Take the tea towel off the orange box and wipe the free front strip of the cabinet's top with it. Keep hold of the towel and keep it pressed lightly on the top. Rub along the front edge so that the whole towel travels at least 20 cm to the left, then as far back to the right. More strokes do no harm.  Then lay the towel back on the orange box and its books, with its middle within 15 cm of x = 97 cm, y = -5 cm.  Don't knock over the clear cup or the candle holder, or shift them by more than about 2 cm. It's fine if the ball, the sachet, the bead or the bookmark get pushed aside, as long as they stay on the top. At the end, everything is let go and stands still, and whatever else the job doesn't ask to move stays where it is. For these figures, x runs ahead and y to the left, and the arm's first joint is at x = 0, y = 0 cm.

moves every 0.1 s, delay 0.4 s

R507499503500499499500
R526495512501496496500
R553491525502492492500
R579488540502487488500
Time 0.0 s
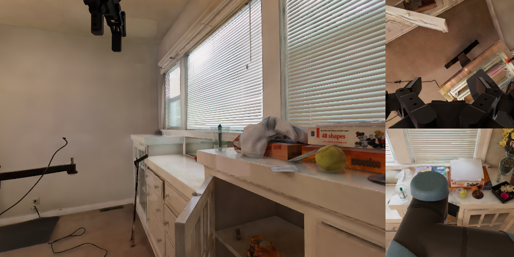C500 R453453360496600501496500400085

R597490554503484485500
R607495566503482483500
R608502576503482482500
R602509581503482482500
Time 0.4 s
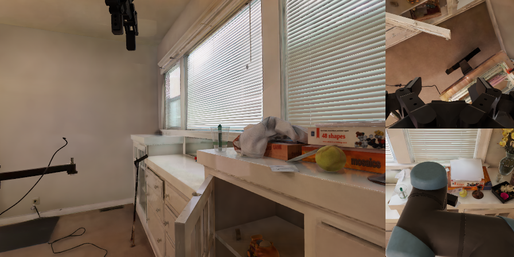C500 R461451364501600502500502400085

R590515581503483484500
R574519573502485486500
R554518559501489489500
R533515538501493493500
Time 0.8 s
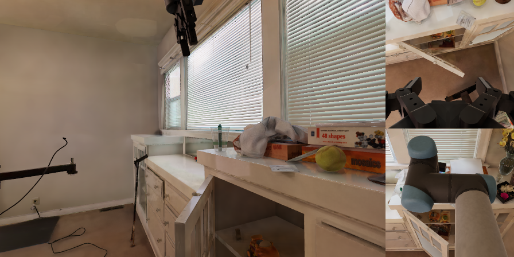C500 R503449390523597509524503403085

R514509517501497497500
R503504505
R499502501
R499502500
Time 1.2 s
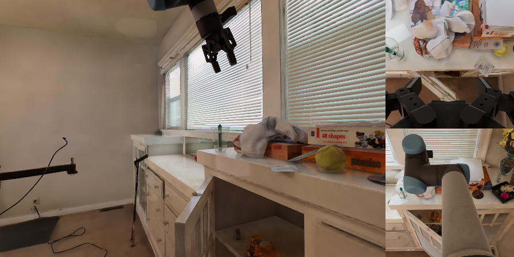C500 R528454415537591517541500409085

R499502500
R499502500
R499502500
hold
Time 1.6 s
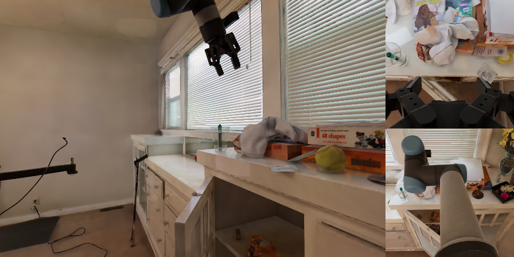C500 R530455418539590518542500409085

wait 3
R504503503499502501500
R514509511499507502500
R528517523499514502500
R538526533500521502500
R542535540500525502500
R540539542500526501500
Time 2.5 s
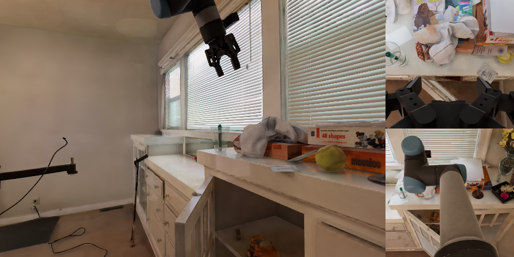C500 R531456419538591517541500409085

R535540540500524499500
R527536534500520499500
R516525522500513499500
R507512511500506500500
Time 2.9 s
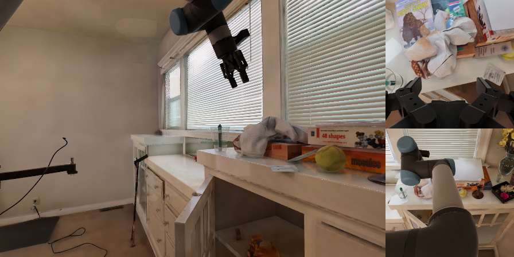C500 R544466430539592507517500401085

R501503503
hold
hold
hold
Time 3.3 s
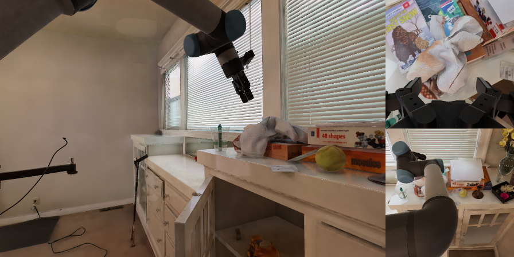C500 R552477441540592498494500400085

R501505501500507499489
R501511501499514499489
R501513501499515499489
R500513502499515499487
R501514502500516499488
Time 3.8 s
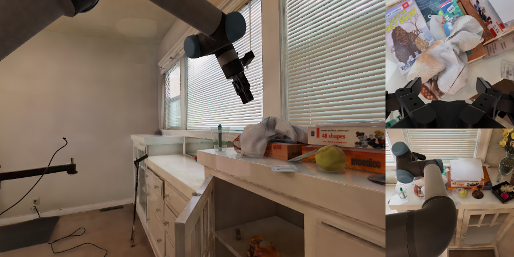C500 R553478441540592497493500400085

R501512502500515499488
R501513501500515499488
R500514502499516499489
R501513502500515499489
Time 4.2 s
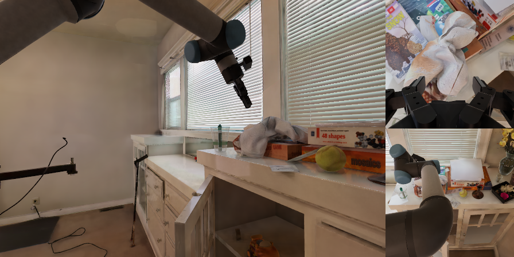C500 R553482442540591489475499403068

R501513502500515499488
R501513501500515499488
R500513501499515499489
R502511499499508500500
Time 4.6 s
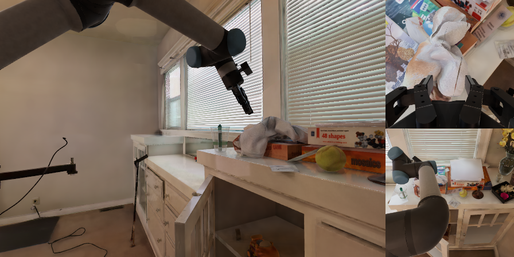C500 R553486442539590482458500409051

R503510498
R504510497
R504509497
R504509497
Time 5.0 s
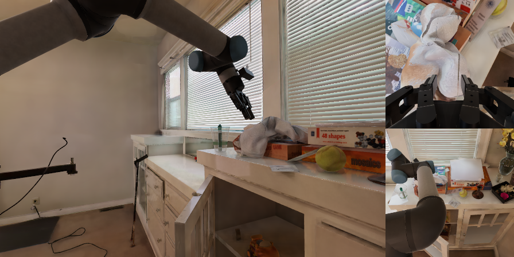C500 R553491443535590475442500419039

R504509497
R503509497
R502509496
R502508497
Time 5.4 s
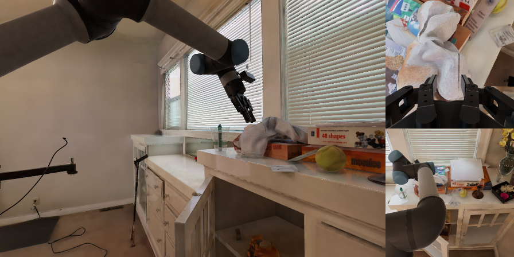C500 R554494442535590473440500420039

R502508497
R503506497
R502505497
R502505497
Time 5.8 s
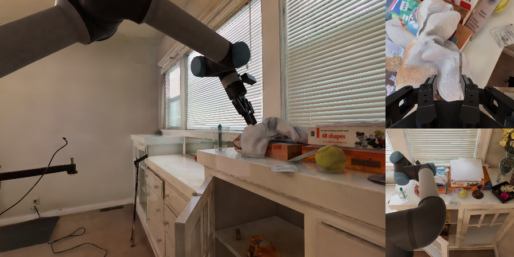C500 R555496442535590474440500420039

R502506498
R502505498
R502505498
R502505497
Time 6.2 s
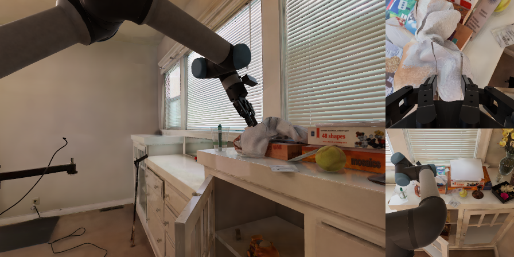C500 R556498441535590473440500420039

R502506497
R501506497
R501507497
R501507496
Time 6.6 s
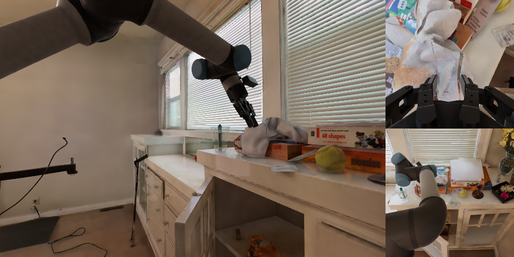C500 R556499441535590474440500420039

R501508496
R501508496
R501508496
R501508496
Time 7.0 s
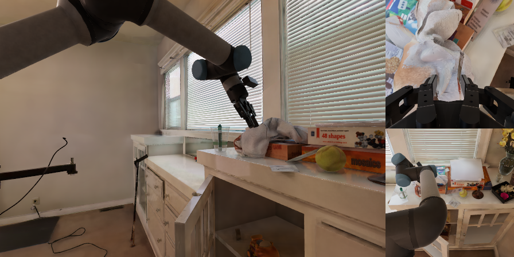C500 R557499441535590474440500420039

R501507496
R501506497
R500504497
R500503499
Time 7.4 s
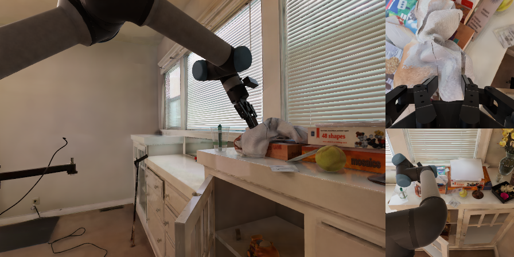C500 R557500441535590474440500420039

hold
hold
hold
hold
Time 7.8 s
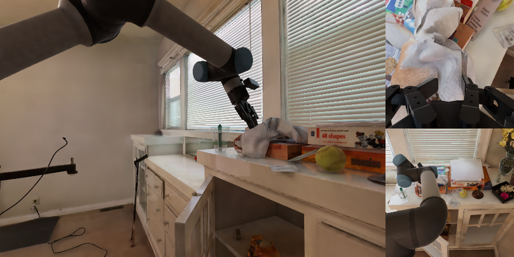C500 R557501440535590473440500420039

hold
hold
R500499500500500500494
R500499500500500500494
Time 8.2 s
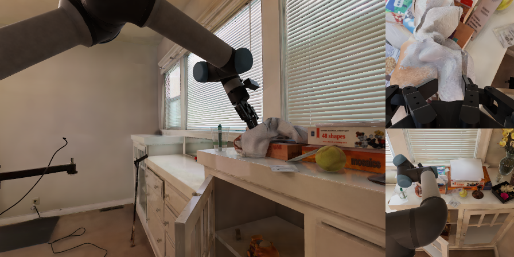C500 R557501440535590473440499420039

R500500500500500500494
hold
hold
hold
hold
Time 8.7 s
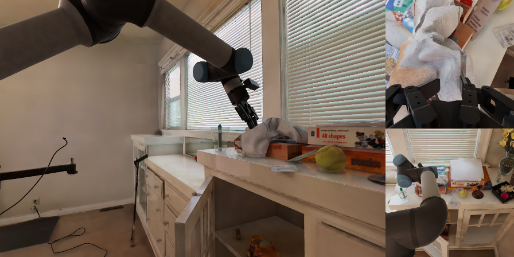C500 R557502440535590473440499420033

hold
hold
hold
hold
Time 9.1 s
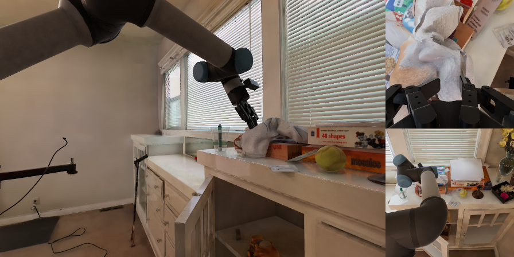C500 R557502440535590473440499420033

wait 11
R500500500500500500467
R500499500500500500467
R500500500500500500469
R500500500500500500481
R500499500501500499488
R500499500501500500489
R500499500500500500490
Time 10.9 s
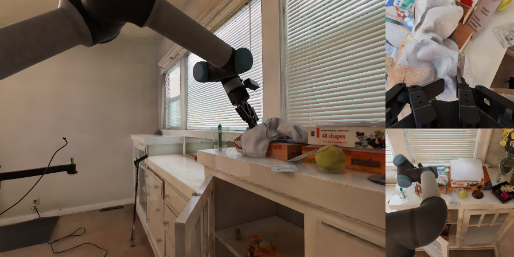C500 R557502440535590473440499420019

R501498500500500500490
R500499500500500499490
R500500500
hold
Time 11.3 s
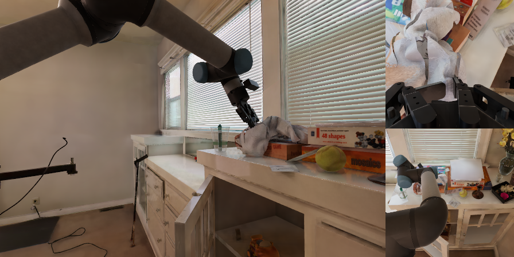C500 R557502440535590474440500420010

hold
hold
hold
hold
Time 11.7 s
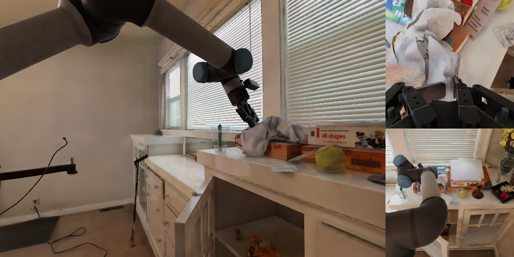C500 R557502440535590474440500420010

hold
hold
hold
hold
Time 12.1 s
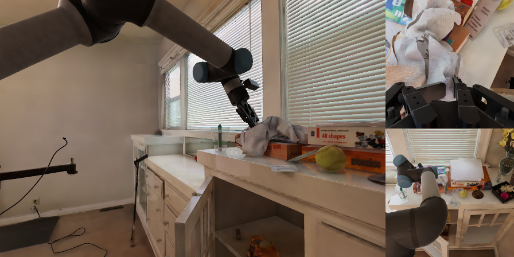C500 R557502440535590474440500420010

hold
hold
hold
hold
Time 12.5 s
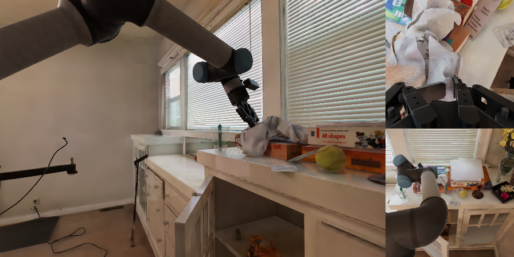C500 R557502440535590474440500420009

hold
hold
hold
hold
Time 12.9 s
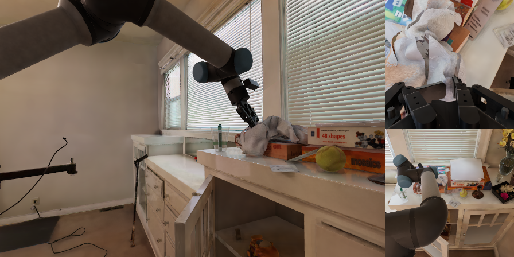C500 R557502440535590474440500420009

hold
hold
R500500500500500500535
R500500500500500500535
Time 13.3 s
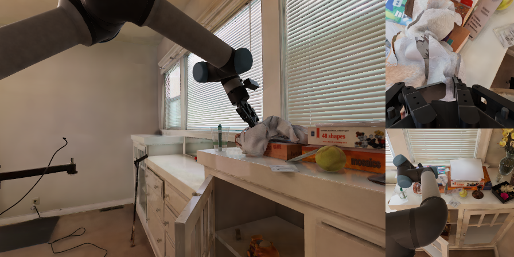C500 R557502440535590474440500420009

R500500500500500500535
R500500500500500500523
R500500500500500500510
hold
hold
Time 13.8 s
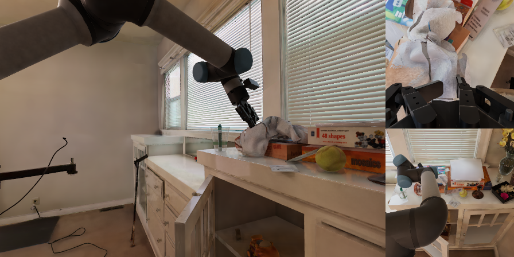C500 R557501440535590474440500420027

hold
hold
hold
hold
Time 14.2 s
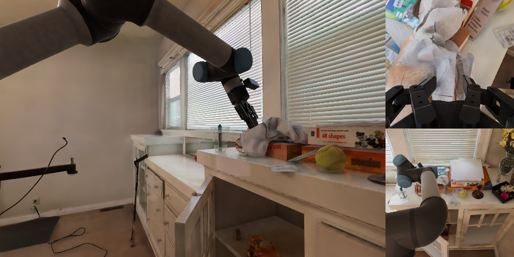C500 R557501440535590474440500420044

hold
hold
hold
hold
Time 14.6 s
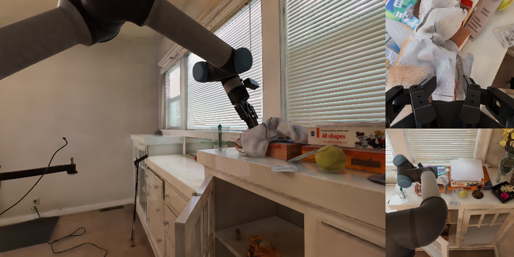C500 R557501440535590474440500420044

hold
R498496502
R496490503
R494485504
R494483505
R494482506
R496485505
R498490503
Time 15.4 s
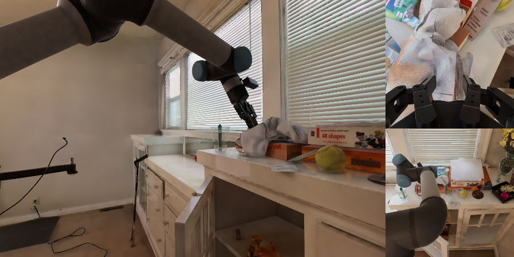C500 R556500441535590474440500420044

R500495502
R500496502
R500496502
R500497501
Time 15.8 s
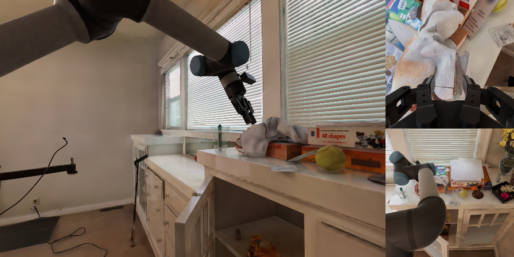C500 R554495442535590473440500420044

hold
hold
hold
hold
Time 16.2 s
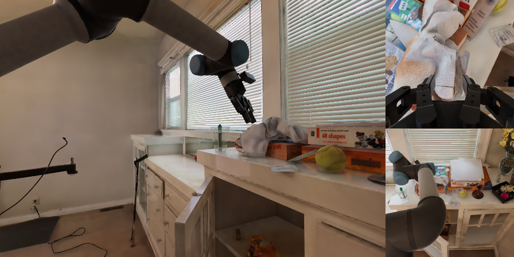C500 R554495442535590474440500420044

hold
hold
hold
hold
hold
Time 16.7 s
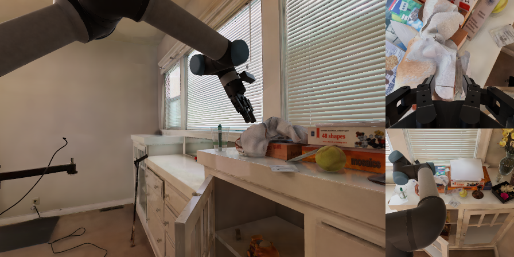C500 R554494442535590474440500420044

R500502494500500500518
R500503488500500500518
R499504484500500501517
R499504484
R499505484
R499505485
R500504490
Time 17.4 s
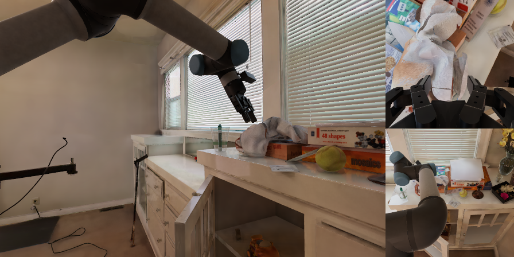C500 R554495440535590474440500420060

R500507495
R500510498
R500513498
R500514498
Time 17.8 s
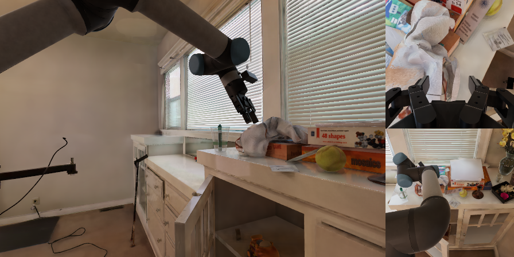C500 R554496435535590474440500420062

R500513498
R498512496
R496511495
R495510493
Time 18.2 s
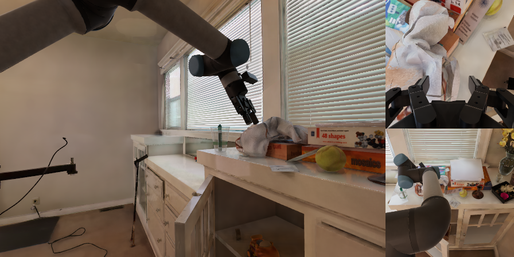C500 R554497434535590474440501420062

R496507494
R497506494
R497506495
R498505495
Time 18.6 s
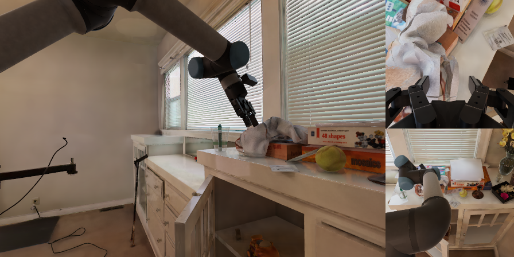C500 R553499434535590474440500420062

R498505495
R498506495
R497506495
R497506495
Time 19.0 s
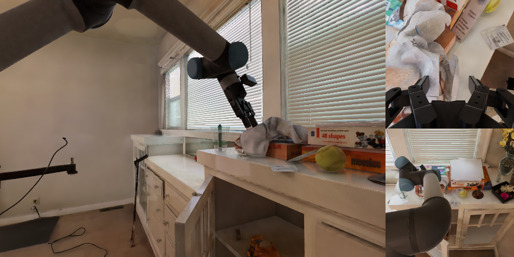C500 R552500432535590474440501420062

R497506495
R498506495
R498506495
R498505495
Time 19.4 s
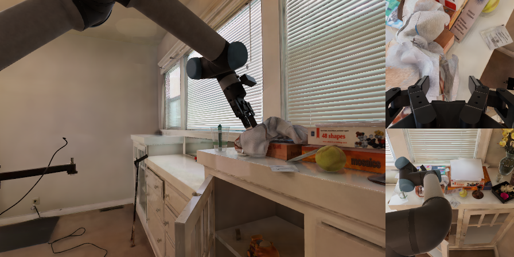C500 R552500432535590474440501420062

R497505495
R497505496
R498505496
R498505496
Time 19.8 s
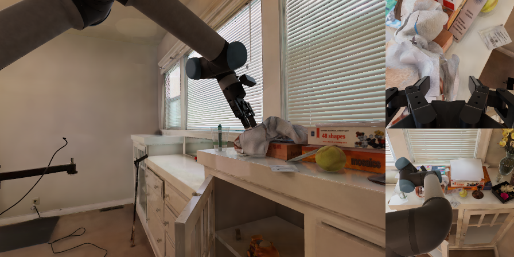C500 R551500431535590474440501420062

R498505496
R498505497
R499505497
R499505497
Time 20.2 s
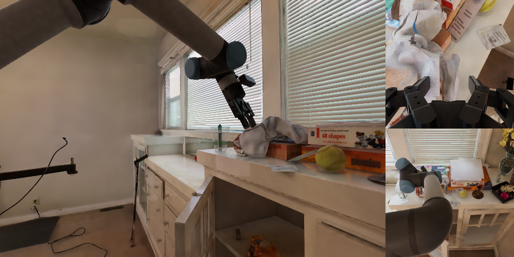C500 R551500430535590474440501420062

R499505497
R500503499
R500502499
hold
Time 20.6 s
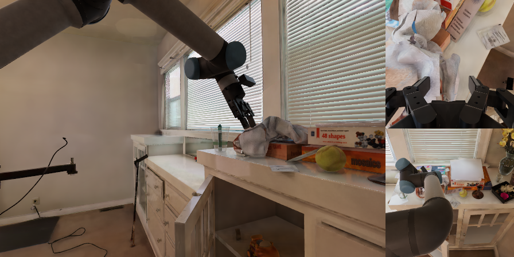C500 R550500430535590474440501420062

R500503500
hold
hold
hold
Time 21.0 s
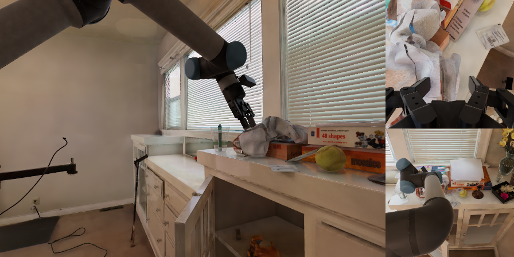C500 R550501429535590474440500420062

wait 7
R500494500
R500488500
R500483500
R500479500
R500480500
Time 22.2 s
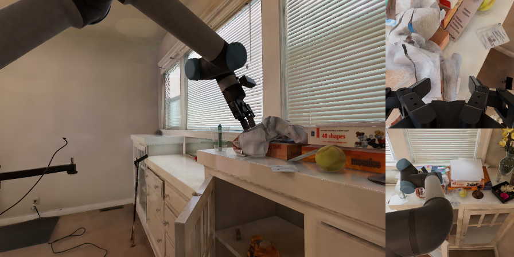C500 R550502429535590474440500420062

R500485500
R501490501
R501492501
R501492501
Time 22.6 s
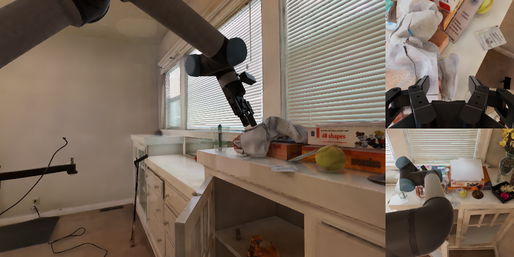C500 R550498429534590473440499420062

R500494500
R500494500
R500495500
R500497500
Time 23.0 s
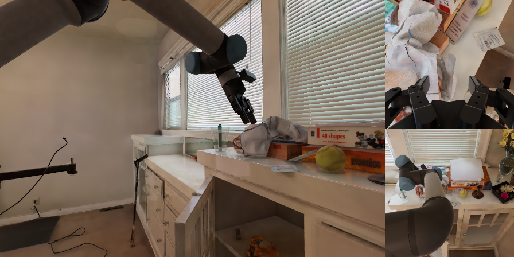C500 R550496429534590473440499420062

R500498500
hold
hold
hold
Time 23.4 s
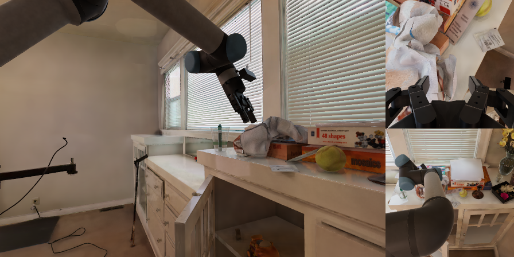C500 R550495429534590474440500420062

hold
R496502497504502496494
R493504493509504492494
R493504494508504493494
R494503493508504493493
R493505493509505492493
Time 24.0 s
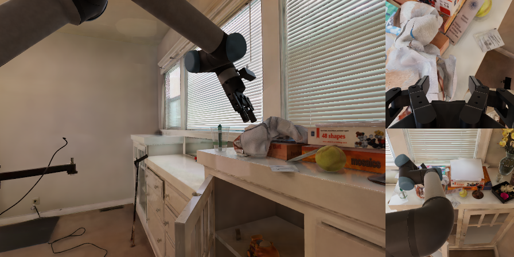C500 R550495429535590474440500420062

R493505493508504493493
R494504493508504493493
R493504492509504492493
R494504493508504493494
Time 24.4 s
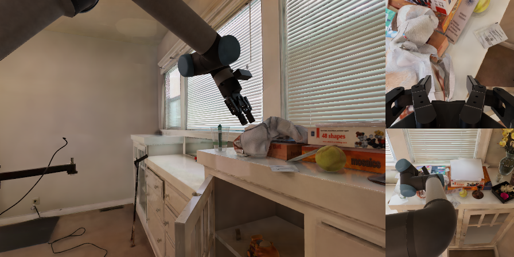C500 R548496427541589480437511423056

R500506496504502497500
R506509498
R507513498
R507514498
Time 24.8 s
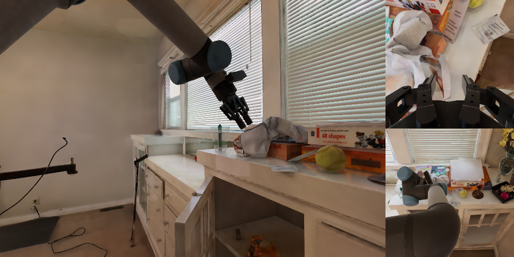C500 R545498424550586489435529430042

R506514498
R506514498
R504512498
R504511498
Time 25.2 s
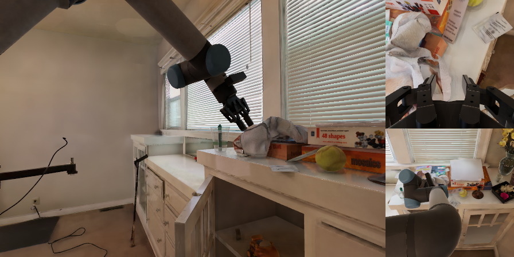C500 R546499424551585491435531431042

R504511498
R504512499
R504511499
R503511499
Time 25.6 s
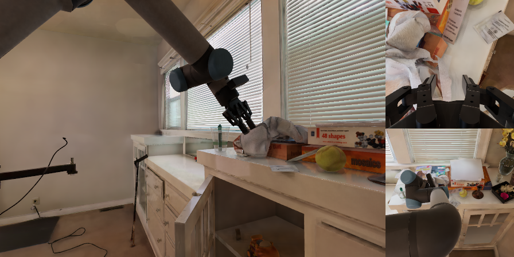C500 R548502423551585491435532431042

R503510498
R503510498
R503509498
R503509499
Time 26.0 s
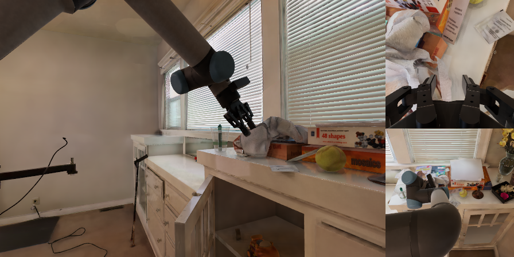C500 R549504423551585491435532431042

R502509499
R502509499
R502509499
R502509499
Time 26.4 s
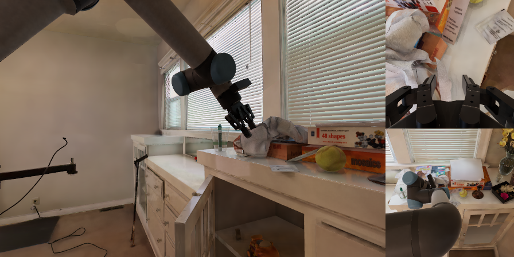C500 R549505423551585491435532431042

R502509498
R502509498
R502509498
R502509499
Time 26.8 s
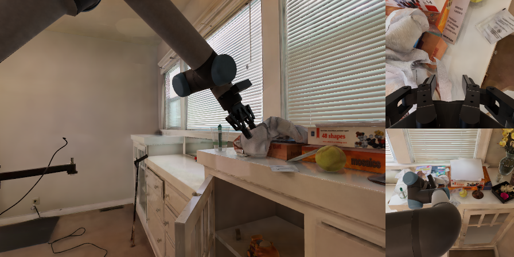C500 R550506423551585491435532431042

R502509499
R502509499
R501508498
R501507499
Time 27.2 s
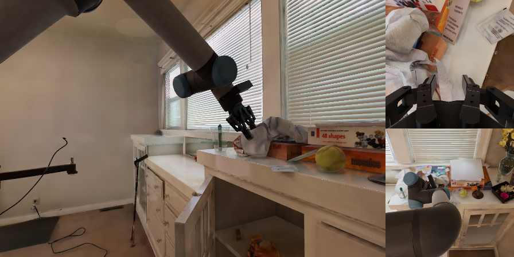C500 R551507423551585491435532431042

R501506499
R501506499
R500506499
R500505499
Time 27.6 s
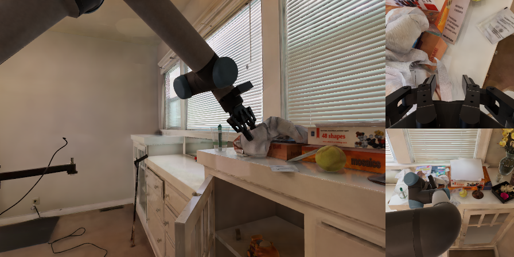C500 R551508423551585491435532431042

R500503499
hold
hold
hold
hold
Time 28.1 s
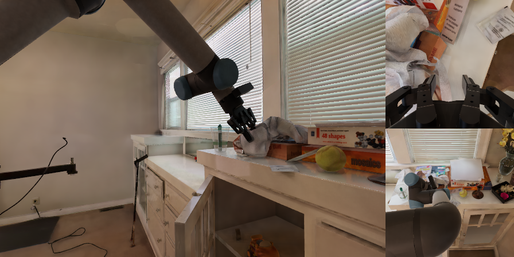C500 R551509423551586490435531431042

R500500500500500500460
R500500500500500500460
R500500500500500500460
R500500500500500500474
R499501500500500500476
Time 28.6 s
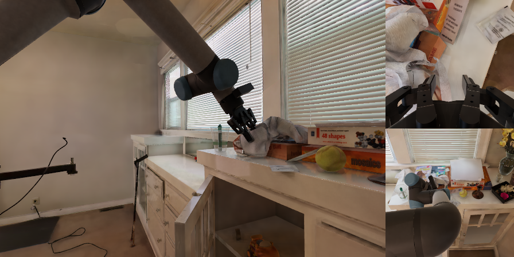C500 R551509423551586490435531431042

R499501500500500500476
R499501500500500500476
hold
hold
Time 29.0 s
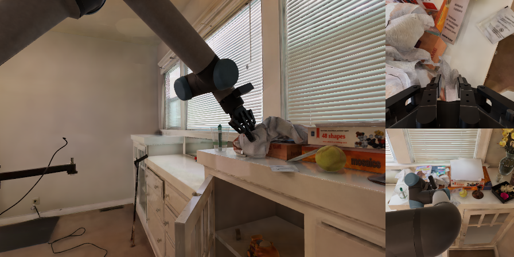C500 R551509423551585490435531431024

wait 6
R500494500
R501488500
R501483500
R502480501500500500478
R503478501500500499485
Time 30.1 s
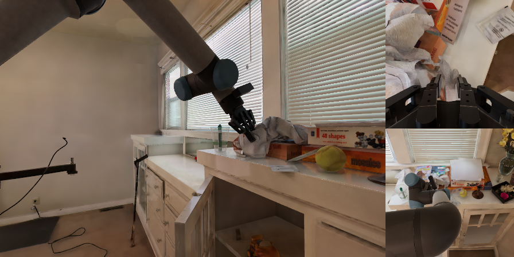C500 R551509423551585490435531431024

R504476502500500499485
R504475501501500499485
R503479502
R503479501
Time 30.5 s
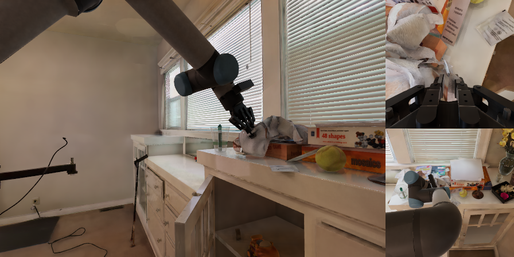C500 R551506422550586490434530431015

R503478502
R504474502
R504474502
R504474502
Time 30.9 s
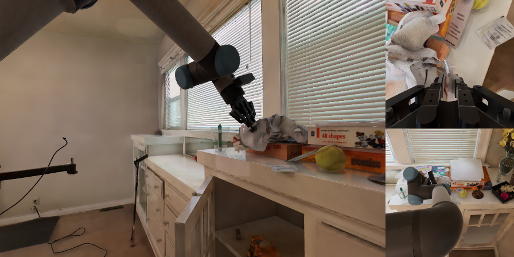C500 R552501422549586490434529431015

R503473501
R504473501
R503478501
R504479502
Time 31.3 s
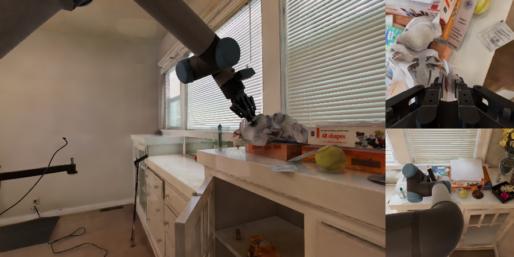C500 R552496423549586490434529431015

R503477501
R503473501
R503473501
R504474502
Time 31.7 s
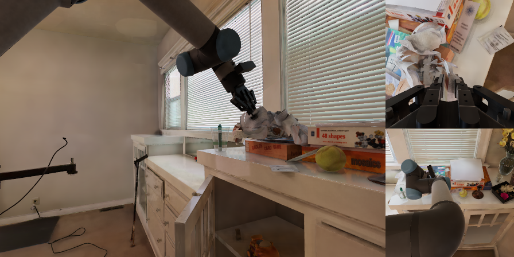C500 R553490423549586490434529431015

R504473502
R503473501
R502478501
R503478501
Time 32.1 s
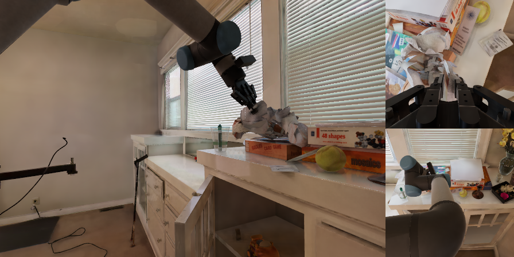C500 R553485423549586490434529431015

R503477501
R503473501
R503473501
R503473501
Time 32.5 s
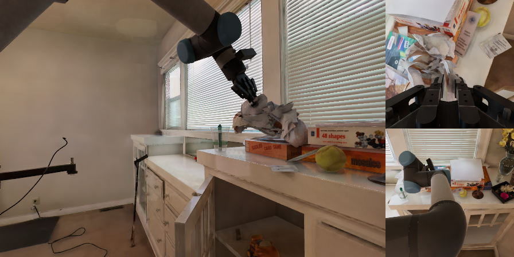C500 R554480423549586490434529431015

R503473501
R503473501
R503478500
R502484500
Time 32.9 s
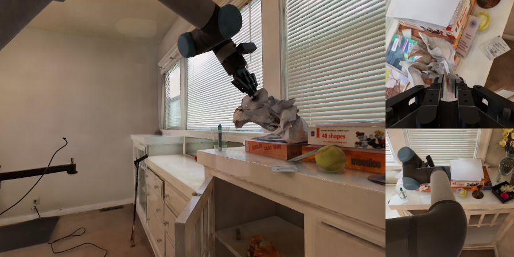C500 R554474423549586490434529431015

R501489500
R501490501
R501490500
R501493500
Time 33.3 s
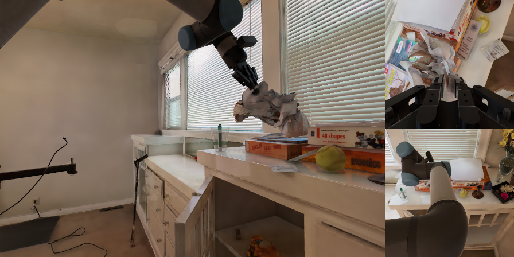C500 R555469424549586490434529431015

R500496500
hold
hold
hold
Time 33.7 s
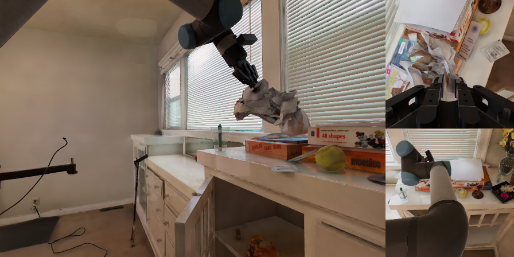C500 R555467423550586490434530431015

hold
R497497496500493500490
R494495491500486500490
R494496491500486500490
R495496491500486500490
R494496490500485500490
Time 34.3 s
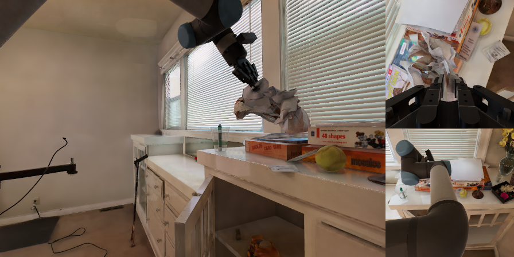C500 R555467423551586491435531430015

R494496490499487500490
R494496490500487500490
R494497489500485500490
R494497489500486500490
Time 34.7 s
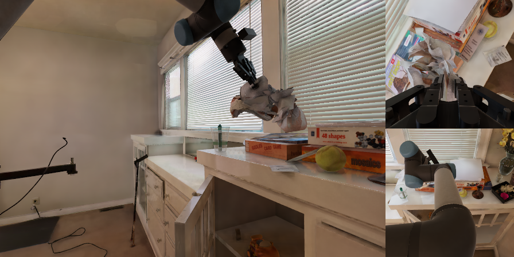C500 R553465421552586500448531420015

R495498490500487500490
R495498489500487500490
R495499488500486500490
R495498487499487500490
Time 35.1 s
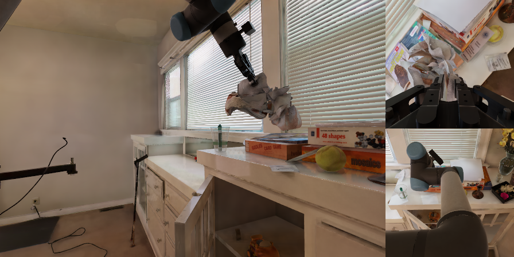C500 R551463417551586509464531412015

R495499486500488500490
R494499485500487500490
R494500485500486500490
R494501485499486500490
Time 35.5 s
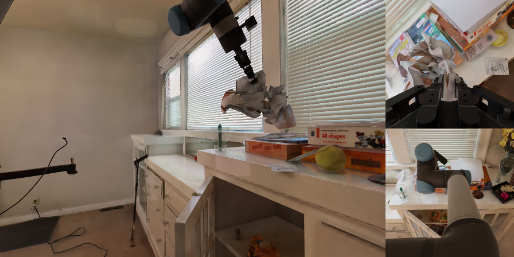C500 R549462413549585517479531407015

R494501484500486500490
R494501485500487501490
R495501486500488501490
R495501487499489501490
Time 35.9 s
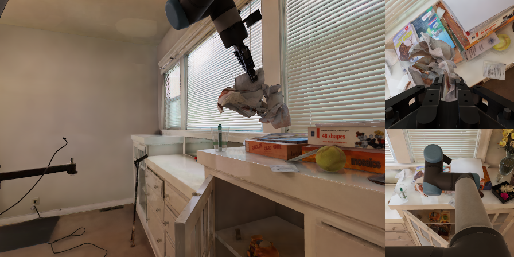C500 R547461409546585524492531405015

R496501489500490500490
R496501490500491500490
R497502491500492500490
R496502491500493501490
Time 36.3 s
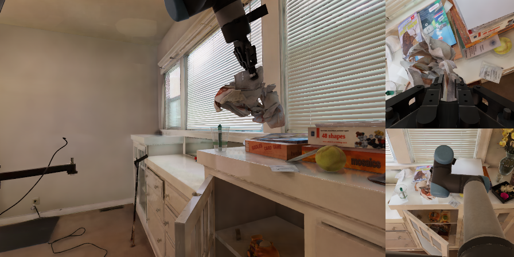C500 R545461403541586532510531405015

R497502492500493501490
R497502493500494501490
R498502493500494500490
R497502495500496500490
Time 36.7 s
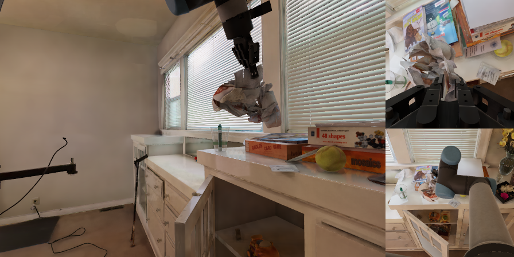C500 R544461400537585536520531407015

R498501495500496500490
R498502496500497501490
R498502495500496501490
R498501496500497500490
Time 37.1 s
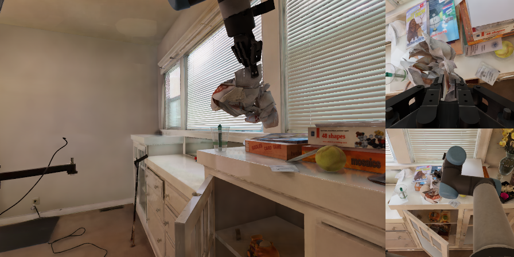C500 R543461397534585539527531409015

R498501496499497500490
R498501496500497500490
R499502496
R499501497500498500490
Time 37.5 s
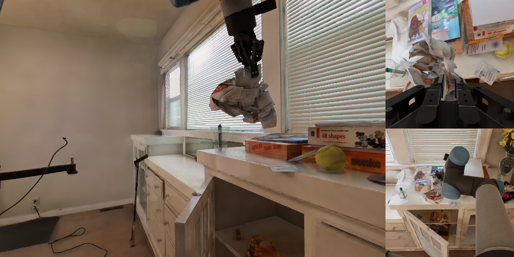C500 R543461396532585541531531410015

R499501497499498501490
R499501497500497501490
R499501497
R499501497500497500490
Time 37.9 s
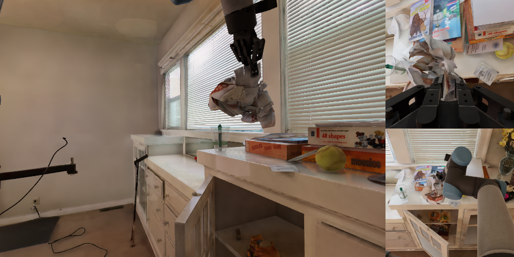C500 R542461395531585542534531411015

R499501497
R499501497500497500490
R499501497
R499501497500498500490
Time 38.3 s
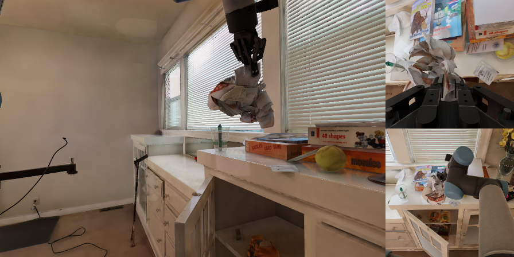C500 R542461394529585543537531412015

R500501498
hold
hold
hold
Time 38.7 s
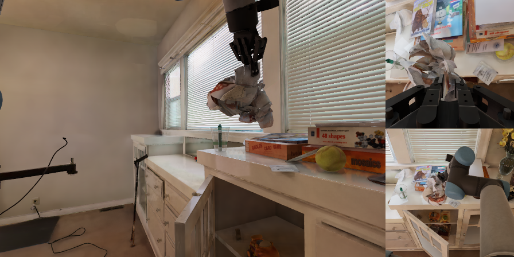C500 R541461393528585544539531413015

hold
R501506496
R502511493499500502490
R504515491
R504516491
R504517491499500502490
R504517491
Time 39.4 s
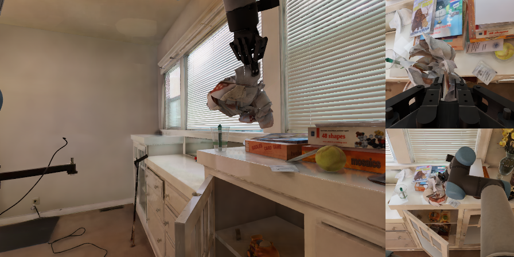C500 R541461392528586543540531414015

R504518491499500503490
R504518490
R502514493499500503490
R502514493
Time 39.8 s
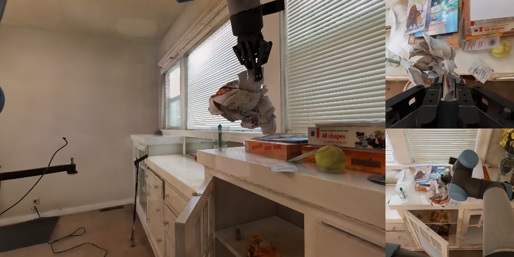C500 R543466389526587543539531413015

R503515493
R504519491499500502490
R504519492499500503490
R503519492499500503490
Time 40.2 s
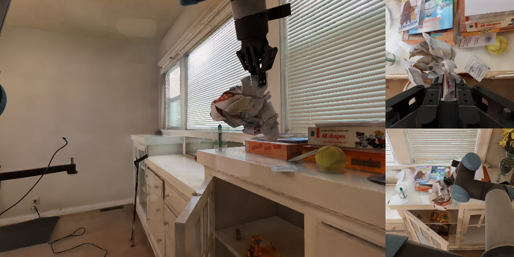C500 R544470386525587542539531413015

R503518491
R503518491499500502490
R504518491499500503490
R503514494
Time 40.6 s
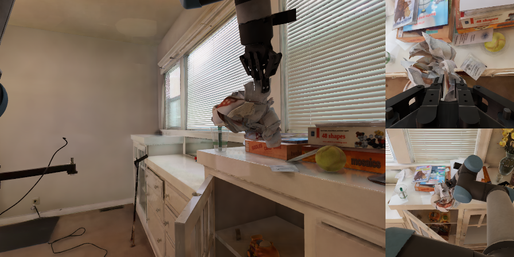C500 R545474383523588541538531413015

R502514496
R501514498
R500517498
R500515498
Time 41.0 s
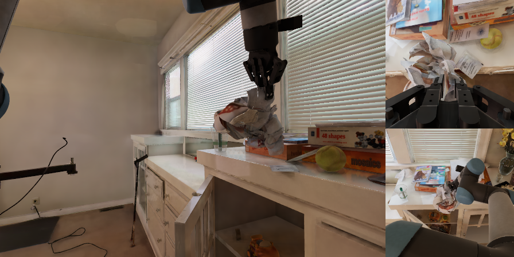C500 R546480380521589540537531412015

R500514498
R501513498
R500513499
R500512499
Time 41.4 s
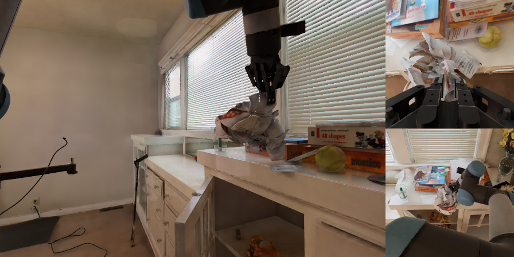C500 R547483379520589540537531412015

R499512499
R500511499
R499511499
R500510499
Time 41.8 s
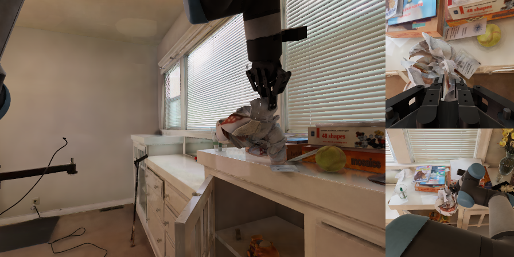C500 R547486379521589540537531412015

R499509499
R500509500
R499508500
R500508500
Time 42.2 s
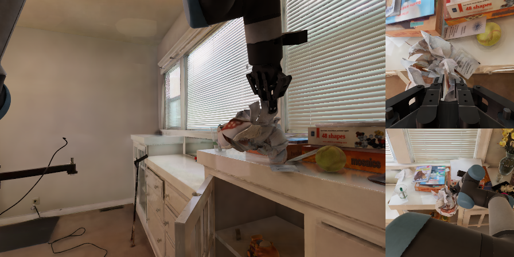C500 R547488378521589540537531412015

R499507499
R499508499
R499508499
R500508500
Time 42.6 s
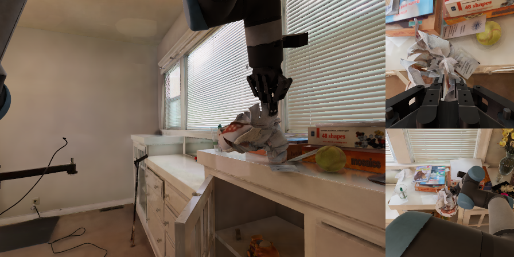C500 R547490378520589540537531412015

R500507500
R499507500
R499507500
R499508499
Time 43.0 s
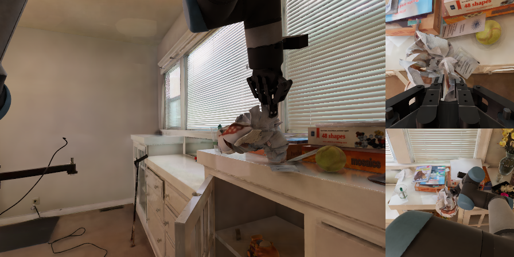C500 R547491378521589540537531412015

R500508499
R499507500
R499506500
R499505500
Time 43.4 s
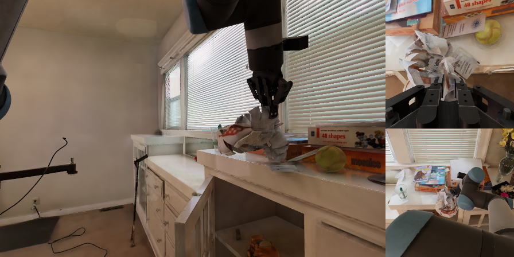C500 R548491378521589540537531412015

R499505500
R499505501
R499504501
R500502500
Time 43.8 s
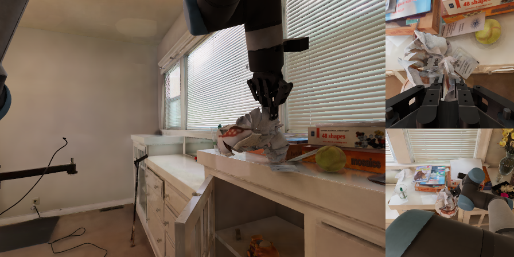C500 R548492377521589540537531412015

hold
hold
hold
hold
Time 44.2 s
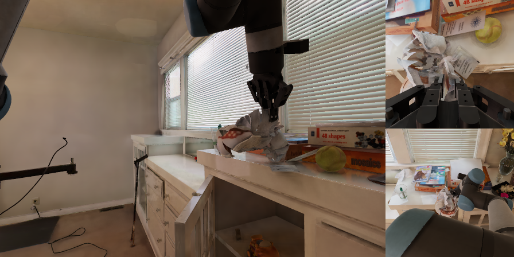C500 R547493377520589540537531412015

R497500506
R495500511
R493500515
R493500515
R493500515
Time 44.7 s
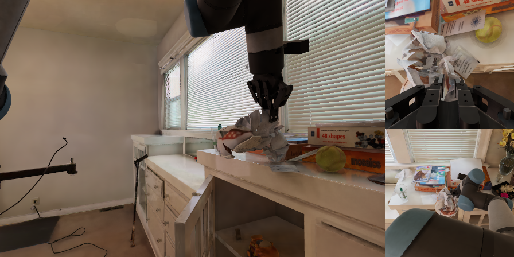C500 R547493378520590540537531412015

R493499515
R493499515
R493499514
R493499514
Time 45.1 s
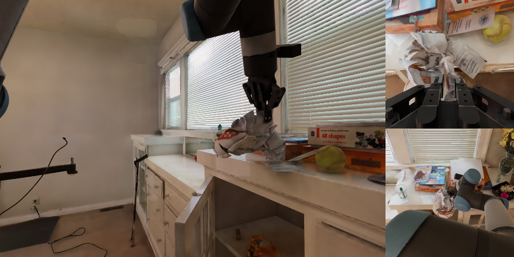C500 R545494383520589540537531412015

R493499513
R493499515
R493499515
R493498515
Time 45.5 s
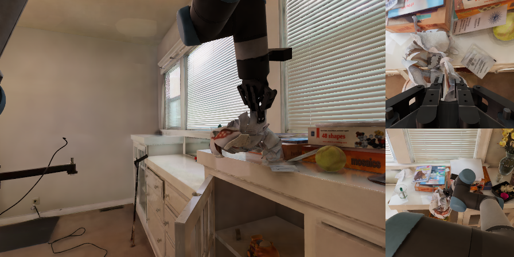C500 R543494388520590540537531412015

R493499515
R493499515
R494499513
R493499513
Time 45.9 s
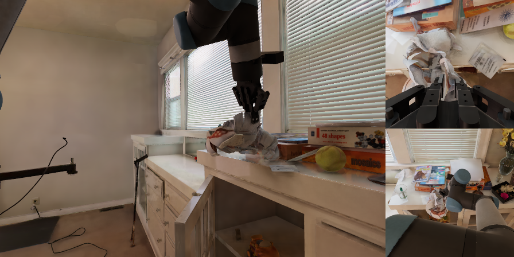C500 R540494393520590540537531412015

R493500514
R493500515
R493500515
R493500515
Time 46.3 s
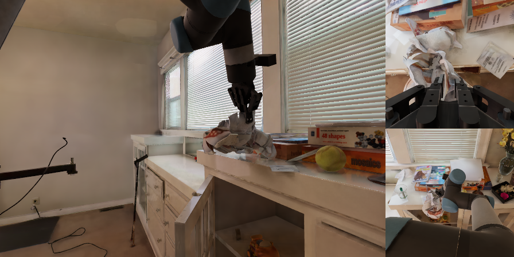C500 R538494398520589540537531412015

R493499515
R494500515
R495499513
R495499514
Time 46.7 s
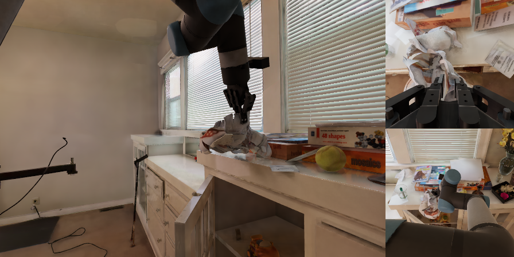C500 R535494403520590540537531412015

R494499514
R494499515
R494499515
R494499515
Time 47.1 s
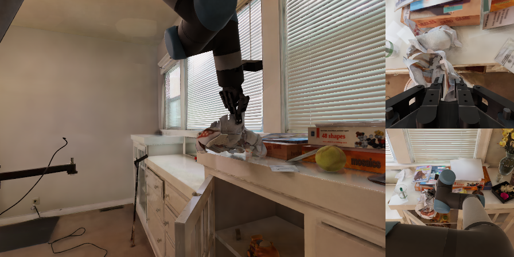C500 R533494408520590540537531412015

R494499516
R494499515
R495499514
R495499512
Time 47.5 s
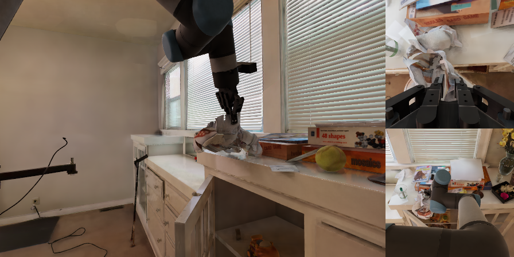C500 R530494414520590540537531412015

R496499511
R497499510
R497499510
R497498509
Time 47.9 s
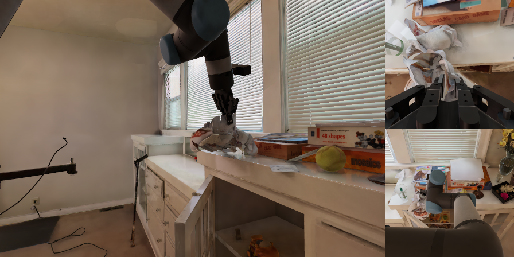C500 R528494419519590540537531412015

R497498508
R498499507
R499499507
R499499506
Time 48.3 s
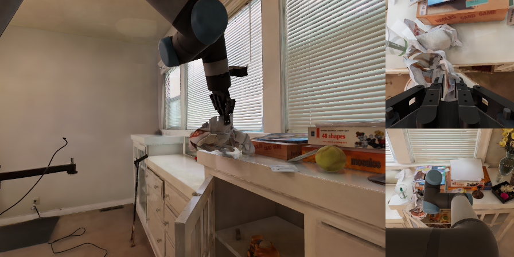C500 R526495422519590540537531412015

R499498505
R498499504
R499499504
R499499504
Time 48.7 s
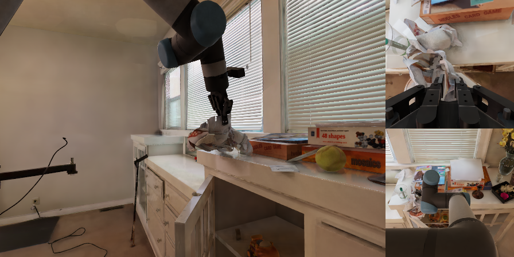C500 R525495425519590540537531412015

R499499504
R499499504
R500499503
R500499503
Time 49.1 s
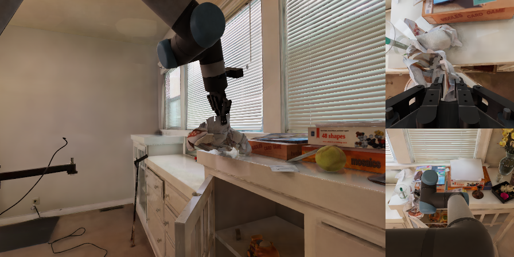C500 R524494426520590540537531412015

R500499503
R500499503
R500498503
R500498503
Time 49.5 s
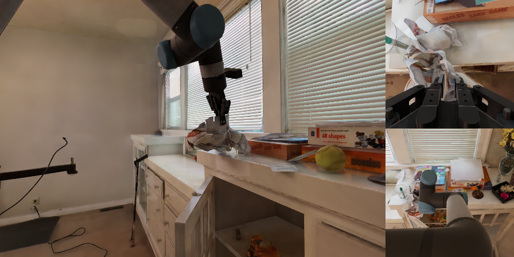C500 R524495427519590540537531412015

R500498503
R500499503
R499499503
R500499502
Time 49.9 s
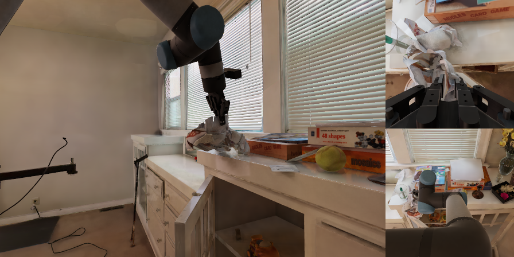C500 R523495428520590540537531412015

hold
hold
hold
hold
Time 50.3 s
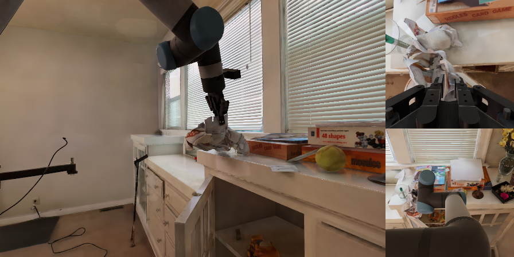C500 R523495429520590540537531412015

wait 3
R497499505
R493499510
R496500503
R502500493
R507500485
R507499485
R507498484
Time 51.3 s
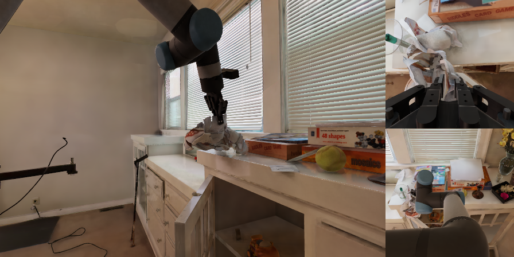C500 R522494431520590540537531412015

R507498484
R506497485
R506498485
R506497485
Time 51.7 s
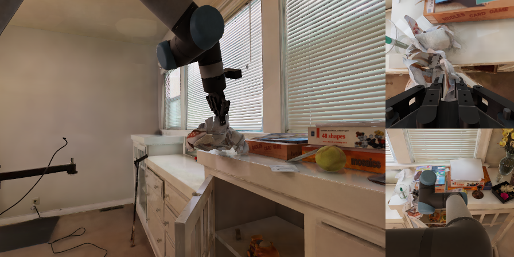C500 R524495428520590540537531412015

R506497484
R506497484
R506498484
R506498484
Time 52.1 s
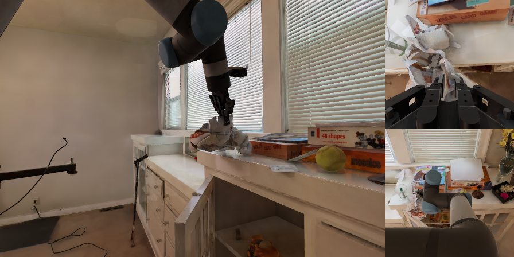C500 R527495422520590540537531412015

R505497485
R505497485
R506497485
R506498484
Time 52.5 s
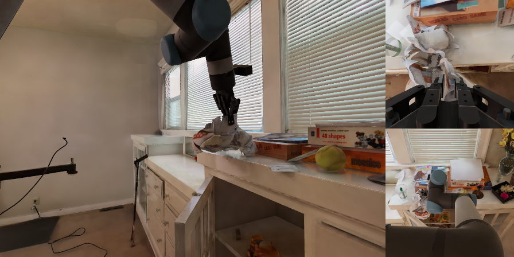C500 R529495417520590540537531412015

R506497484
R506497484
R506497484
R506498485
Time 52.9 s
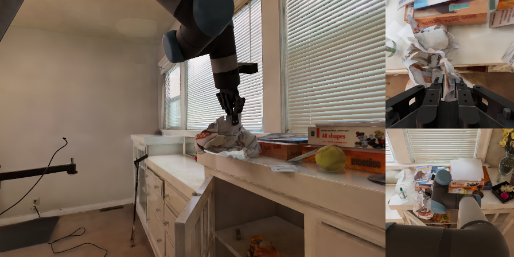C500 R532495411520590540537531412015

R506498485
R506497485
R506497484
R506497484
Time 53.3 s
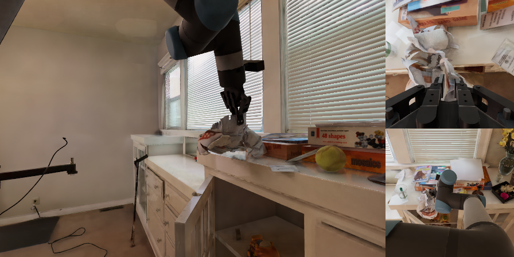C500 R534495406520590540537531412015

R506498484
R505497485
R505497487
R503497491
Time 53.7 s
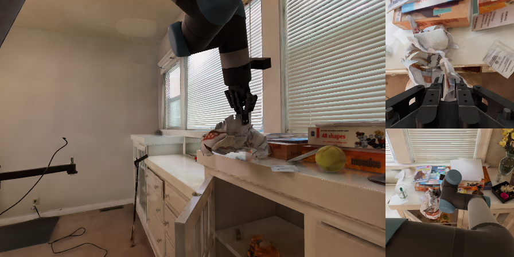C500 R537495401520590540537531412015

R503498491
R503498491
R504497490
R503497491
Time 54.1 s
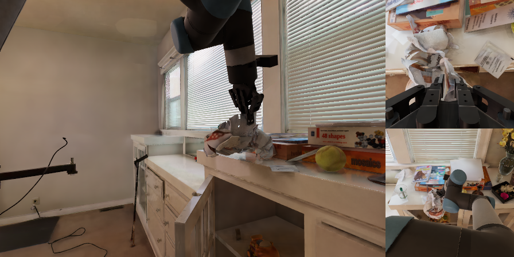C500 R539495396520590540537531412015

R503497492
R503497493
R502497494
R502497494
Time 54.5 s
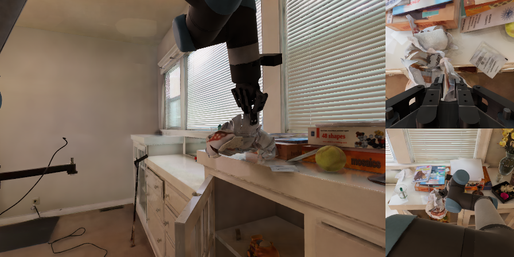C500 R540495393520590540537531412015

R502497494
R502497495
R502497495
R502497496
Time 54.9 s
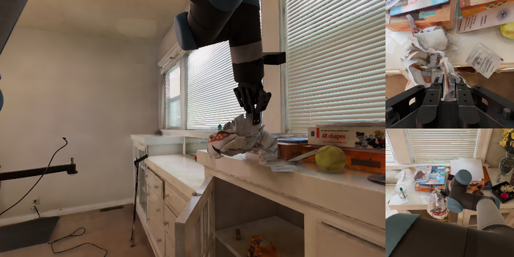C500 R541495391520590540537531412015

R502497496
R501497497
R501497497
R501497497
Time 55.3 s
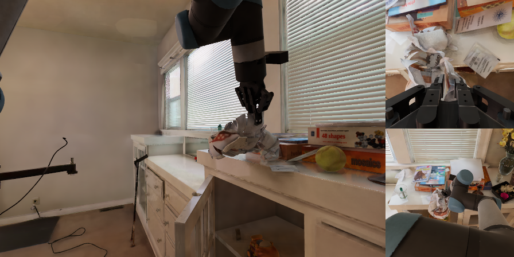C500 R542495389520590540537531412015

R501497497
R501497497
R501497497
R502497497
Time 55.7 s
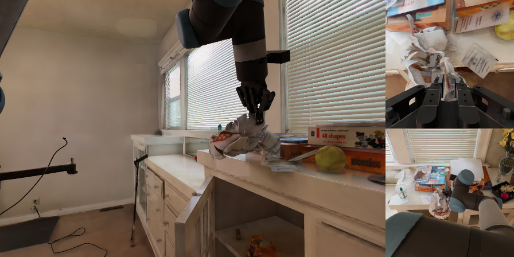C500 R542495388520590540537531412015

R502497497
R501497497
R501498496
R501498497
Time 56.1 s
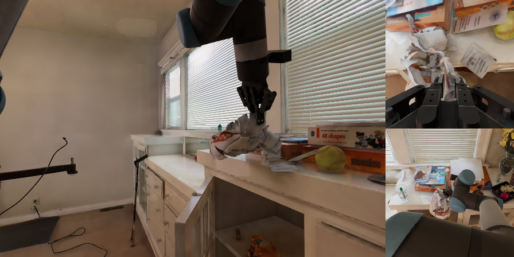C500 R543495387520590540537531412015

R500497498
R500498499
R500498499
R500498500
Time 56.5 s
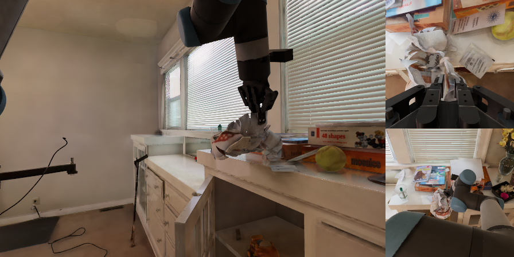C500 R543495386520590540537531412015

R500498500
hold
hold
hold
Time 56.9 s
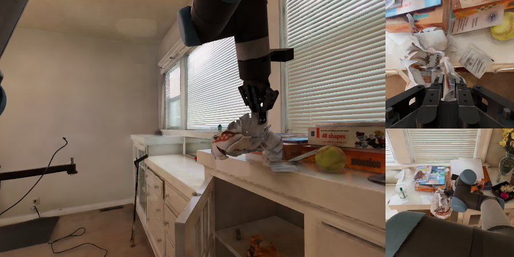C500 R544495386520590540537531412015

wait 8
R503500495
R507500490
R510500487
R511501487
R510503487
R509504487
R505499494
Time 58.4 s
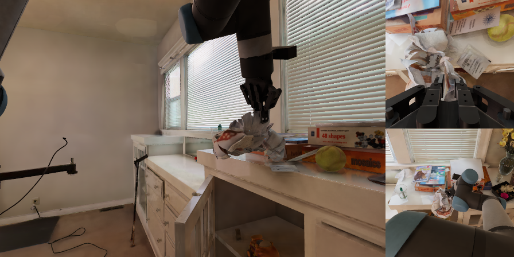C500 R545494384520589540537531412015

R501493501
R498488506
R497487506
R498486505
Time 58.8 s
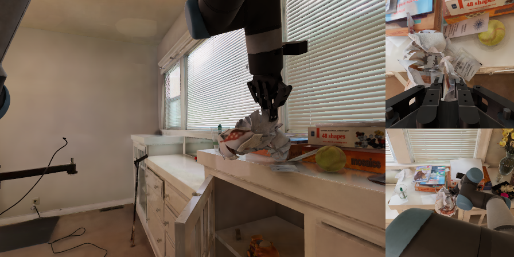C500 R548493380520589540537531412015

R498486505
R498485505
R498487505
R499487504
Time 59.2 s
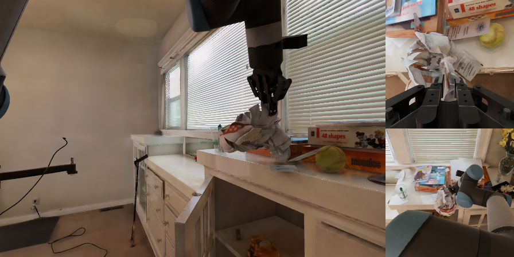C500 R548489381520589540537531412015

R499486504
R499484503
R499483504
R500484503
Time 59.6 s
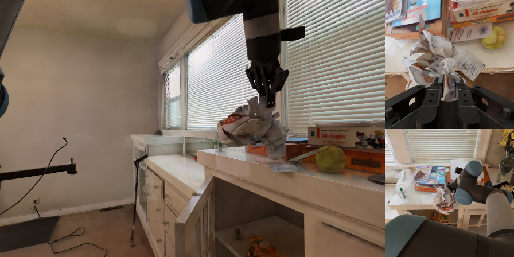C500 R548484382520589540537531412015

R500484504
R500484503
R499486503
R499486502
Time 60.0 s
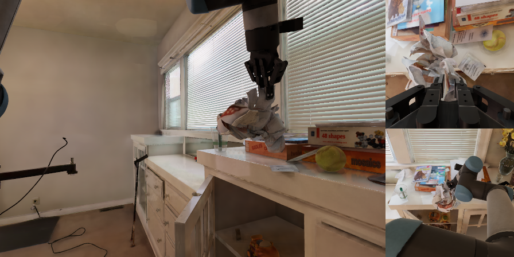C500 R548478383520589540537531412015

R499486503
R500484503
R500484503
R500484503
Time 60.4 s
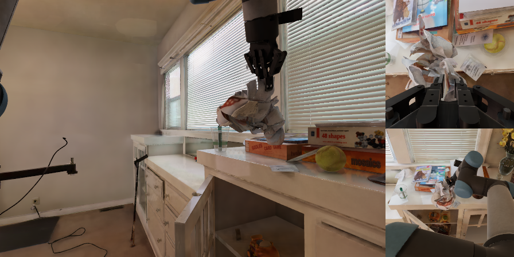C500 R548473384520589540537531412015

R500484503
R500483503
R500486502
R499492502
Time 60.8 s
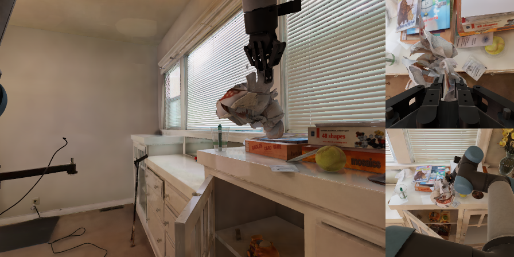C500 R548467385520589540537531412014

R499498501
hold
hold
hold
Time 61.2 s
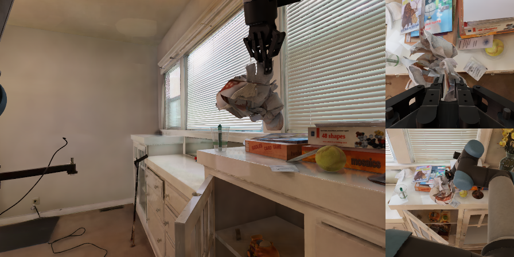C500 R548461385520589540537531412014

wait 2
R505501504
R509501508
R513501511501500499490
R513502511
R514503511501500498490
R514504511
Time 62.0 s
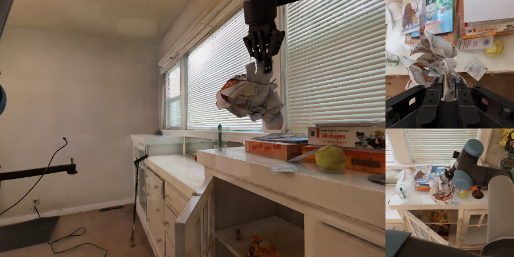C500 R548461386520589540537531412014

R514505511501500498490
R511504508
R510504508
R511504509500500499490
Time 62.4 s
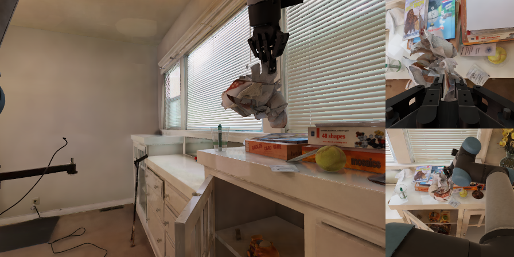C500 R553460390522589541538531413014

R514505512
R514504511501500499490
R514504511
R514505511501500499490
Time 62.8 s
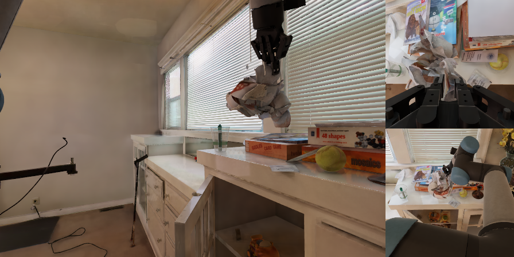C500 R556460393524588541538531413014

R515505512
R511505508
R511504508501500499490
R511505509
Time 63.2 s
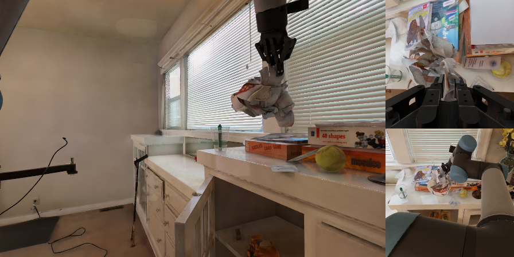C500 R561461397525587542539531413014

R514505511501500498490
R514505511
R514505511
R514505512501500499490
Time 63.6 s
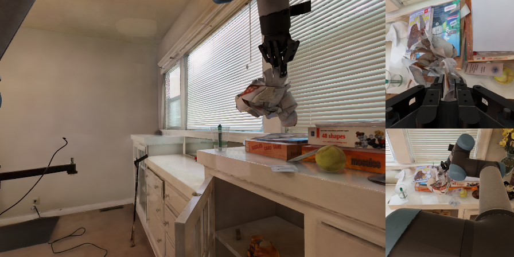C500 R565461400527586543539531413014

R514505511
R510505508
R510505508500500499490
R511506509
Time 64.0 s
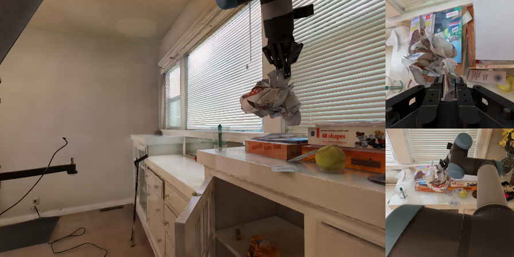C500 R569461404528585544540531414014

R514506511501500499490
R515505511501500499490
R514505511
R514505512501500499490
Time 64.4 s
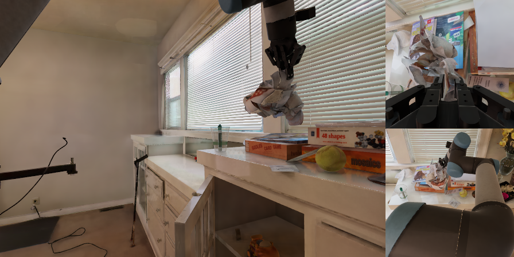C500 R573461407530585544540531414014

R514505511
R510506508501500499490
R510506508
R511507509500500499490
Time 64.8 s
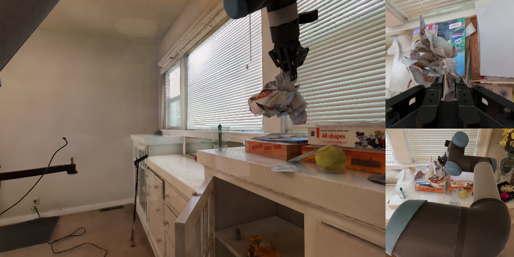C500 R578461411532583545541531414014

R514506512500500499490
R514507511501500499490
R514507511501500499490
R514507511501500499490
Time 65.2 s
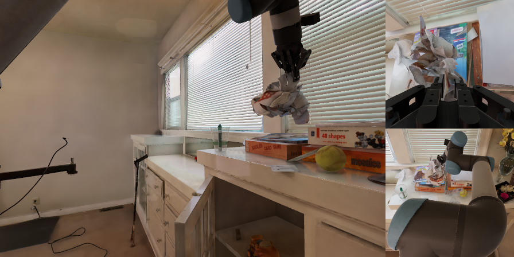C500 R581461414533582546541531414014

R514506512
R510506508500499499490
R508511507
R507516506500500499490
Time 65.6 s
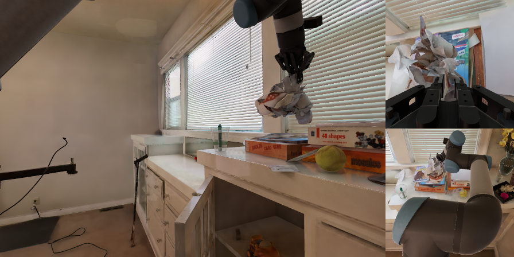C500 R586461418535581547542531415014

R509519507
R509519507
R509519507501500500490
R509519507
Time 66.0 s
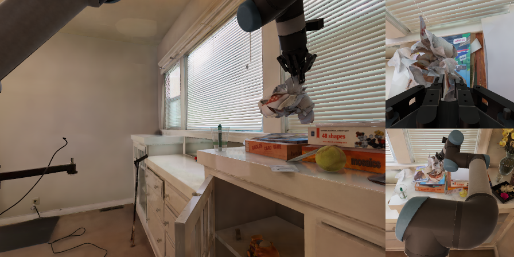C500 R589462421536581547543530415014

R508518506
R506513504
R503513503
R502514501
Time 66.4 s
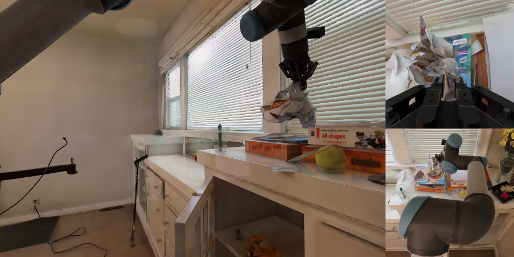C500 R592467424537580547543531415014

R501517501
R501517500
R501516500
R501515500
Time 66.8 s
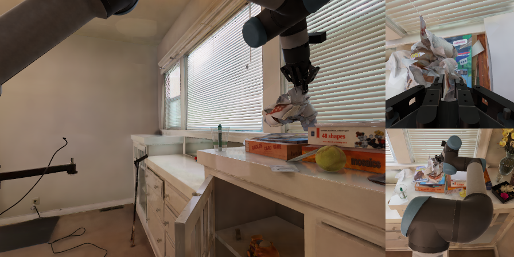C500 R594470425537580548543531415014

R501515500
R501515500
R500514500
R500513500
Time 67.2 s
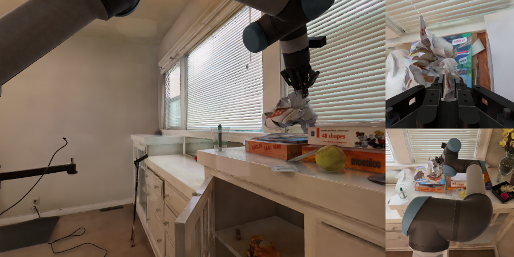C500 R594473425537579548543531415014

R500513500
R501512501
R500512501
R500511500
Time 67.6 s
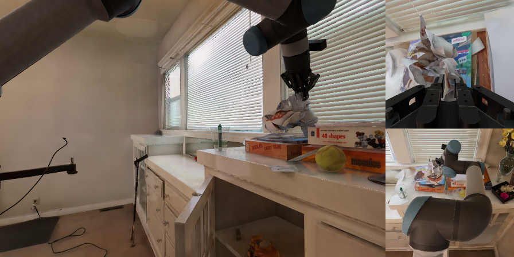C500 R594475425537579548543531415014

R500510500
R501510500
R501511500
R501511500
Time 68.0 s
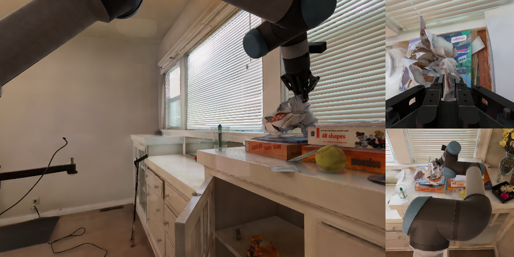C500 R594477426537579548543531415014

R501510500
R500510500
R500510500
R500511500
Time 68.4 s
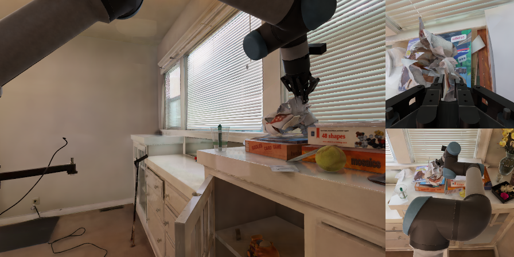C500 R594478426537579548543531415014

R501510500
R500511500
R500510500
R500509500
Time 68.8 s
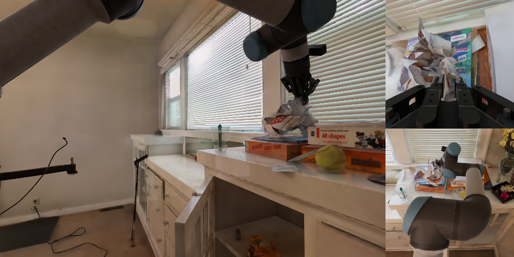C500 R594479426537579548543531415014

R500508500
R500507500
R500505500
R500503500
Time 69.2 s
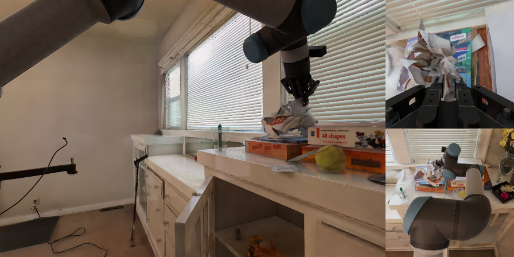C500 R594480426537579548543531415014

R500502500
hold
hold
hold
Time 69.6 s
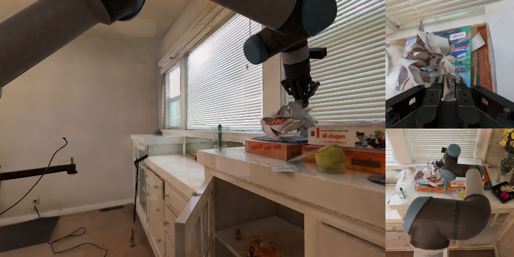C500 R594481426537580548543531415014

hold
R500505500
R500510500
R500509500500500499530
R500505500500500499530
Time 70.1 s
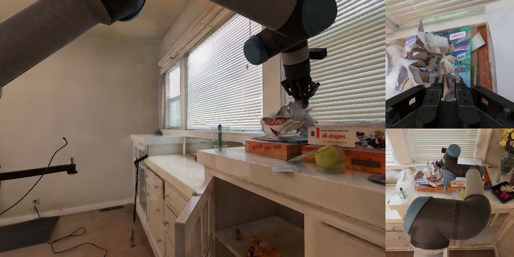C500 R594482426537580548543531415014

R500501500500500500530
R500500500500500500520
R500500500500500500507
hold
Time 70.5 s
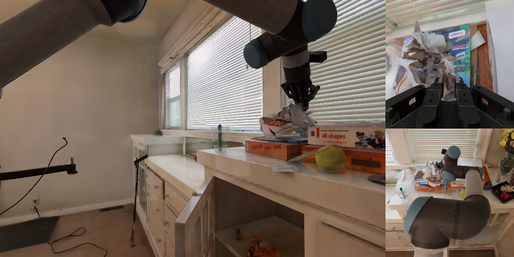C500 R594484426537580548543531415019

hold
hold
hold
hold
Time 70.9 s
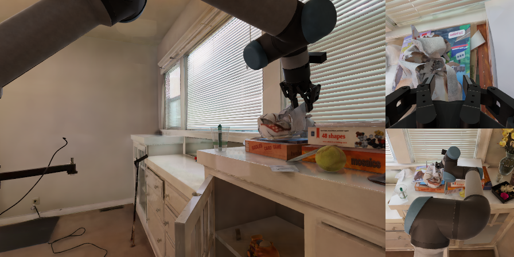C500 R594485426537580548543531415044

hold
hold
R498494497500500500508
R495489494500500500508
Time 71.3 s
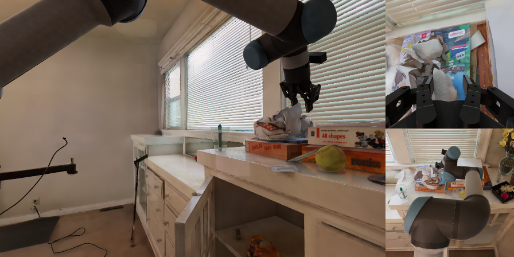C500 R594485426537580548543531415044

R494485492500500500507
R494484491
R494483491
R493483491
R493482491
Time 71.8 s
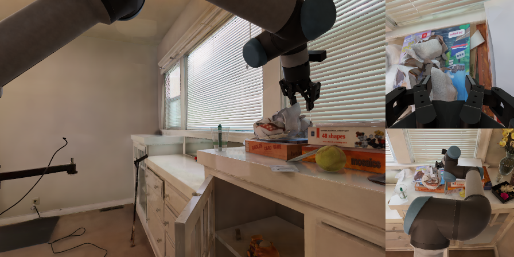C500 R593483425537580548543531415052

R494484492
R494484491500500500533
R494484492500500500533
R494483491500500499532
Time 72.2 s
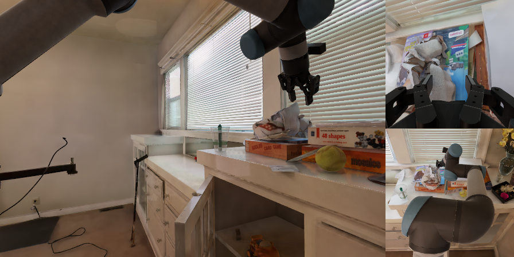C500 R591478422537580548543531415052

R494483491500500499519
R494483490500500499506
R493482490
R493482491
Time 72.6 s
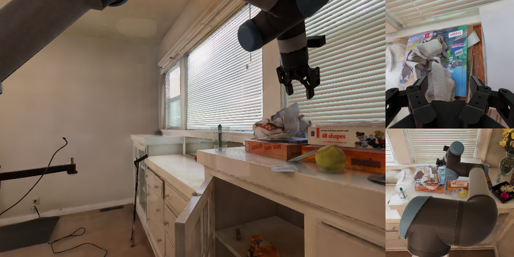C500 R589475420537580548543531415066

R493483491
R496488494
R498493496
R499496499
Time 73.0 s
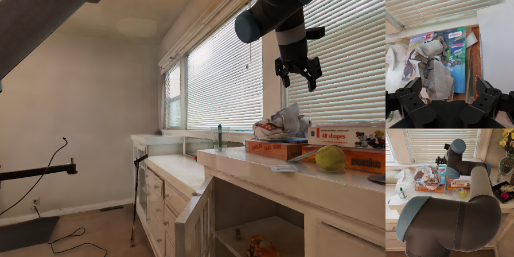C500 R587469416537580547543531415085

R499496499
R499496499
R500497499
hold
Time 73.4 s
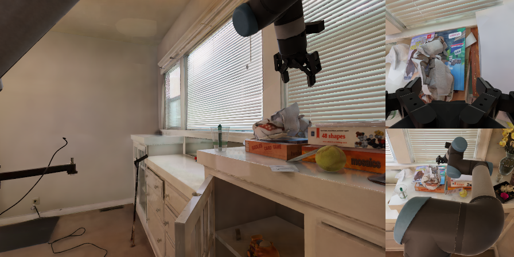C500 R586466415537580547543531415085

hold
hold
hold
hold
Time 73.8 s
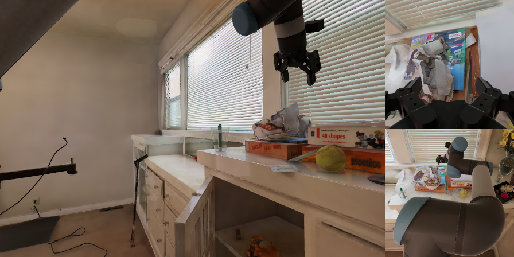C500 R586466414537580548543530415085

hold
hold
hold
hold
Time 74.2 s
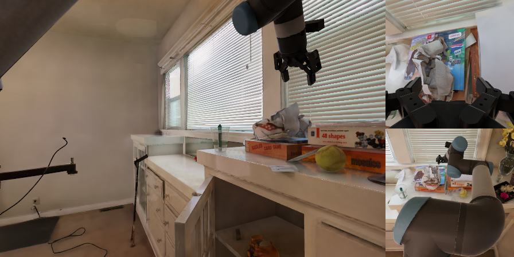C500 R586466414537580548543530415085

hold
hold
hold
hold
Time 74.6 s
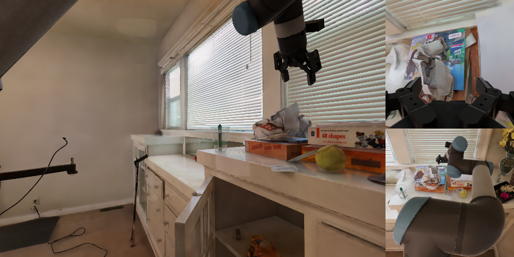C500 R586465414537580548543530415085

hold
hold
hold
hold
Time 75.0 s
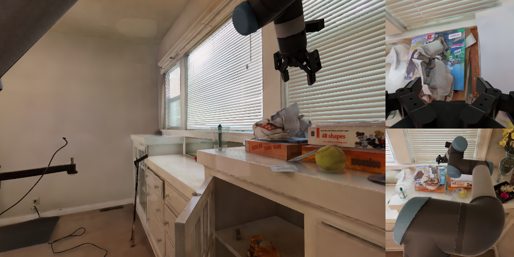C500 R586465414537580548543530415085

done
